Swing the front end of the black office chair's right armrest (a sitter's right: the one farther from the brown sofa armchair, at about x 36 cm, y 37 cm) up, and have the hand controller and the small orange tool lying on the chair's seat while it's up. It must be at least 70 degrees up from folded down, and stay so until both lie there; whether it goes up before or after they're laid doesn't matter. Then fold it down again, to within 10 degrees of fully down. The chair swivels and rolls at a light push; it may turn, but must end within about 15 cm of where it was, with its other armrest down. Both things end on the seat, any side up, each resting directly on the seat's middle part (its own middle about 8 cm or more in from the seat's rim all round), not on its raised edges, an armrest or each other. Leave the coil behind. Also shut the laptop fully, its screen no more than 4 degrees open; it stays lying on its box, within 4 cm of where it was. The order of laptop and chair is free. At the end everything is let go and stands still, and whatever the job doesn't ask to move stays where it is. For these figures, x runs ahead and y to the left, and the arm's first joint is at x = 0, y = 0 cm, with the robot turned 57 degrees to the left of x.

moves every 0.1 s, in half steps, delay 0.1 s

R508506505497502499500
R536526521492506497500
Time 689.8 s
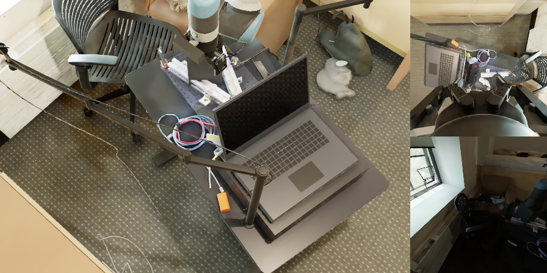C563 R495783448500600503424498565085

R569554542485510493500
R601584562476514488500
R616608574472518483500
R621624578471518479500
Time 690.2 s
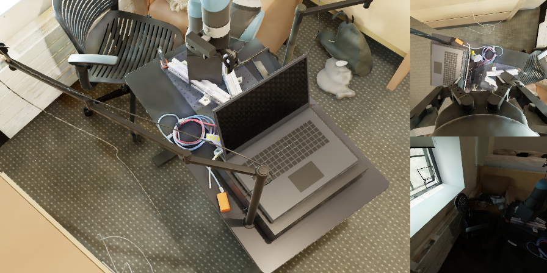C563 R508793456505600493428509569085

R614628576473518478500
R600620567477514479500
R578602554482512481500
R549570535489506487500
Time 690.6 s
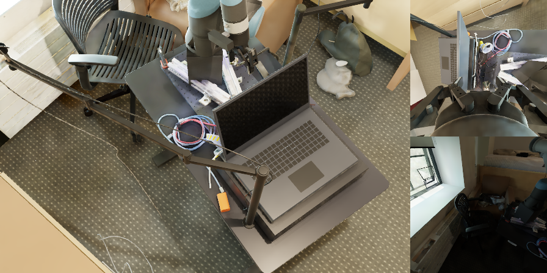C563 R527815468516596475438529573085

R522534517496502495500
R507510506
R501504504
R501504502
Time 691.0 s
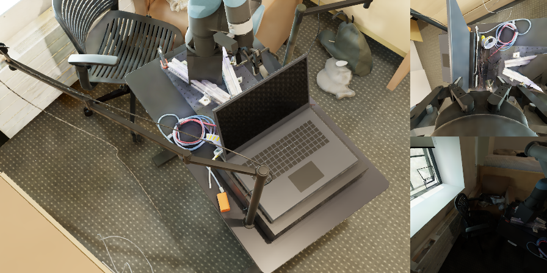C563 R531820471519594472440534573085

R501504502
R501504502
R501504502
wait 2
R505504492500500500460
R513508482500500500460
R518510474500500500460
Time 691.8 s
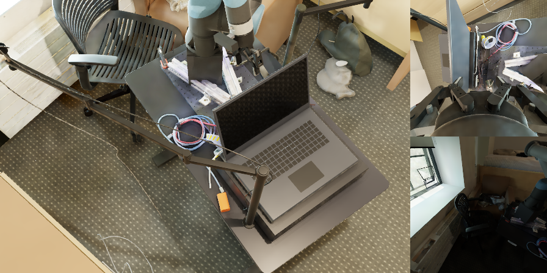C563 R532821471519594472440534573077

R520512473500500500460
R518512474500500500460
R516510479500500500460
R516506479500500500469
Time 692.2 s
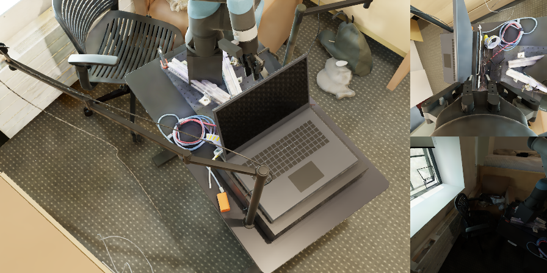C563 R536823465519594472440534573017

R517502477500500500482
R519500471500500500495
R519500471
R519500471
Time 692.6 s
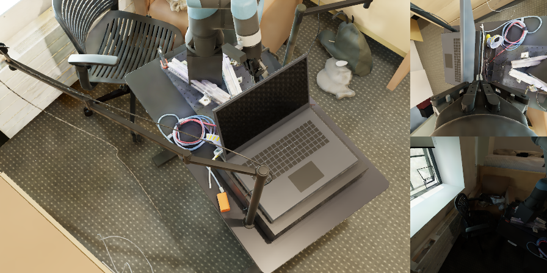C563 R539824461519594472441534573001

R519500471
R518500470
R518500474
R518496474502500499499
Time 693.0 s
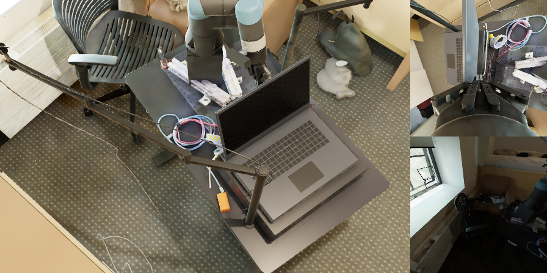C563 R542824457519594472441534573001

R518494474
R518492470
R518492470501500502499
R518490470
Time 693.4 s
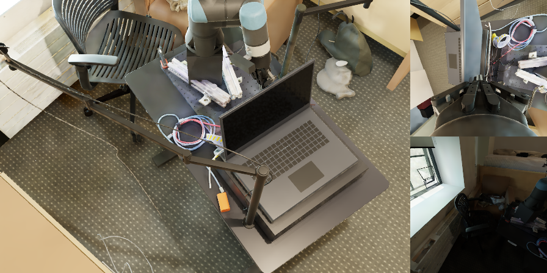C563 R545824452519594473441533573001

R520490469
R520492469
R519492471501500502499
R517492472
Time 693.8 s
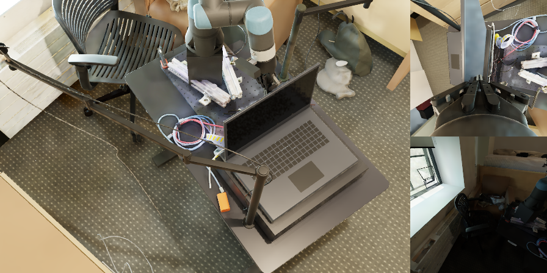C563 R548823447518595474440532574001

R519494471
R520494469500500500499
R520494469
R520494469503500501499
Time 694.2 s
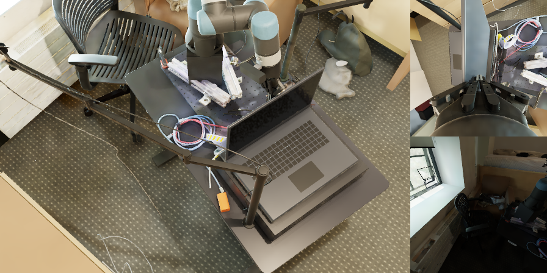C563 R552822443517595475440530574001

R520494469
R521494466
R519496471501500502499
R518498470
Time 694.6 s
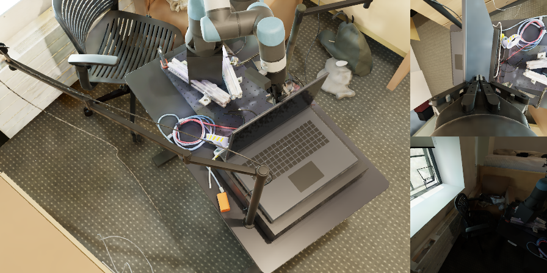C563 R555822438516596476440529575001

R519500471
R520500469500500500499
R520502469
R520502469503500501499
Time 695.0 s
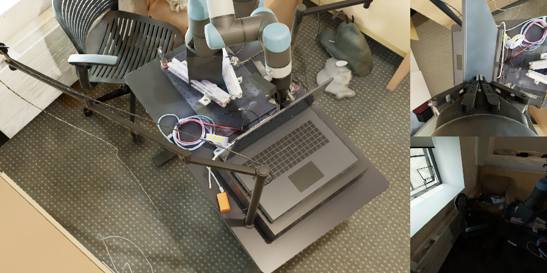C563 R558823434516596477440528575001

R520502469
R520502469
R519502471501500502499
R519504471
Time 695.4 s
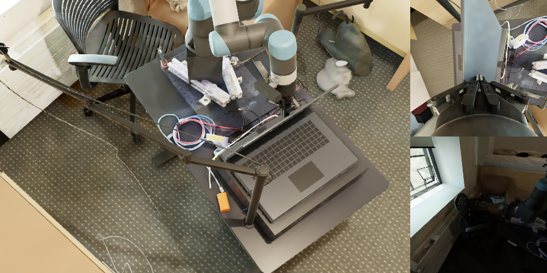C563 R561824429515597479439526575001

R519504471
R520508469
R520508469501500502499
R520510469
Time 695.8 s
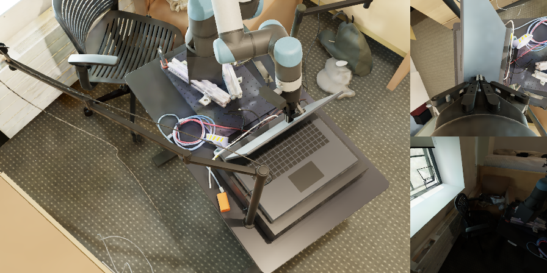C563 R564826425514597479439525575001

R519508471
R519510471503500501499
R518508474
R518510474
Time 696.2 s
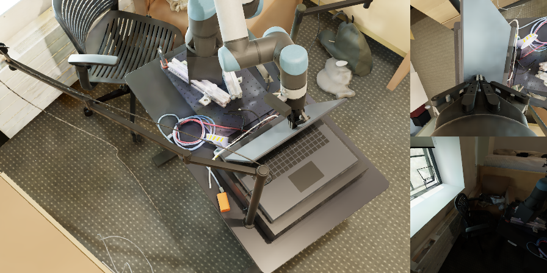C563 R567828420513597482439522576001

R518512474
R519516471501500502499
R519516471
R518516474
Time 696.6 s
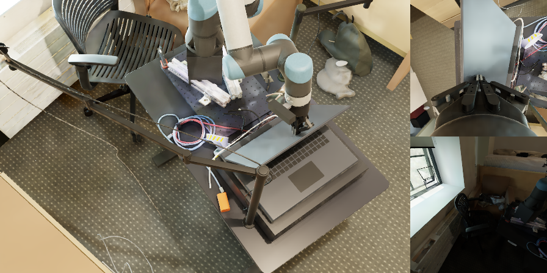C563 R570831416512598482439521576001

R518516474502500499499
R518516474
R517516477503500501499
R516518479
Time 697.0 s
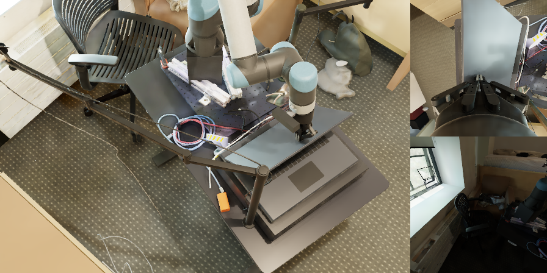C563 R573834412512598484439520577001

R516520479
R517522477501500502499
R517522477
R517522477503500501499
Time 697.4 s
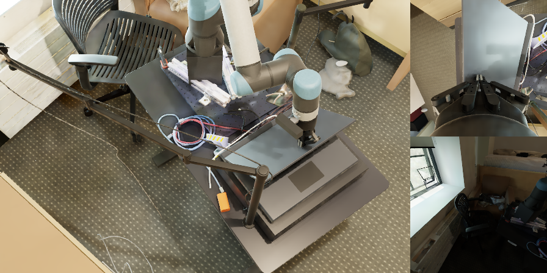C563 R575838408510598484439519577001

R516524479
R516524479503500501499
R514522482
R513522482
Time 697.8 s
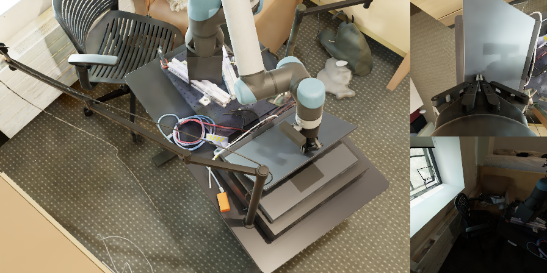C563 R578842405510599486438517577001

R513524482503500501499
R513528482
R513528482
R511528485501500502499
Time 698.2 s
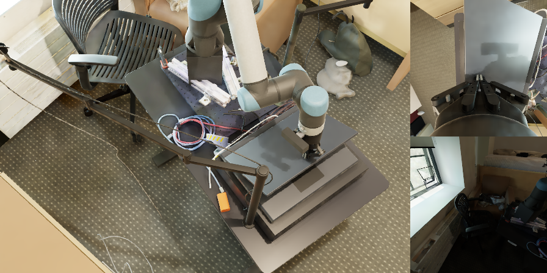C563 R579847402509599487438516577001

R513528482
R513528482503500503499
R511526485
R510528488
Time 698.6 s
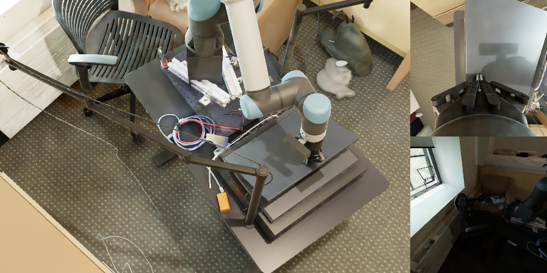C563 R581852400508599489438514577001

R508530488
R508532488503500501499
R508532488
R508532488
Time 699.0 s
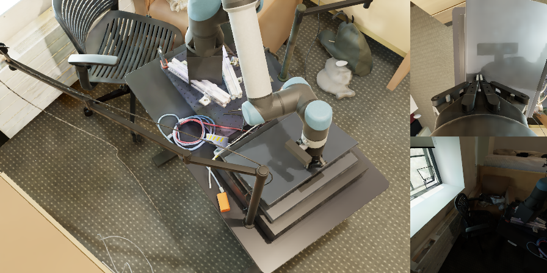C563 R582857398507599490438512578001

R508532488501500502499
R508532488503500503499
R509530490
R507530491
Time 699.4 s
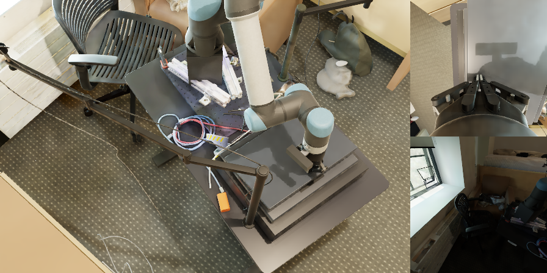C563 R583863396506599492438510578001

R506532493
R506532493503500501499
R506532493
R506528493
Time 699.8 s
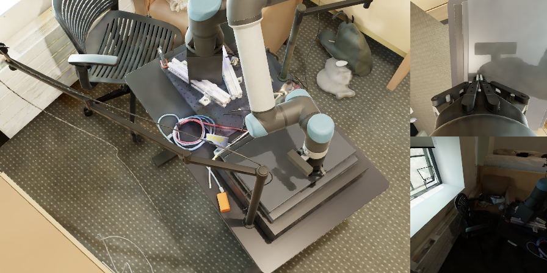C563 R584867395506600492438509578001

R504524494
R503500497501500502540
R503480497501500502540
R501466497500500500540
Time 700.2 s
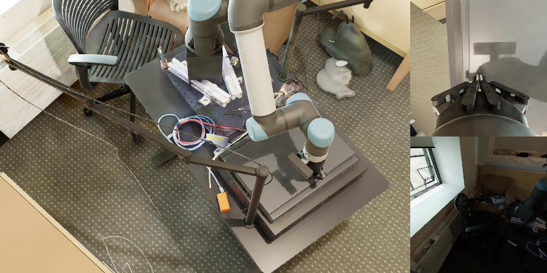C563 R584869395504600494438508578012

R503470497498498501540
R503468497498498501540
R503466497500500500540
R501460497499500498538
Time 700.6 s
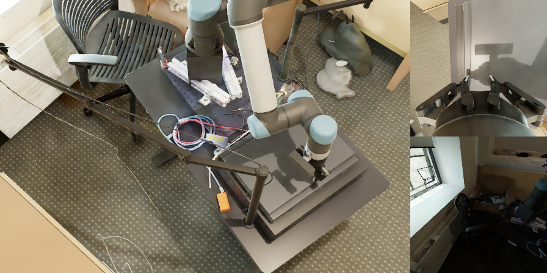C563 R585865395504600494437508578058

R501470497499500498527
R500482496497500499515
R500492496
R500492496
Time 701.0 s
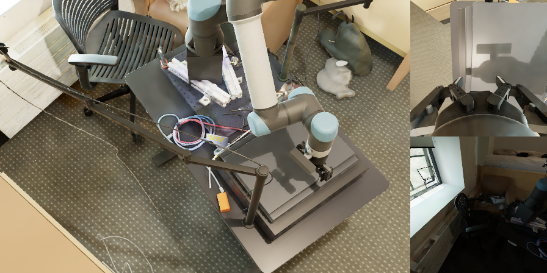C563 R585862395505600493438508578085

R501494497
R501494497
R499496498
R499496498
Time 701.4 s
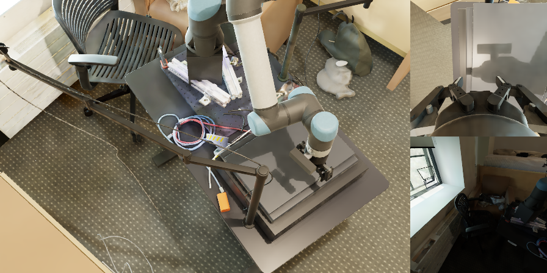C563 R585861395505600493438509578085

hold
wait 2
R482502498503504501500
R433506498510516503500
R361512501521532505500
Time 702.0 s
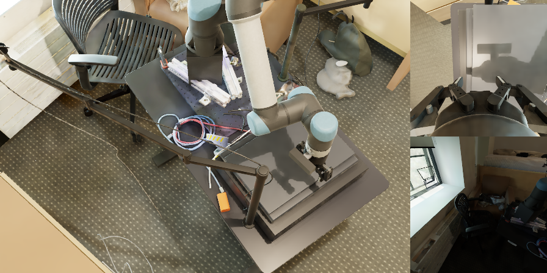C563 R583861394505600494439508579085

R296518515530548506500
R255518537536562504500
R241516568541570502500
R250510597545574500500
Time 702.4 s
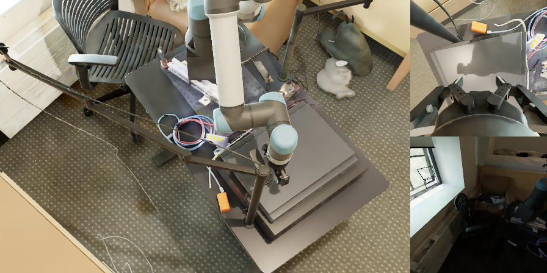C563 R541864400503599514471488595085

R277506616544572498500
R314500626541568495500
R357496620534560494500
R401494600528546494500
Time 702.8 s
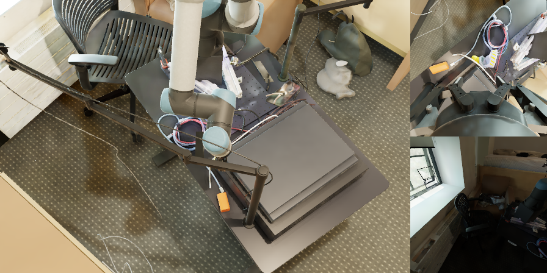C563 R505864421516592535511463592085

R444496566518530496500
R477498530509514496500
R495500510
hold
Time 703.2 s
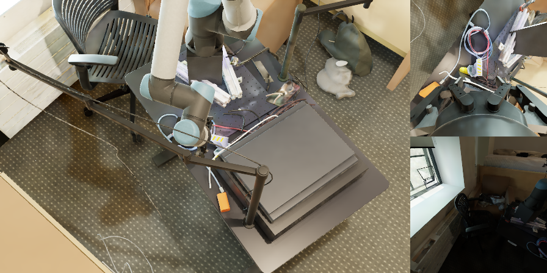C563 R498863429523589540522456587085

hold
hold
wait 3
R505512507500498500471
R508522510500498500471
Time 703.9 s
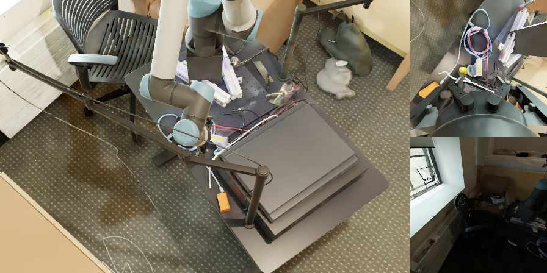C563 R498864429523589540522455587084

R509532514500498500472
R509532514500500500486
R510532515
R509524512
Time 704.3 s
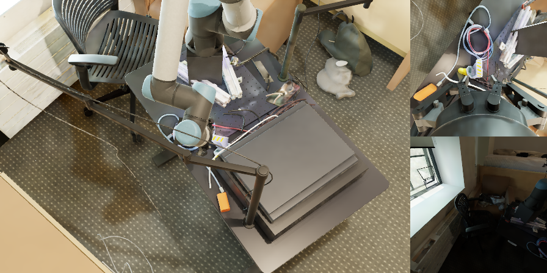C563 R500869431523589539522456587056

R509526512500498500500
R509528512
R512534515
R511532513502498499500
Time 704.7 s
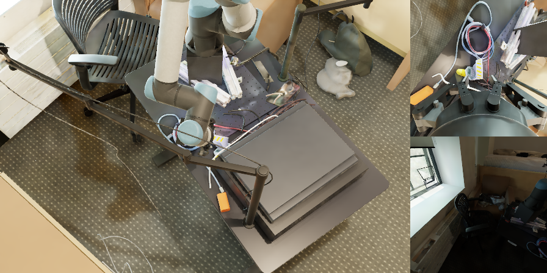C563 R501873433523589539522456587056

R512532515
R509532514500496500500
R510532515
R508524510
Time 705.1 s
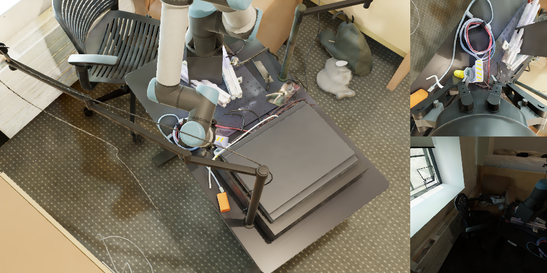C563 R502879436522589540520456587056

R509524512
R509526512
R510532515
R509532514
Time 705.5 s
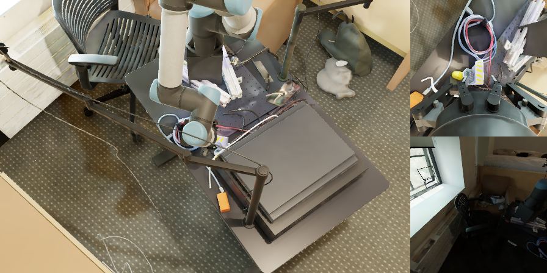C563 R503883438522589540520456588056

R508524510
R507518508
R507512506
R504510505503500501484
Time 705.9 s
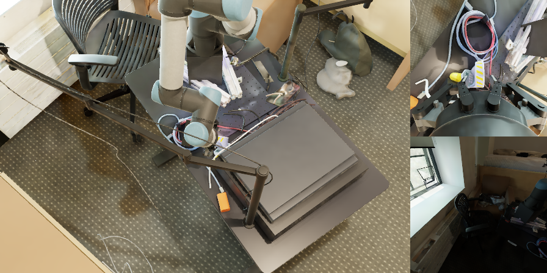C563 R504886439522589540520456588056

R503508503503500501484
R503504501500500500460
R503502501500500500460
R503498501500500500460
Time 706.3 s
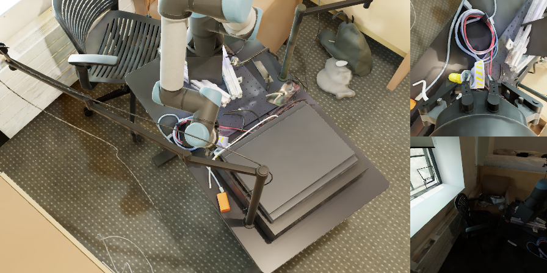C563 R505887439522589540520456587026

R500496500500498500474
R500484500500498500476
R499474503500500500476
R497464503498500501476
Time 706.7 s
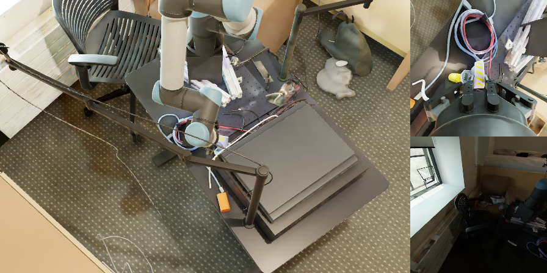C563 R505885440522589541520455587024

R497468503
R496468501
R496468501
R495466504
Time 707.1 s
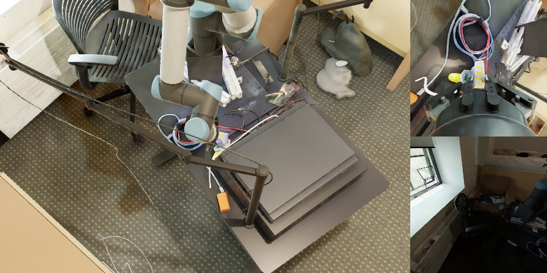C563 R504880440522589540520456587024

R497474503
R496486501
R497496499
hold
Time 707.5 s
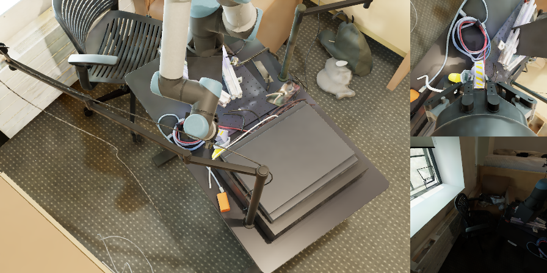C563 R504876441522589540520456587024

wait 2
R493498498
R478496498500506500490
R452494497500510500490
R424492497501518502490
R397490500501522502490
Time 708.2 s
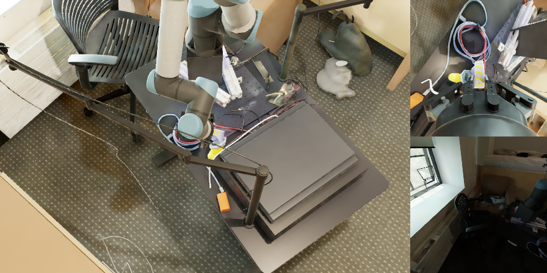C563 R497875441524589539524455586024

R376488506501528502490
R357486518502530499490
R343484532503534501490
R331482551503538501490
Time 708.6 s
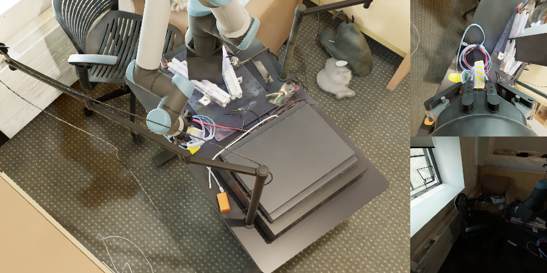C563 R473873444530588535540454579024

R324480571501540502490
R323480592503542501490
R327478613503544501490
R335478635504546499490
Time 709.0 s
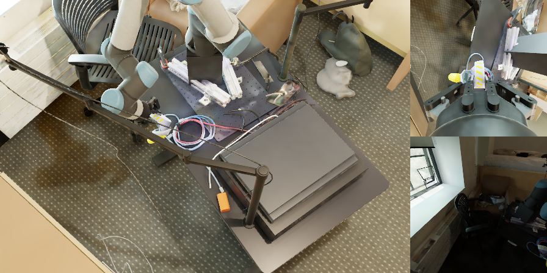C563 R442870459538588528560453565024

R348476653502546499490
R366474671504546499490
R387474682502546499490
R407474689501546497490
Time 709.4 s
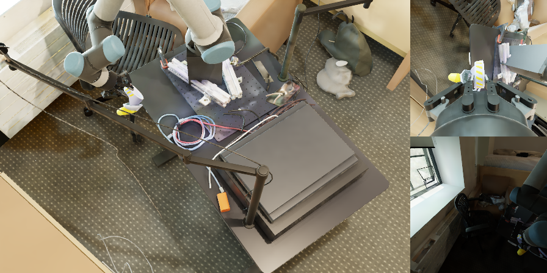C563 R417865489546587517575452545024

R431476691501546497490
R452474689503544497490
R472476681503540497490
R490476671501536497490
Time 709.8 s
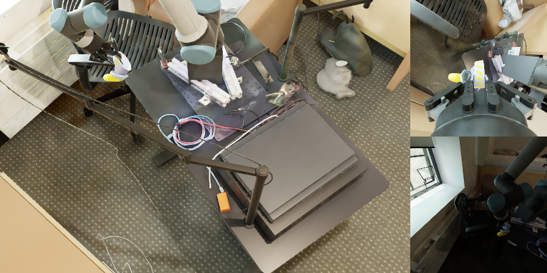C563 R407861522551586505584450522024

R503480655501534497490
R512480639499530498490
R517484618499526498490
R518486594500520500490
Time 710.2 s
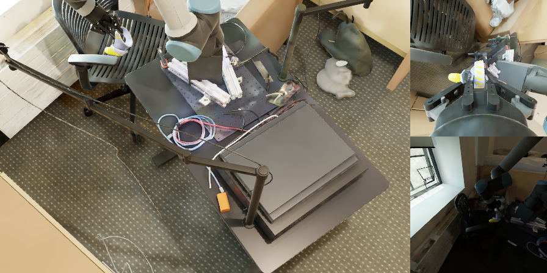C563 R409858548552585495585448506024

R517490568502514499490
R511492541502508499490
R504496518
R500498504
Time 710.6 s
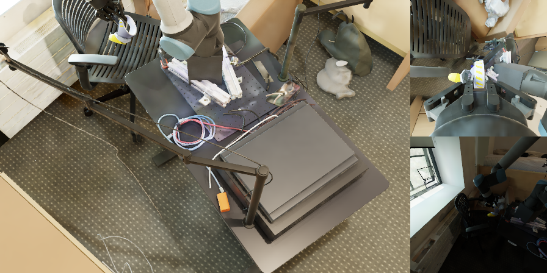C563 R411857557552585492585448499024

hold
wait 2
R495506508500502500490
R488524530500506500490
R478554562500512500490
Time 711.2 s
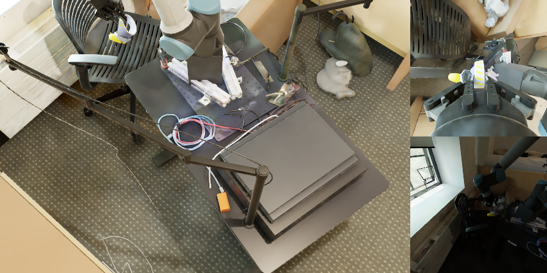C563 R410858559552585491585448498024

R473590593499516498490
R474622619499522498490
R484652639499524498490
R502676647499528498490
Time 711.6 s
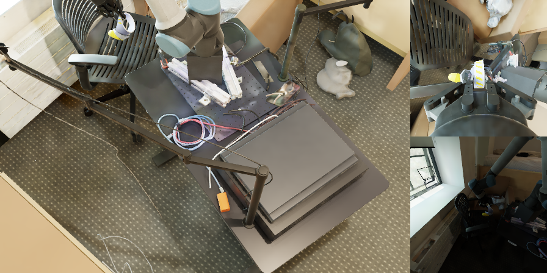C563 R406877578551585485584447488024

R523698645497528499490
R546710634497530497490
R564714617497530497490
R577708595499528496490
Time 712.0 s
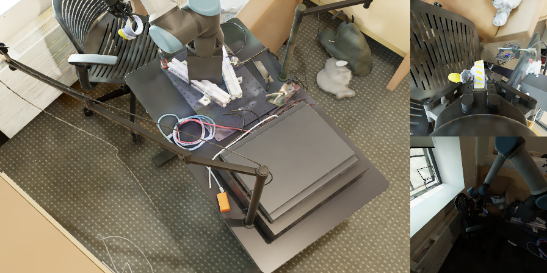C563 R412912604548584475580446473024

R582692570499524498490
R579666545499520498490
R565628525497516499490
R542582510497510499490
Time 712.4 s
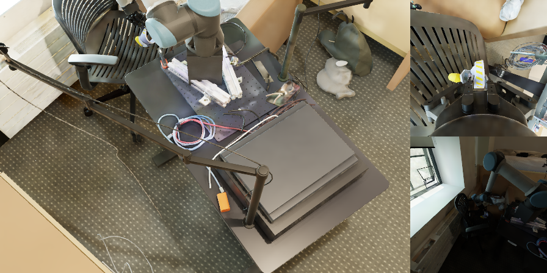C563 R425942615545584469575446462024

R522538500
R507514497
R502506495
R502506495
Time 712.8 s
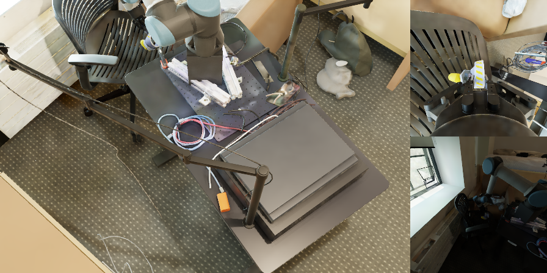C563 R427947615544583467574445461024

R504504494
R504504494
R502504495
R500504496
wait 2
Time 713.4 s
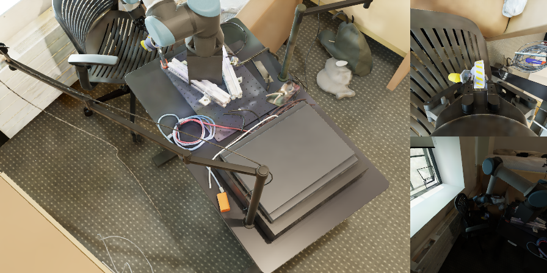C563 R428947615544583467574445462024

hold
R500512500
R500524500
R500532500
R500530500
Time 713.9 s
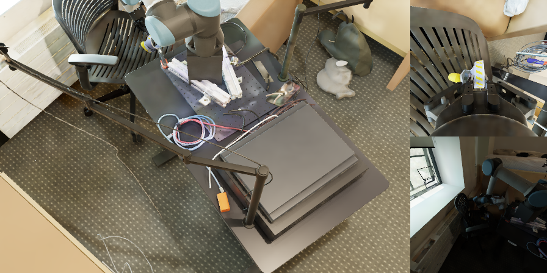C563 R428950615545583467574445462024

R500520500
R498518501
R499518503
R499516503
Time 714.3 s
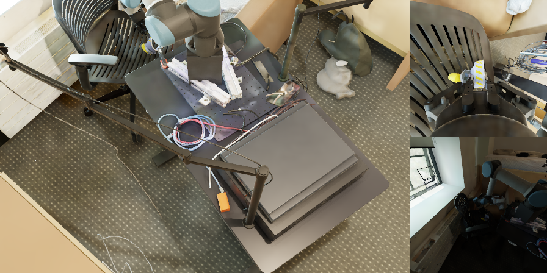C563 R428954615545583467574445462024

R500508500500500500528
R498502501500500500528
R499500503500500500528
R499500503500500500521
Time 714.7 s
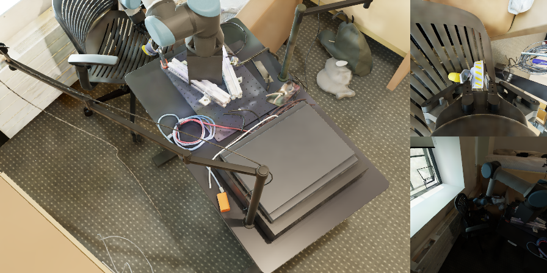C563 R427955615545583467574445462042

R500500500500500500509
hold
hold
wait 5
R495490504500500500533
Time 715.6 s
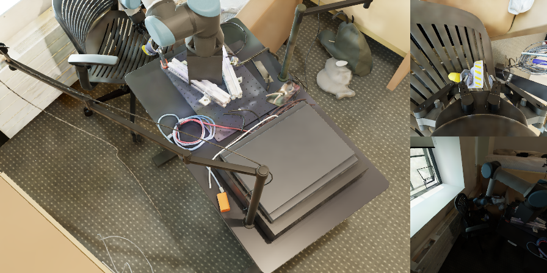C563 R427955615545583467574445462052

R490480508500500500533
R485470512500500500533
R488478509501500502521
R487476511503500501510
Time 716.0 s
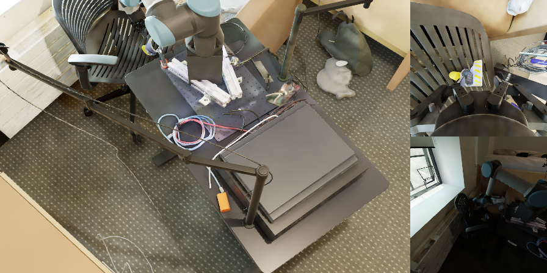C563 R426952616545583467574445462085

R485476512
R482470515
R487480511
R493488509
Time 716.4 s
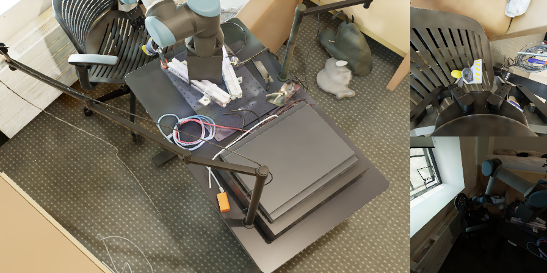C563 R424949617545583467574445462085

R494494507
R496494506
R496496506
R499498503
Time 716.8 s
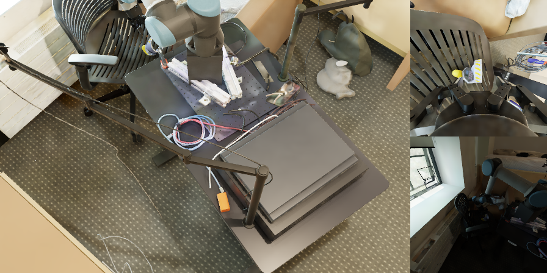C563 R424948617544583467574445461085

hold
hold
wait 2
R490484491498496501500
R467442463499488503500
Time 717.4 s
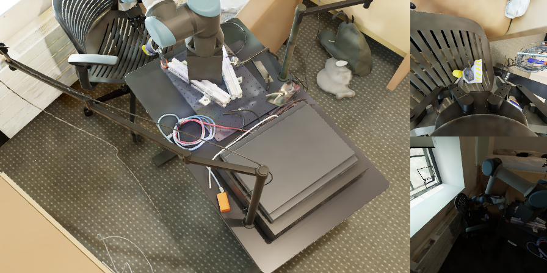C563 R424948617544584468574445461085

R437386419498476505500
R421336370498464507500
R424308328497456510500
R445302298495452510500
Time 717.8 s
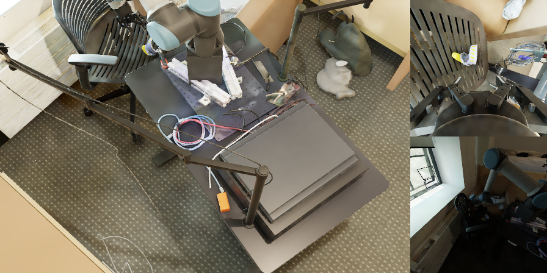C563 R413927602546585474581448474085

R475316287495452510500
R506344301495456508500
R526382336496464506500
R524428395497478503500
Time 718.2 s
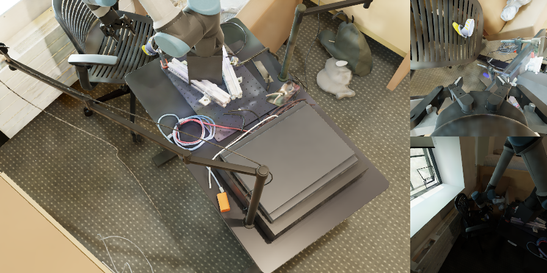C563 R410893562547587486588453503085

R513470450498490501500
R505494485
R503502497
R503502497
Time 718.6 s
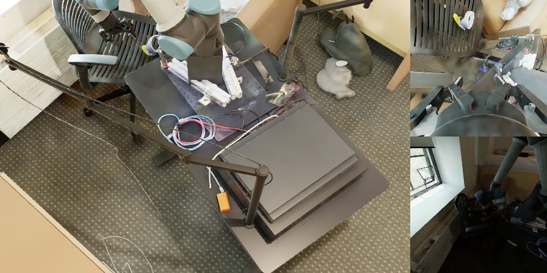C563 R412889556547587487588453507085

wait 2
R498502494
R488504481498494501500
R474506461497488503500
R461508436496480506500
R449510410496474506500
R442512385494468507500
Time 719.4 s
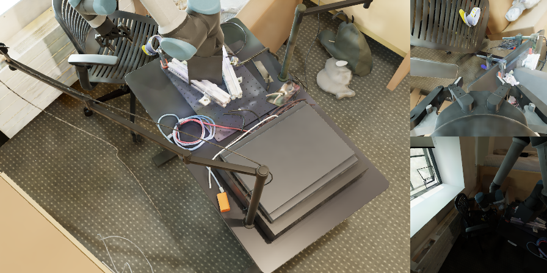C563 R406890546546588490588456517085

R439514361492462507500
R445514337488458509500
R455516312486454508500
R469516289486452508500
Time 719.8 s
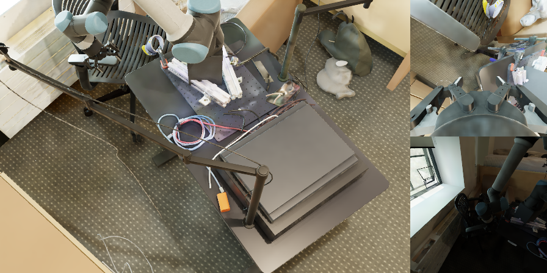C563 R395892518543590496583462541085

R488516269485448506500
R514514255483444506500
R542514245482442504500
R574514239482442503500
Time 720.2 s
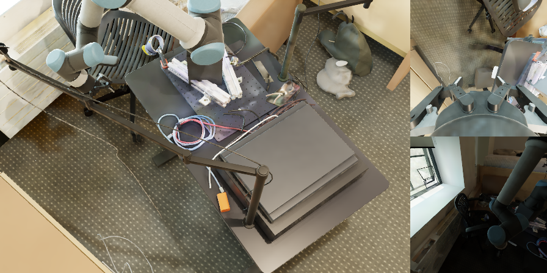C563 R396894475540592501565471570085

R605512240481442501500
R636512248480442499500
R665510262480442497500
R686510280481442496500
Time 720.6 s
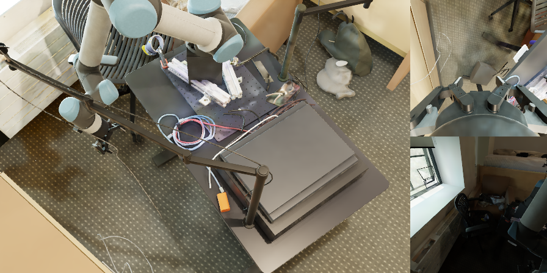C563 R418895429539592504536481592085

R708506304483444494500
R720506329485446493500
R727506359486450492500
R724506385488452492500
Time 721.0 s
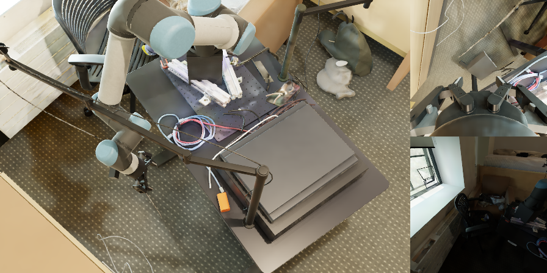C563 R452896400540591507506490599085

R714504410490458491500
R695504433490462491500
R671504455493468492500
R641504470493474494500
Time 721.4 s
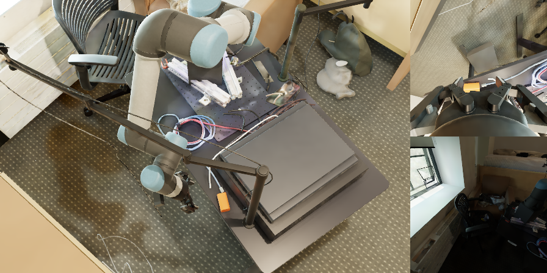C563 R493896383543590512477498597085

R606504481496480495500
R565504490497488499500
R528504496
R506504500
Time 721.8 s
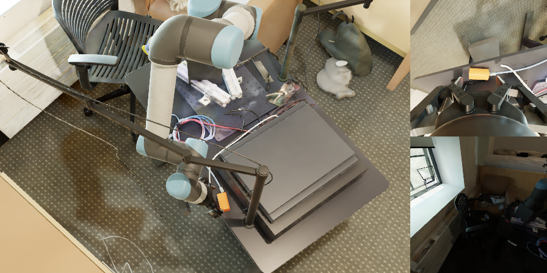C563 R507896381543589514468500595085

hold
hold
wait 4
R505510502500500500495
R512522504500500500495
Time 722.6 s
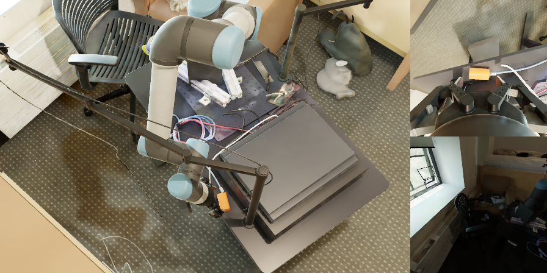C563 R507896381543589514468500595085

R517530506500500500495
R515526507
R515526507
R515528507
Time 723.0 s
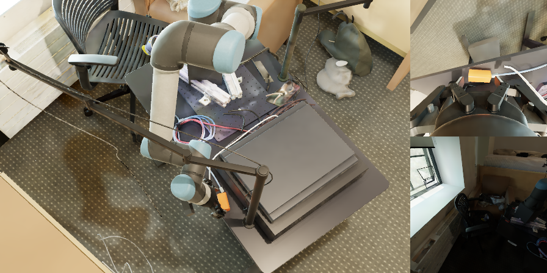C563 R509901381542589514468500595079

R518532508
R513520506
R510514505
R508508503
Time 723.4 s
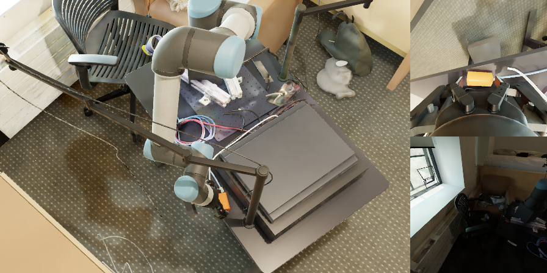C563 R511905382542589514468500595079

R506508504501500497491
R505504502501500497491
R503502503502500499460
R503500501500500500460
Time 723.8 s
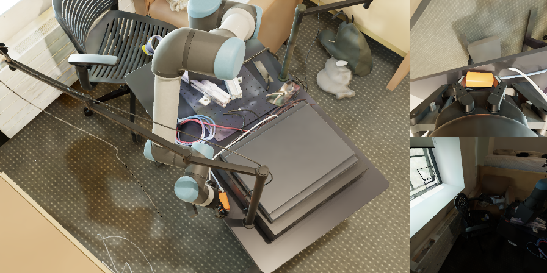C563 R512906382543589515468500595070

R501496502500500500460
R501488502500500500460
R496480500500500500460
R490468497500500500460
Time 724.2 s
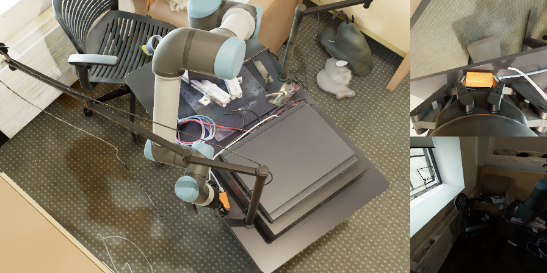C563 R512905383543589515468500595063

R488464496
R488464496
R485464495
R485464495
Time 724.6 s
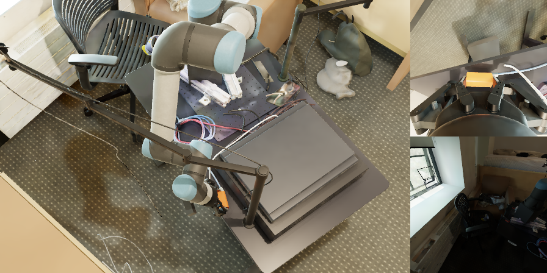C563 R510900382543589515468499595063

R485464495
R487468494
R490478497
R495488498
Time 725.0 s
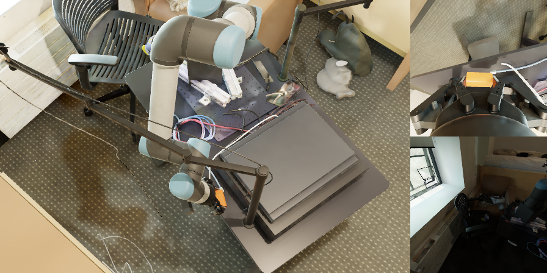C563 R508896382543589515468499595063

R497492497
R497492497
R497492497
R497494499
R497496499
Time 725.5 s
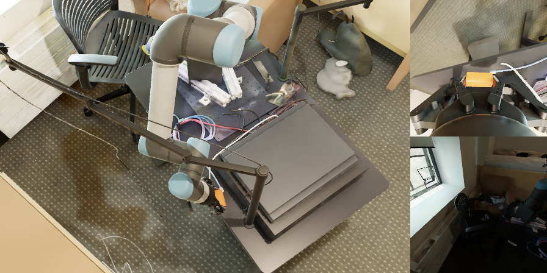C563 R508895381543589515468500595063

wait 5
R494500500
R475500503500504500490
R445500508500510500490
R413498514500516500490
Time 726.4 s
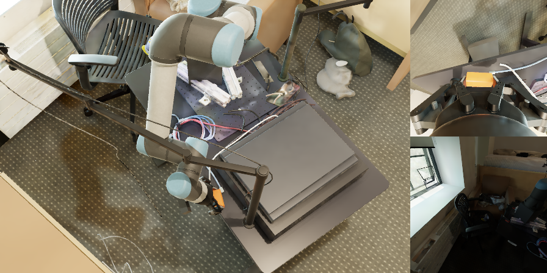C563 R505895382543589514469500595063

R384498520501520502490
R359498530501524502490
R337500544503528501490
R322500561502532499490
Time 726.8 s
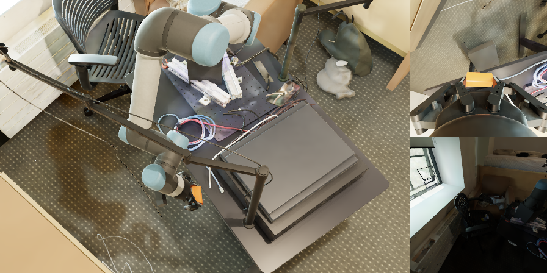C563 R480894387544589508484499599063

R310498580503536501490
R305498600501540502490
R302496620503542501490
R305498640503544501490
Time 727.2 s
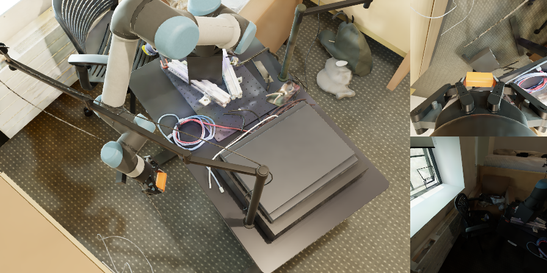C563 R450894401545590500505498600063

R313496661504546500490
R327498681503548501490
R343496696502550499490
R363496710502550499490
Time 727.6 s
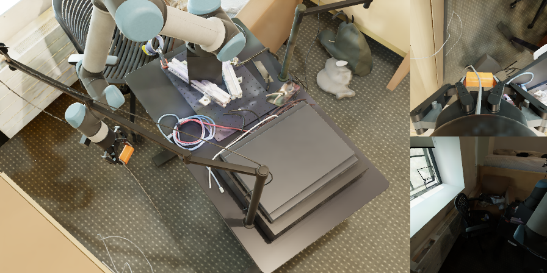C563 R413893435542590487537496593063

R383494717504550499490
R407494723504550499490
R433494724502550499490
R458496721501550497490
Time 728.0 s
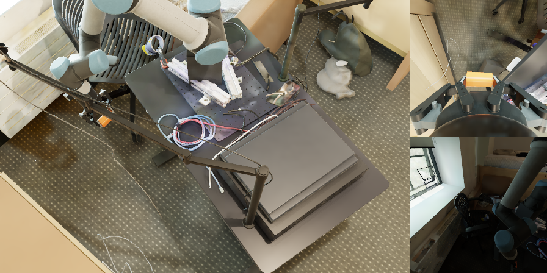C563 R395892474537590476564493576063

R478496714501548497490
R496494705501548497490
R515494691501546497490
R530494677501544497490
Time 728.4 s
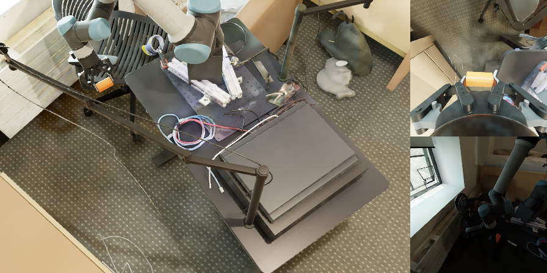C563 R393891512530589466584492554063

R540494658501540497490
R547494641501538497490
R550494622499534498490
R552496604499532498490
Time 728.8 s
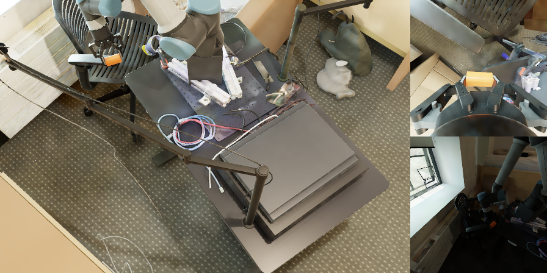C563 R399890536524589461593490534063

R550496588500526500490
R544498571501524497490
R538498554500518500490
R529498536499514498490
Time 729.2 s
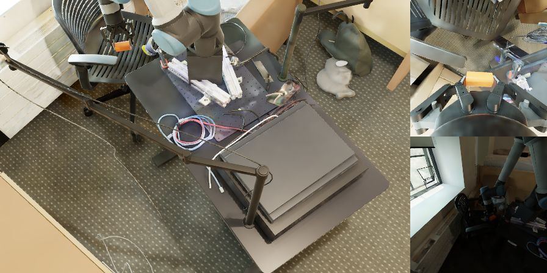C563 R409889552517589457598489517063

R519498521500508500490
R507500508
hold
hold
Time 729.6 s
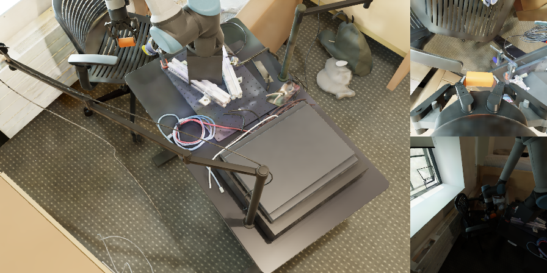C563 R411889555516589457599489513063

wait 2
R496508506
R481524529500504500490
R462548559500508500490
R444578590500512500490
R435606610499514498490
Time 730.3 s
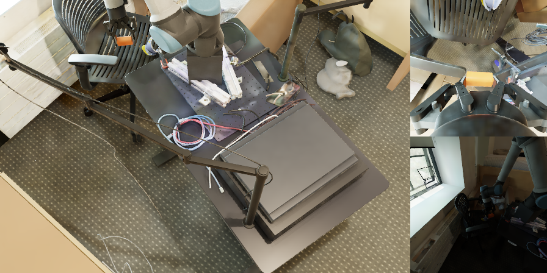C563 R407894562514589457599489511063

R432634626499518498490
R439656632497520499490
R450676628497522499490
R462690619497522499490
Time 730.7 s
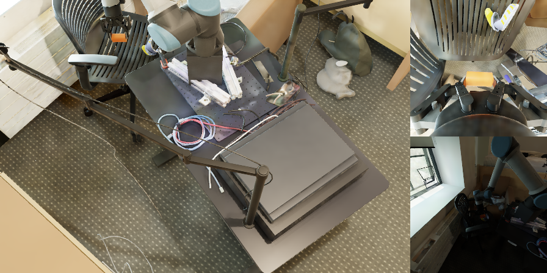C563 R394922587509589455599489498063

R476694605499522498490
R488690588500520500490
R500674568500518500490
R508650548498516501490
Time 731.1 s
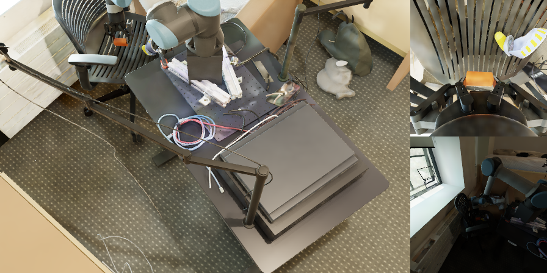C563 R391955605504589454598488486063

R510616533497512499490
R508576516497508499490
R504536505
R503512497
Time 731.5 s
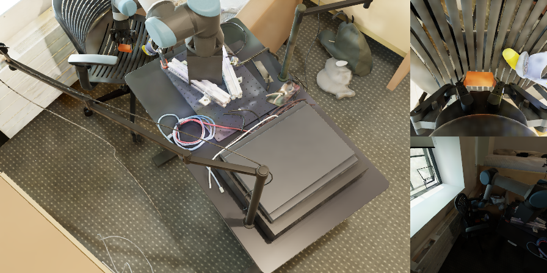C563 R392970610501588453597488480062

R502504495
R502504495
R500504496
R501504497
R501504497
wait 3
R500512500
R500524500
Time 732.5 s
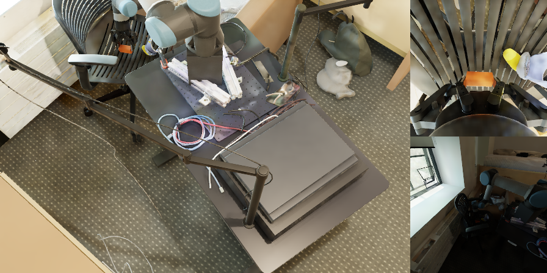C563 R392971609502588453597488480062

R500534500
R500532500
R500520500
R500518500
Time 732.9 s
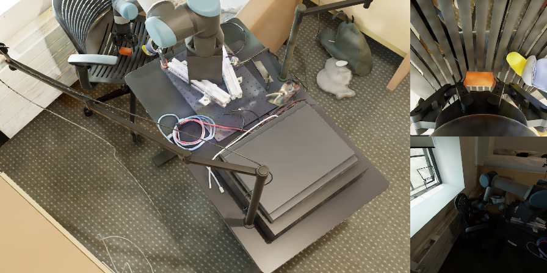C563 R392976609502588453597488480062

R500518500
R500516500502500499522
R498506501502500499522
R498500501500498500522
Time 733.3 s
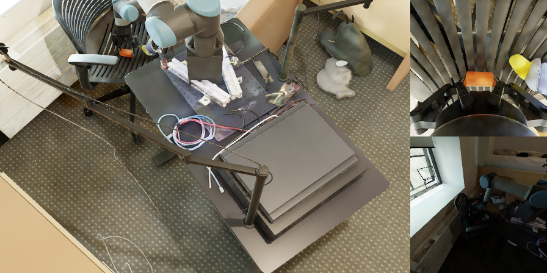C563 R392979609502588453597487480067

R498500501501498502518
R500500500500498500506
hold
hold
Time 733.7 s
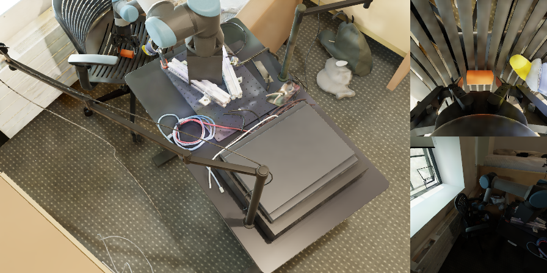C563 R392979609502588453597487481084

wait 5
R500490506
R500478511
R500470517
R498472518
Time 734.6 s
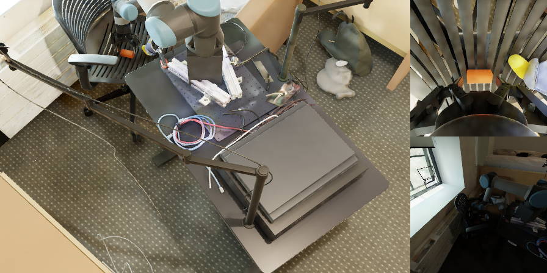C563 R392976610502588453597487481084

R499472520
R499468520
R500464522
R498474518
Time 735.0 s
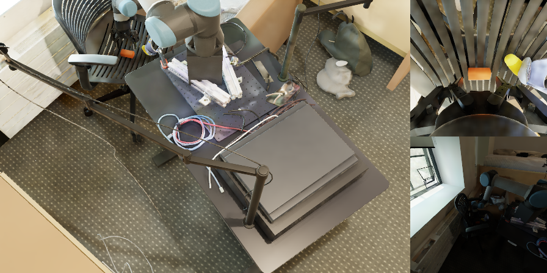C563 R392972612502588453597487481084

R499484513
R499494509
R499494509
R498494507
R500494506
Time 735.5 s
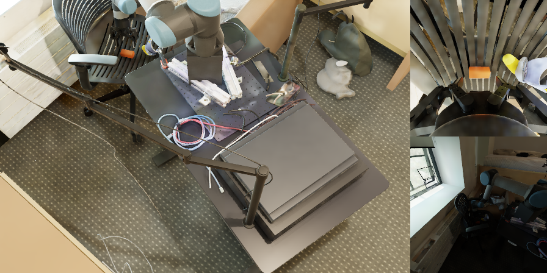C563 R392970613502588453597487481084

R500496504
R501498504
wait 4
R500498496498502501500
R503494480492508497500
R510486458481516490500
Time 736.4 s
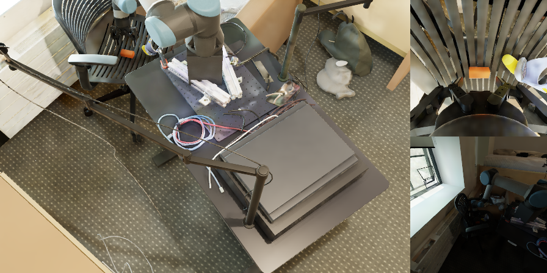C563 R392970613502588452597487480084

R514478435471526481500
R518466416463532476500
R519454403456538469500
R522438393450542463500
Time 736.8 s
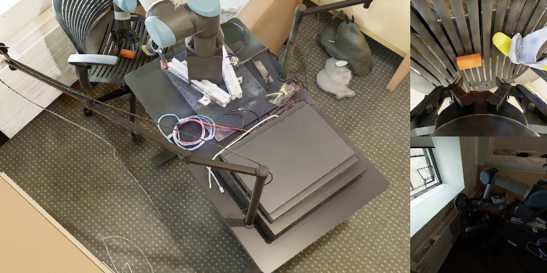C563 R395964599503575434589468468084

R518424390444546455500
R516410389442546447500
R510398396442544443500
R506390404442542438500
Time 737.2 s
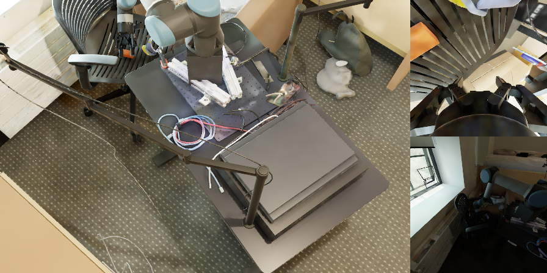C563 R398951582501551414567436463084

R500384416442540436500
R497384429444536436500
R493388443447530439500
R489396455453524443500
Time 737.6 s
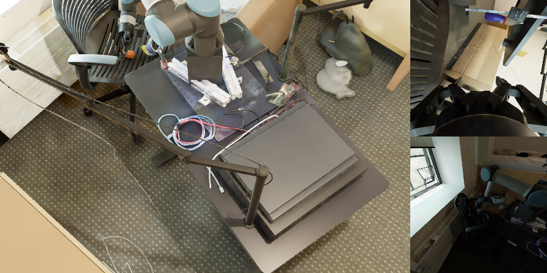C563 R398931567492518402528406480084

R487410466457520448500
R487426477464516456500
R490444485473512468500
R493466492484508480500
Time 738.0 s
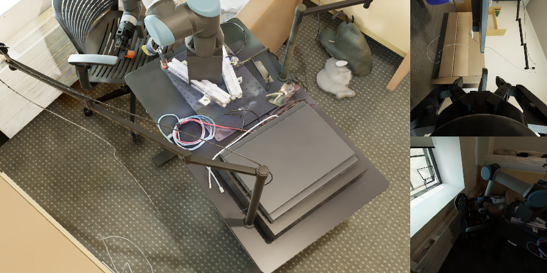C563 R396914561482495402494400506084

R497484497493504492500
hold
hold
hold
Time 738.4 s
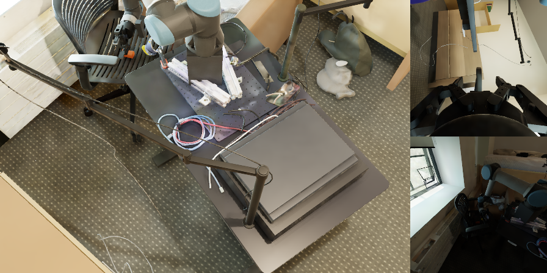C563 R396912560480493402491401509084

hold
R496500489500500500465
R492498478499500498465
R488498468500500500466
R487498466500500500480
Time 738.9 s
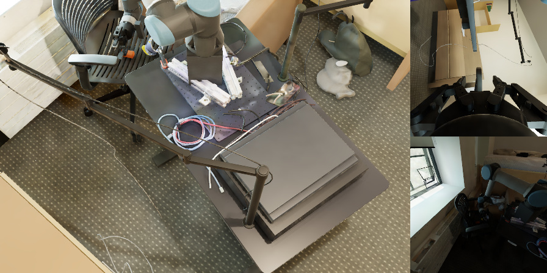C563 R395911557480492402490401510056

R489498472500500500494
R491498471
R493498471
R493498464
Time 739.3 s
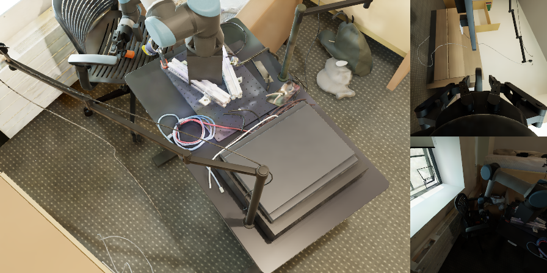C563 R393911552480492402490401510050

R492498469
R493500477
R496500484
R498500490501498502487
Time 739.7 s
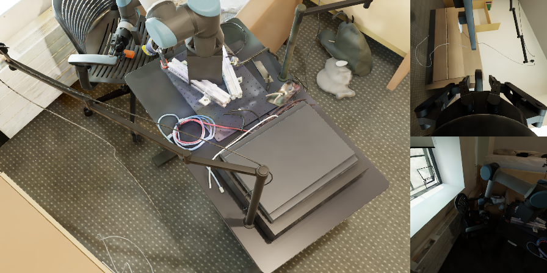C563 R392911548480492402490401510050

R499500492501498502487
R498500494501500502460
R499500496500500500462
R499500496500500500463
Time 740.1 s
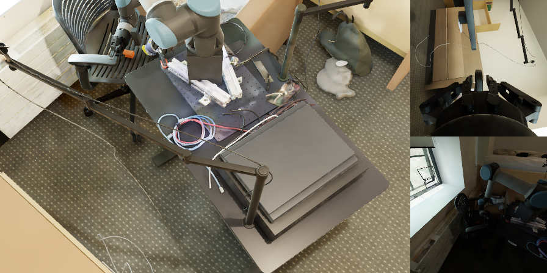C563 R392911547480492402491401510030

R501502497500498500477
R501502497500500500481
R501502497500500500481
R499502498500500500481
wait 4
R497490499498498490490
R494478500497498480490
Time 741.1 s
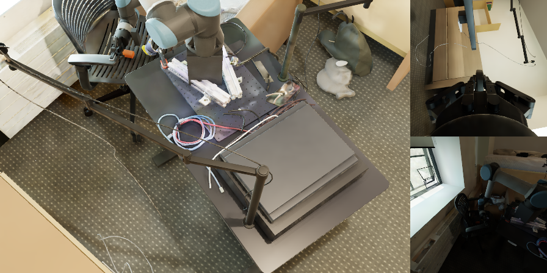C563 R392911547480493402490401510019

R494478502497498480490
R494476502497498480490
R493472503493498477490
R489464504493498471490
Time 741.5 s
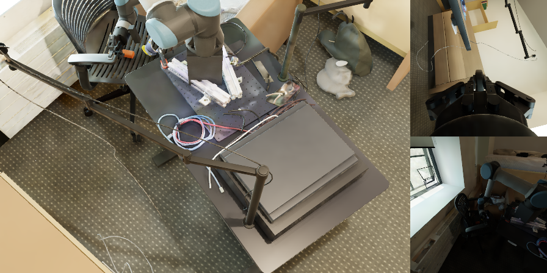C563 R390907548480493402476403511019

R487464505493498471490
R485464506494498472490
R484464504493498471490
R482464504494498472490
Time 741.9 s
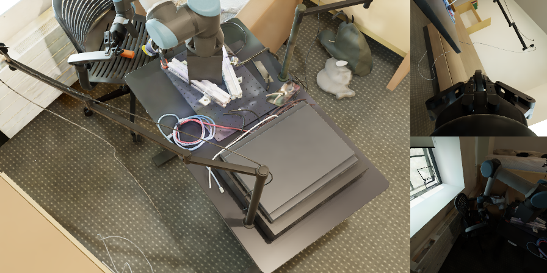C563 R388902549480493402460409515019

R482464504494498472490
R483464506494498472490
R487472505494500479490
R485474506495500481490
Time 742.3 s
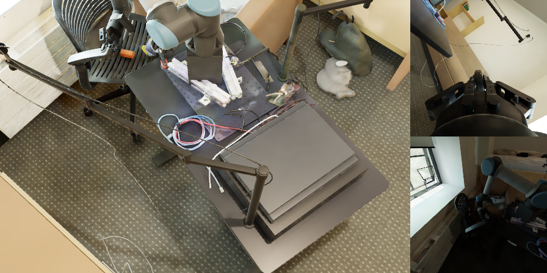C563 R386897549480493402447417516020

R482472504496500482490
R479468506496498478490
R479468506496498478490
R477468507494498479490
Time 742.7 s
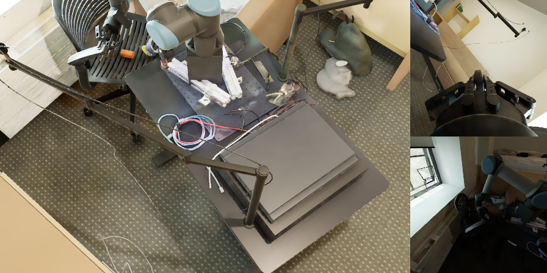C563 R383893550480493402437425518020

R475468507494498479490
R475470507494498479490
R475470507497498480490
R481476505496500484490
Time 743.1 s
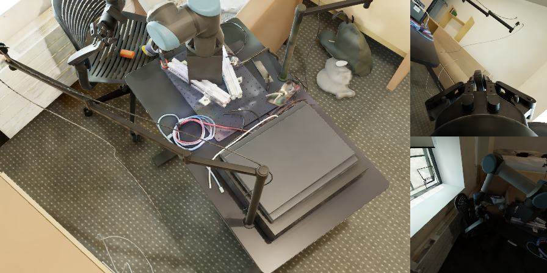C563 R379889551480493402429432519021

R479476506496500484490
R477476507496500482490
R473472508497498480490
R471474509497498480490
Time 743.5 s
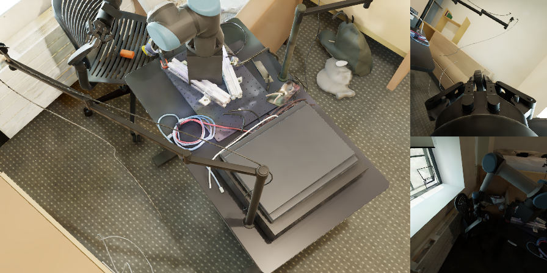C563 R375886552480493402422442521021

R479478506496498484490
R476480505496498484490
R474478505496498484490
R469476508497498480490
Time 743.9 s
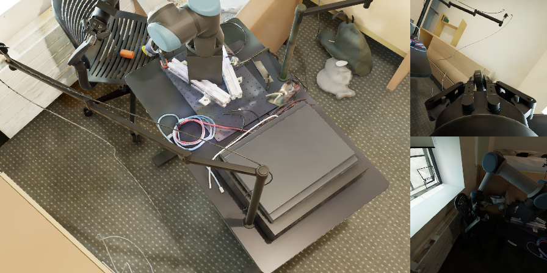C563 R371883553480493402416450521021

R469476508496500478490
R477480507496500484490
R475482507496500484490
R472482506496498484490
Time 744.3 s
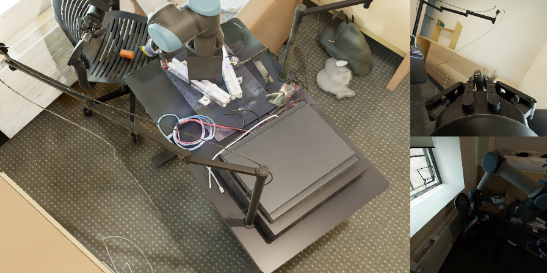C563 R367881554480493402412459521021

R469482508494498479490
R471484507495498481490
R476486505496500484490
R478488504497500486490
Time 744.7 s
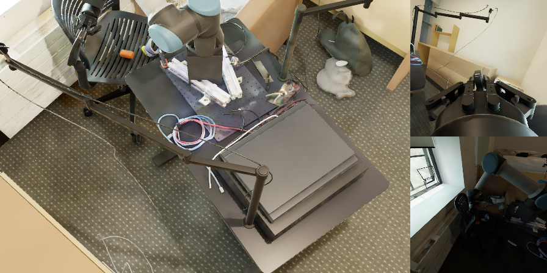C563 R362878556480493402407470521021

R480490503497500486490
R478490504497498486490
R480492503497498486490
R482492503496498489490
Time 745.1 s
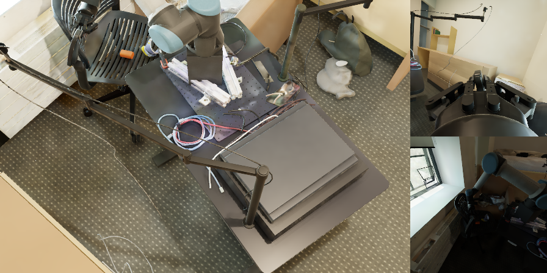C563 R359878556480493402405476521021

R484494502496500489490
R485494501496500491490
R487494501498500490490
R489494500496500491490
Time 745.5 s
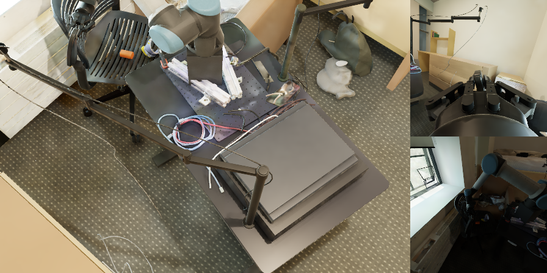C563 R356877557480493402404482521021

R492496501498500494490
R492496501498500494490
R492496501
R492496501498500494490
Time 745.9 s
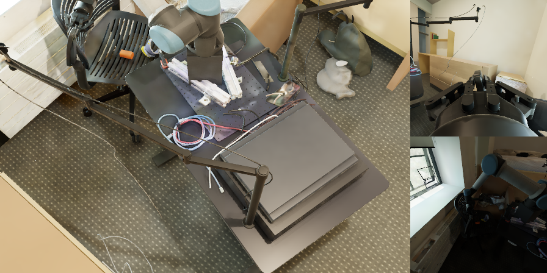C563 R355877557480493402403485521022

R492496501498500494490
R492496501498500494490
R492496501498500494490
R491496499
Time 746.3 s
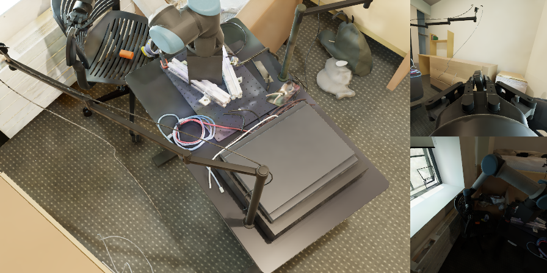C563 R354876558480493402403487521022

R493496498498500494490
R493496498498500494490
R494496500497498493490
R492496501498498494490
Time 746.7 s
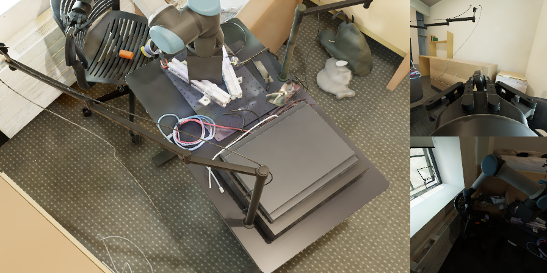C563 R353876558480493402403489521022

R494496500
R494498500499500496490
R494498500498500494490
R494498500498500494490
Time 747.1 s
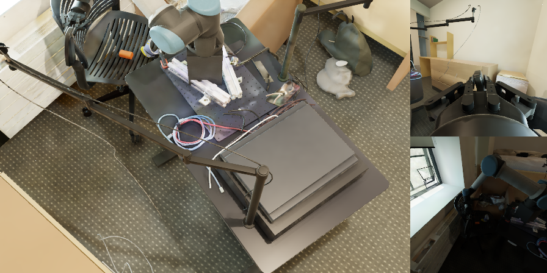C563 R352876558480493402403491520022

R496498500
hold
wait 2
R509500496501502508490
R519500495503502520490
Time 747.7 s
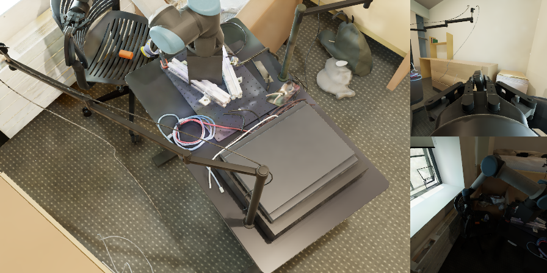C563 R351876558480493402402492520022

R529502493506502532490
R532504494508502533490
R529504498507502529479
R530506499507504529481
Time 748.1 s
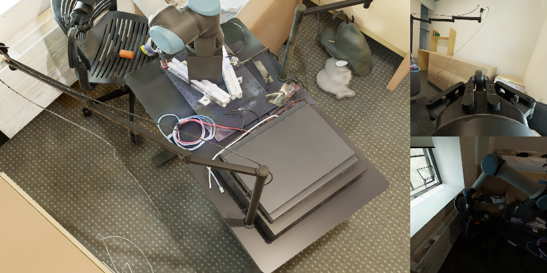C563 R356876556480492402405475521019

R528508500508502531481
R528510500507504529481
R528512500507502529490
R530514499508504531490
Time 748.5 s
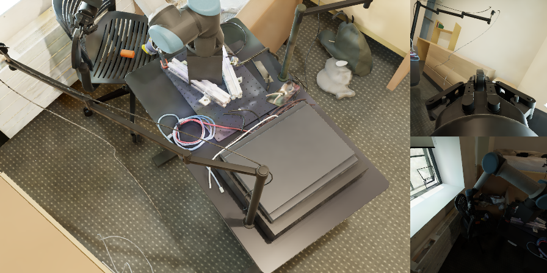C563 R360877555480492402411459521020

R527514498507502529490
R527514498509502529490
R527516498506502528490
R533520496507504529490
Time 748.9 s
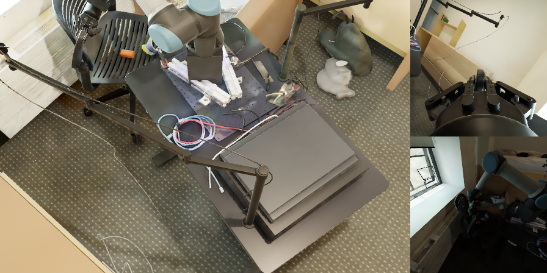C563 R365879554481492402421442520021

R523516498506502521490
R523516498505502519490
R523518498505502519490
R528522496505502524490
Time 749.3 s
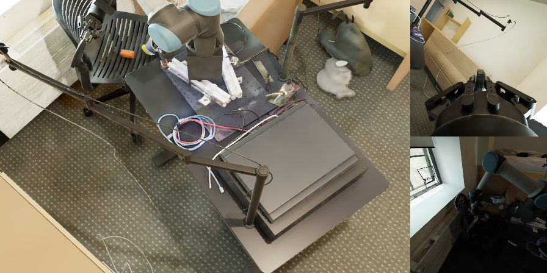C563 R369881553480492402429432520021

R530524495507502523490
R522518496504502516490
R522520496504502516490
R522522496504502516490
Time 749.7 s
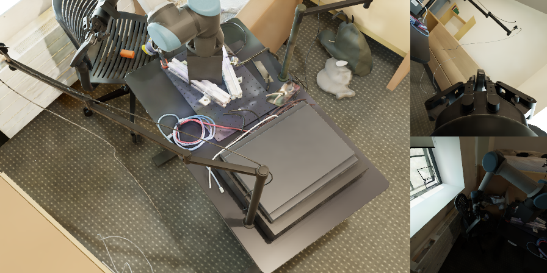C563 R373883553480492402437425519021

R528528494506502521490
R528528494506502521490
R522522496504502518490
R522524496504502516490
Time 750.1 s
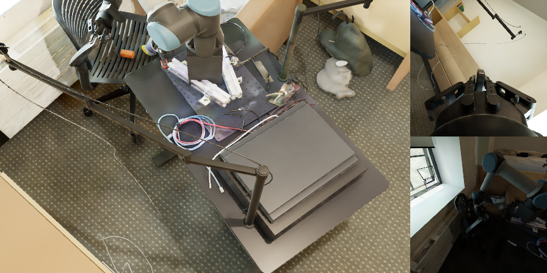C563 R377887551480493402446417517021

R524526495504502518490
R526532495504502522490
R526530495504502522490
R519526495504502516490
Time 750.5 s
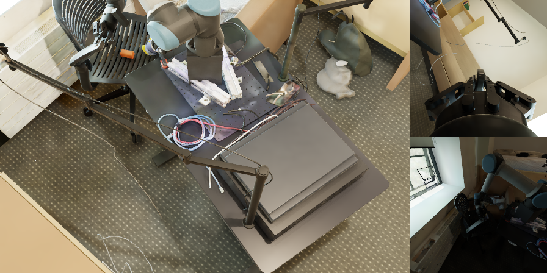C563 R381890551480492402454413516021

R520526497504502516490
R519528495504500518490
R524532495504500522490
R522532496506502521490
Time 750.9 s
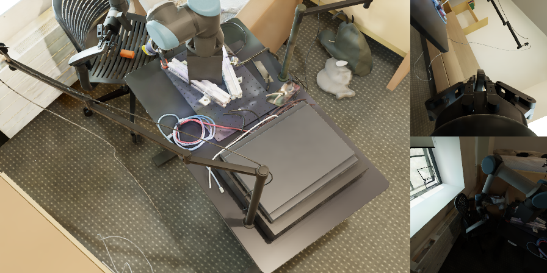C563 R384894549481492402465407514021

R518526497504502516490
R516528496504502516490
R516530496504502518490
R518536496506502521490
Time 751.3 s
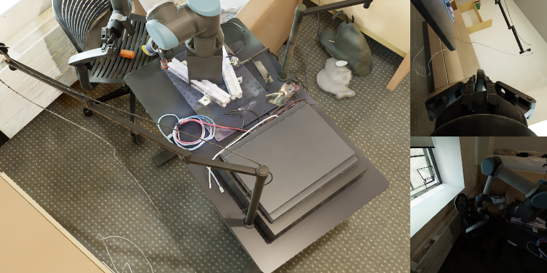C563 R386898549480492402473405513021

R518534496506502521490
R514528497504502518490
R514528497504502516490
R512532498504502516490
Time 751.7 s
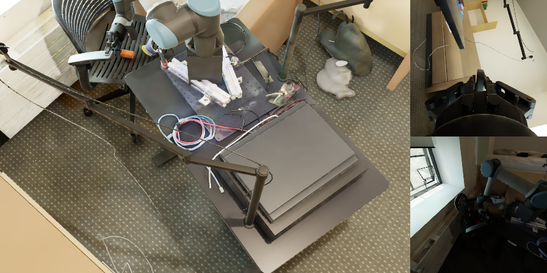C563 R389903548480493402485402510020

R514538497504502518490
R514538497504502518490
R514536497504502518490
R510528498503500514490
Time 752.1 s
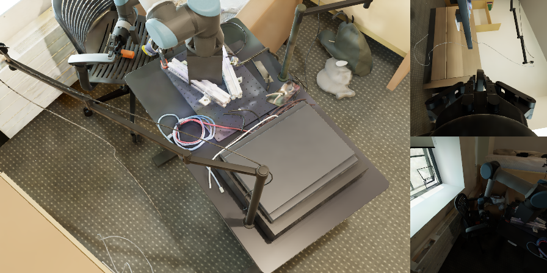C563 R391909547480493402495401509020

R508528499503500514490
R508530499502500512490
R508538499504502516490
R508538499503502514490
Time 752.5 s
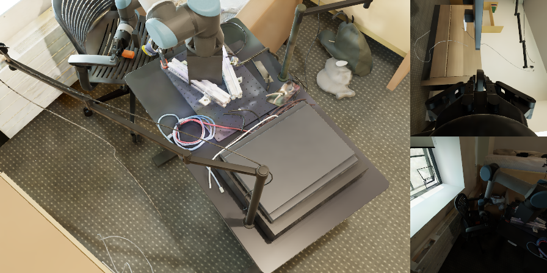C563 R392913546480492402502400508020

R506528500504502511490
R503516501502500506527
R501508502503500503527
R501506502501500502527
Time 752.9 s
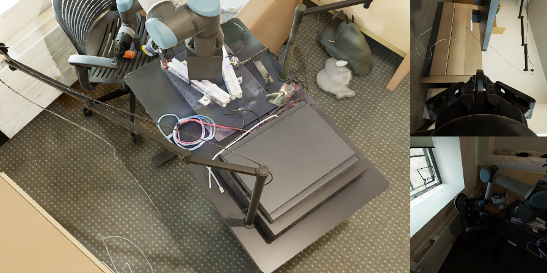C563 R393916546480492402506400507022

R503504501501500502520
R501502504501500502509
hold
hold
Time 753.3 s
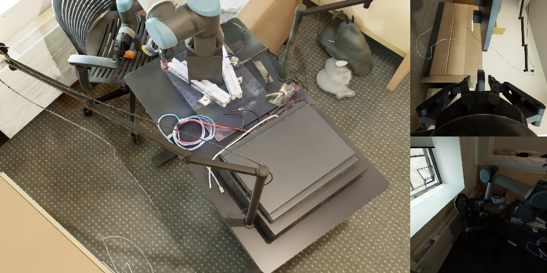C563 R393917546480493402507400506046

hold
hold
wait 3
R502498512500500500539
R505498524500500500539
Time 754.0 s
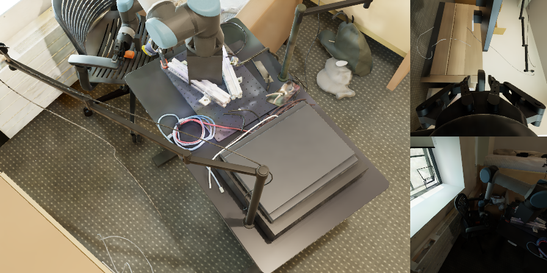C563 R393917546480493402507400506046

R506498534500500500538
R505498535500500500527
R502498523500500500515
R503498520
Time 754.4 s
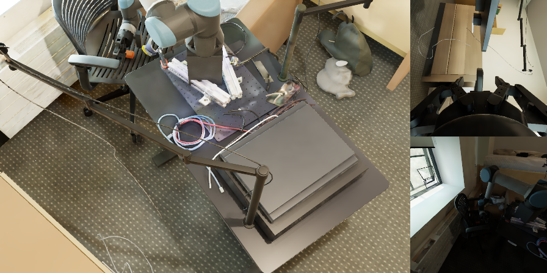C563 R394917552480493402507400506085

R504496522
R506496528
R504496526
R504496522
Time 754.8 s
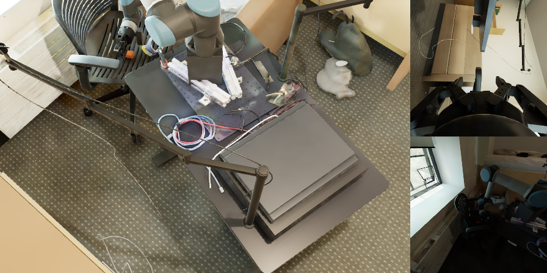C563 R395916556480492402507400506085

R502496523
R503496520
R501496519
R502496516
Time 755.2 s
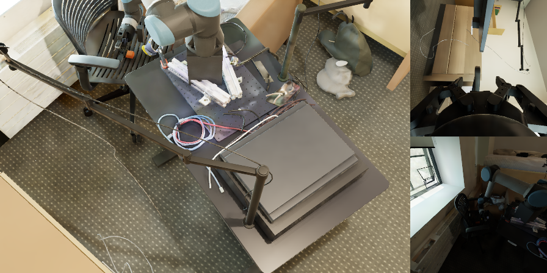C563 R396915559480492402507400506085

R500486511
R498474507
R499466503
R499470503
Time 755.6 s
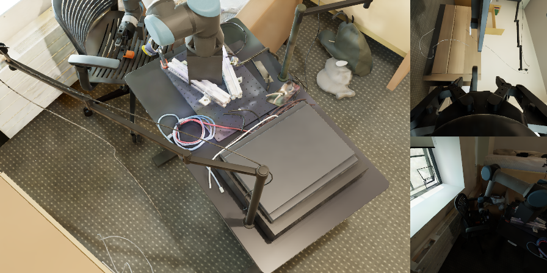C563 R396912560480492402507400506085

R499482503
R499492503
hold
hold
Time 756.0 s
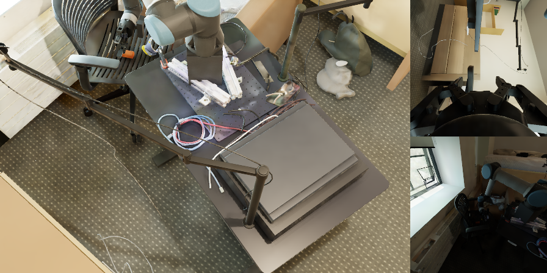C563 R396910560480492402507400506085

hold
hold
hold
hold
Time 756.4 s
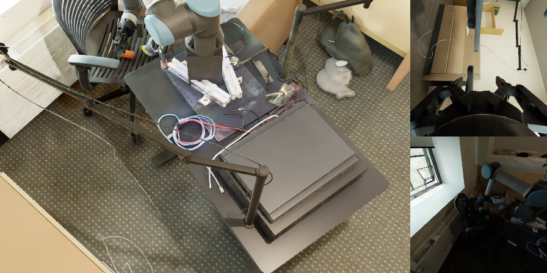C563 R396910561480493402507400506085

hold
hold
hold
hold
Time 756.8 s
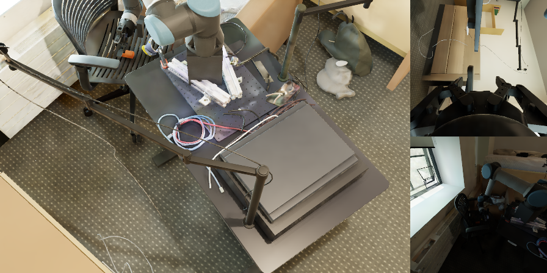C563 R396910561480493402507400506085

hold
hold
hold
hold
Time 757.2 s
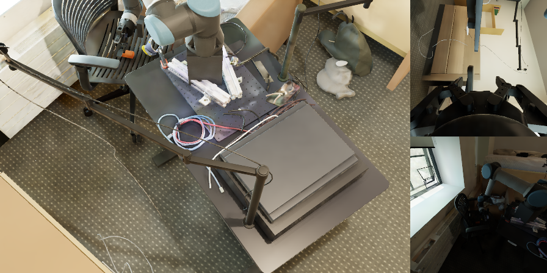C563 R396910561480493402507400506085

done
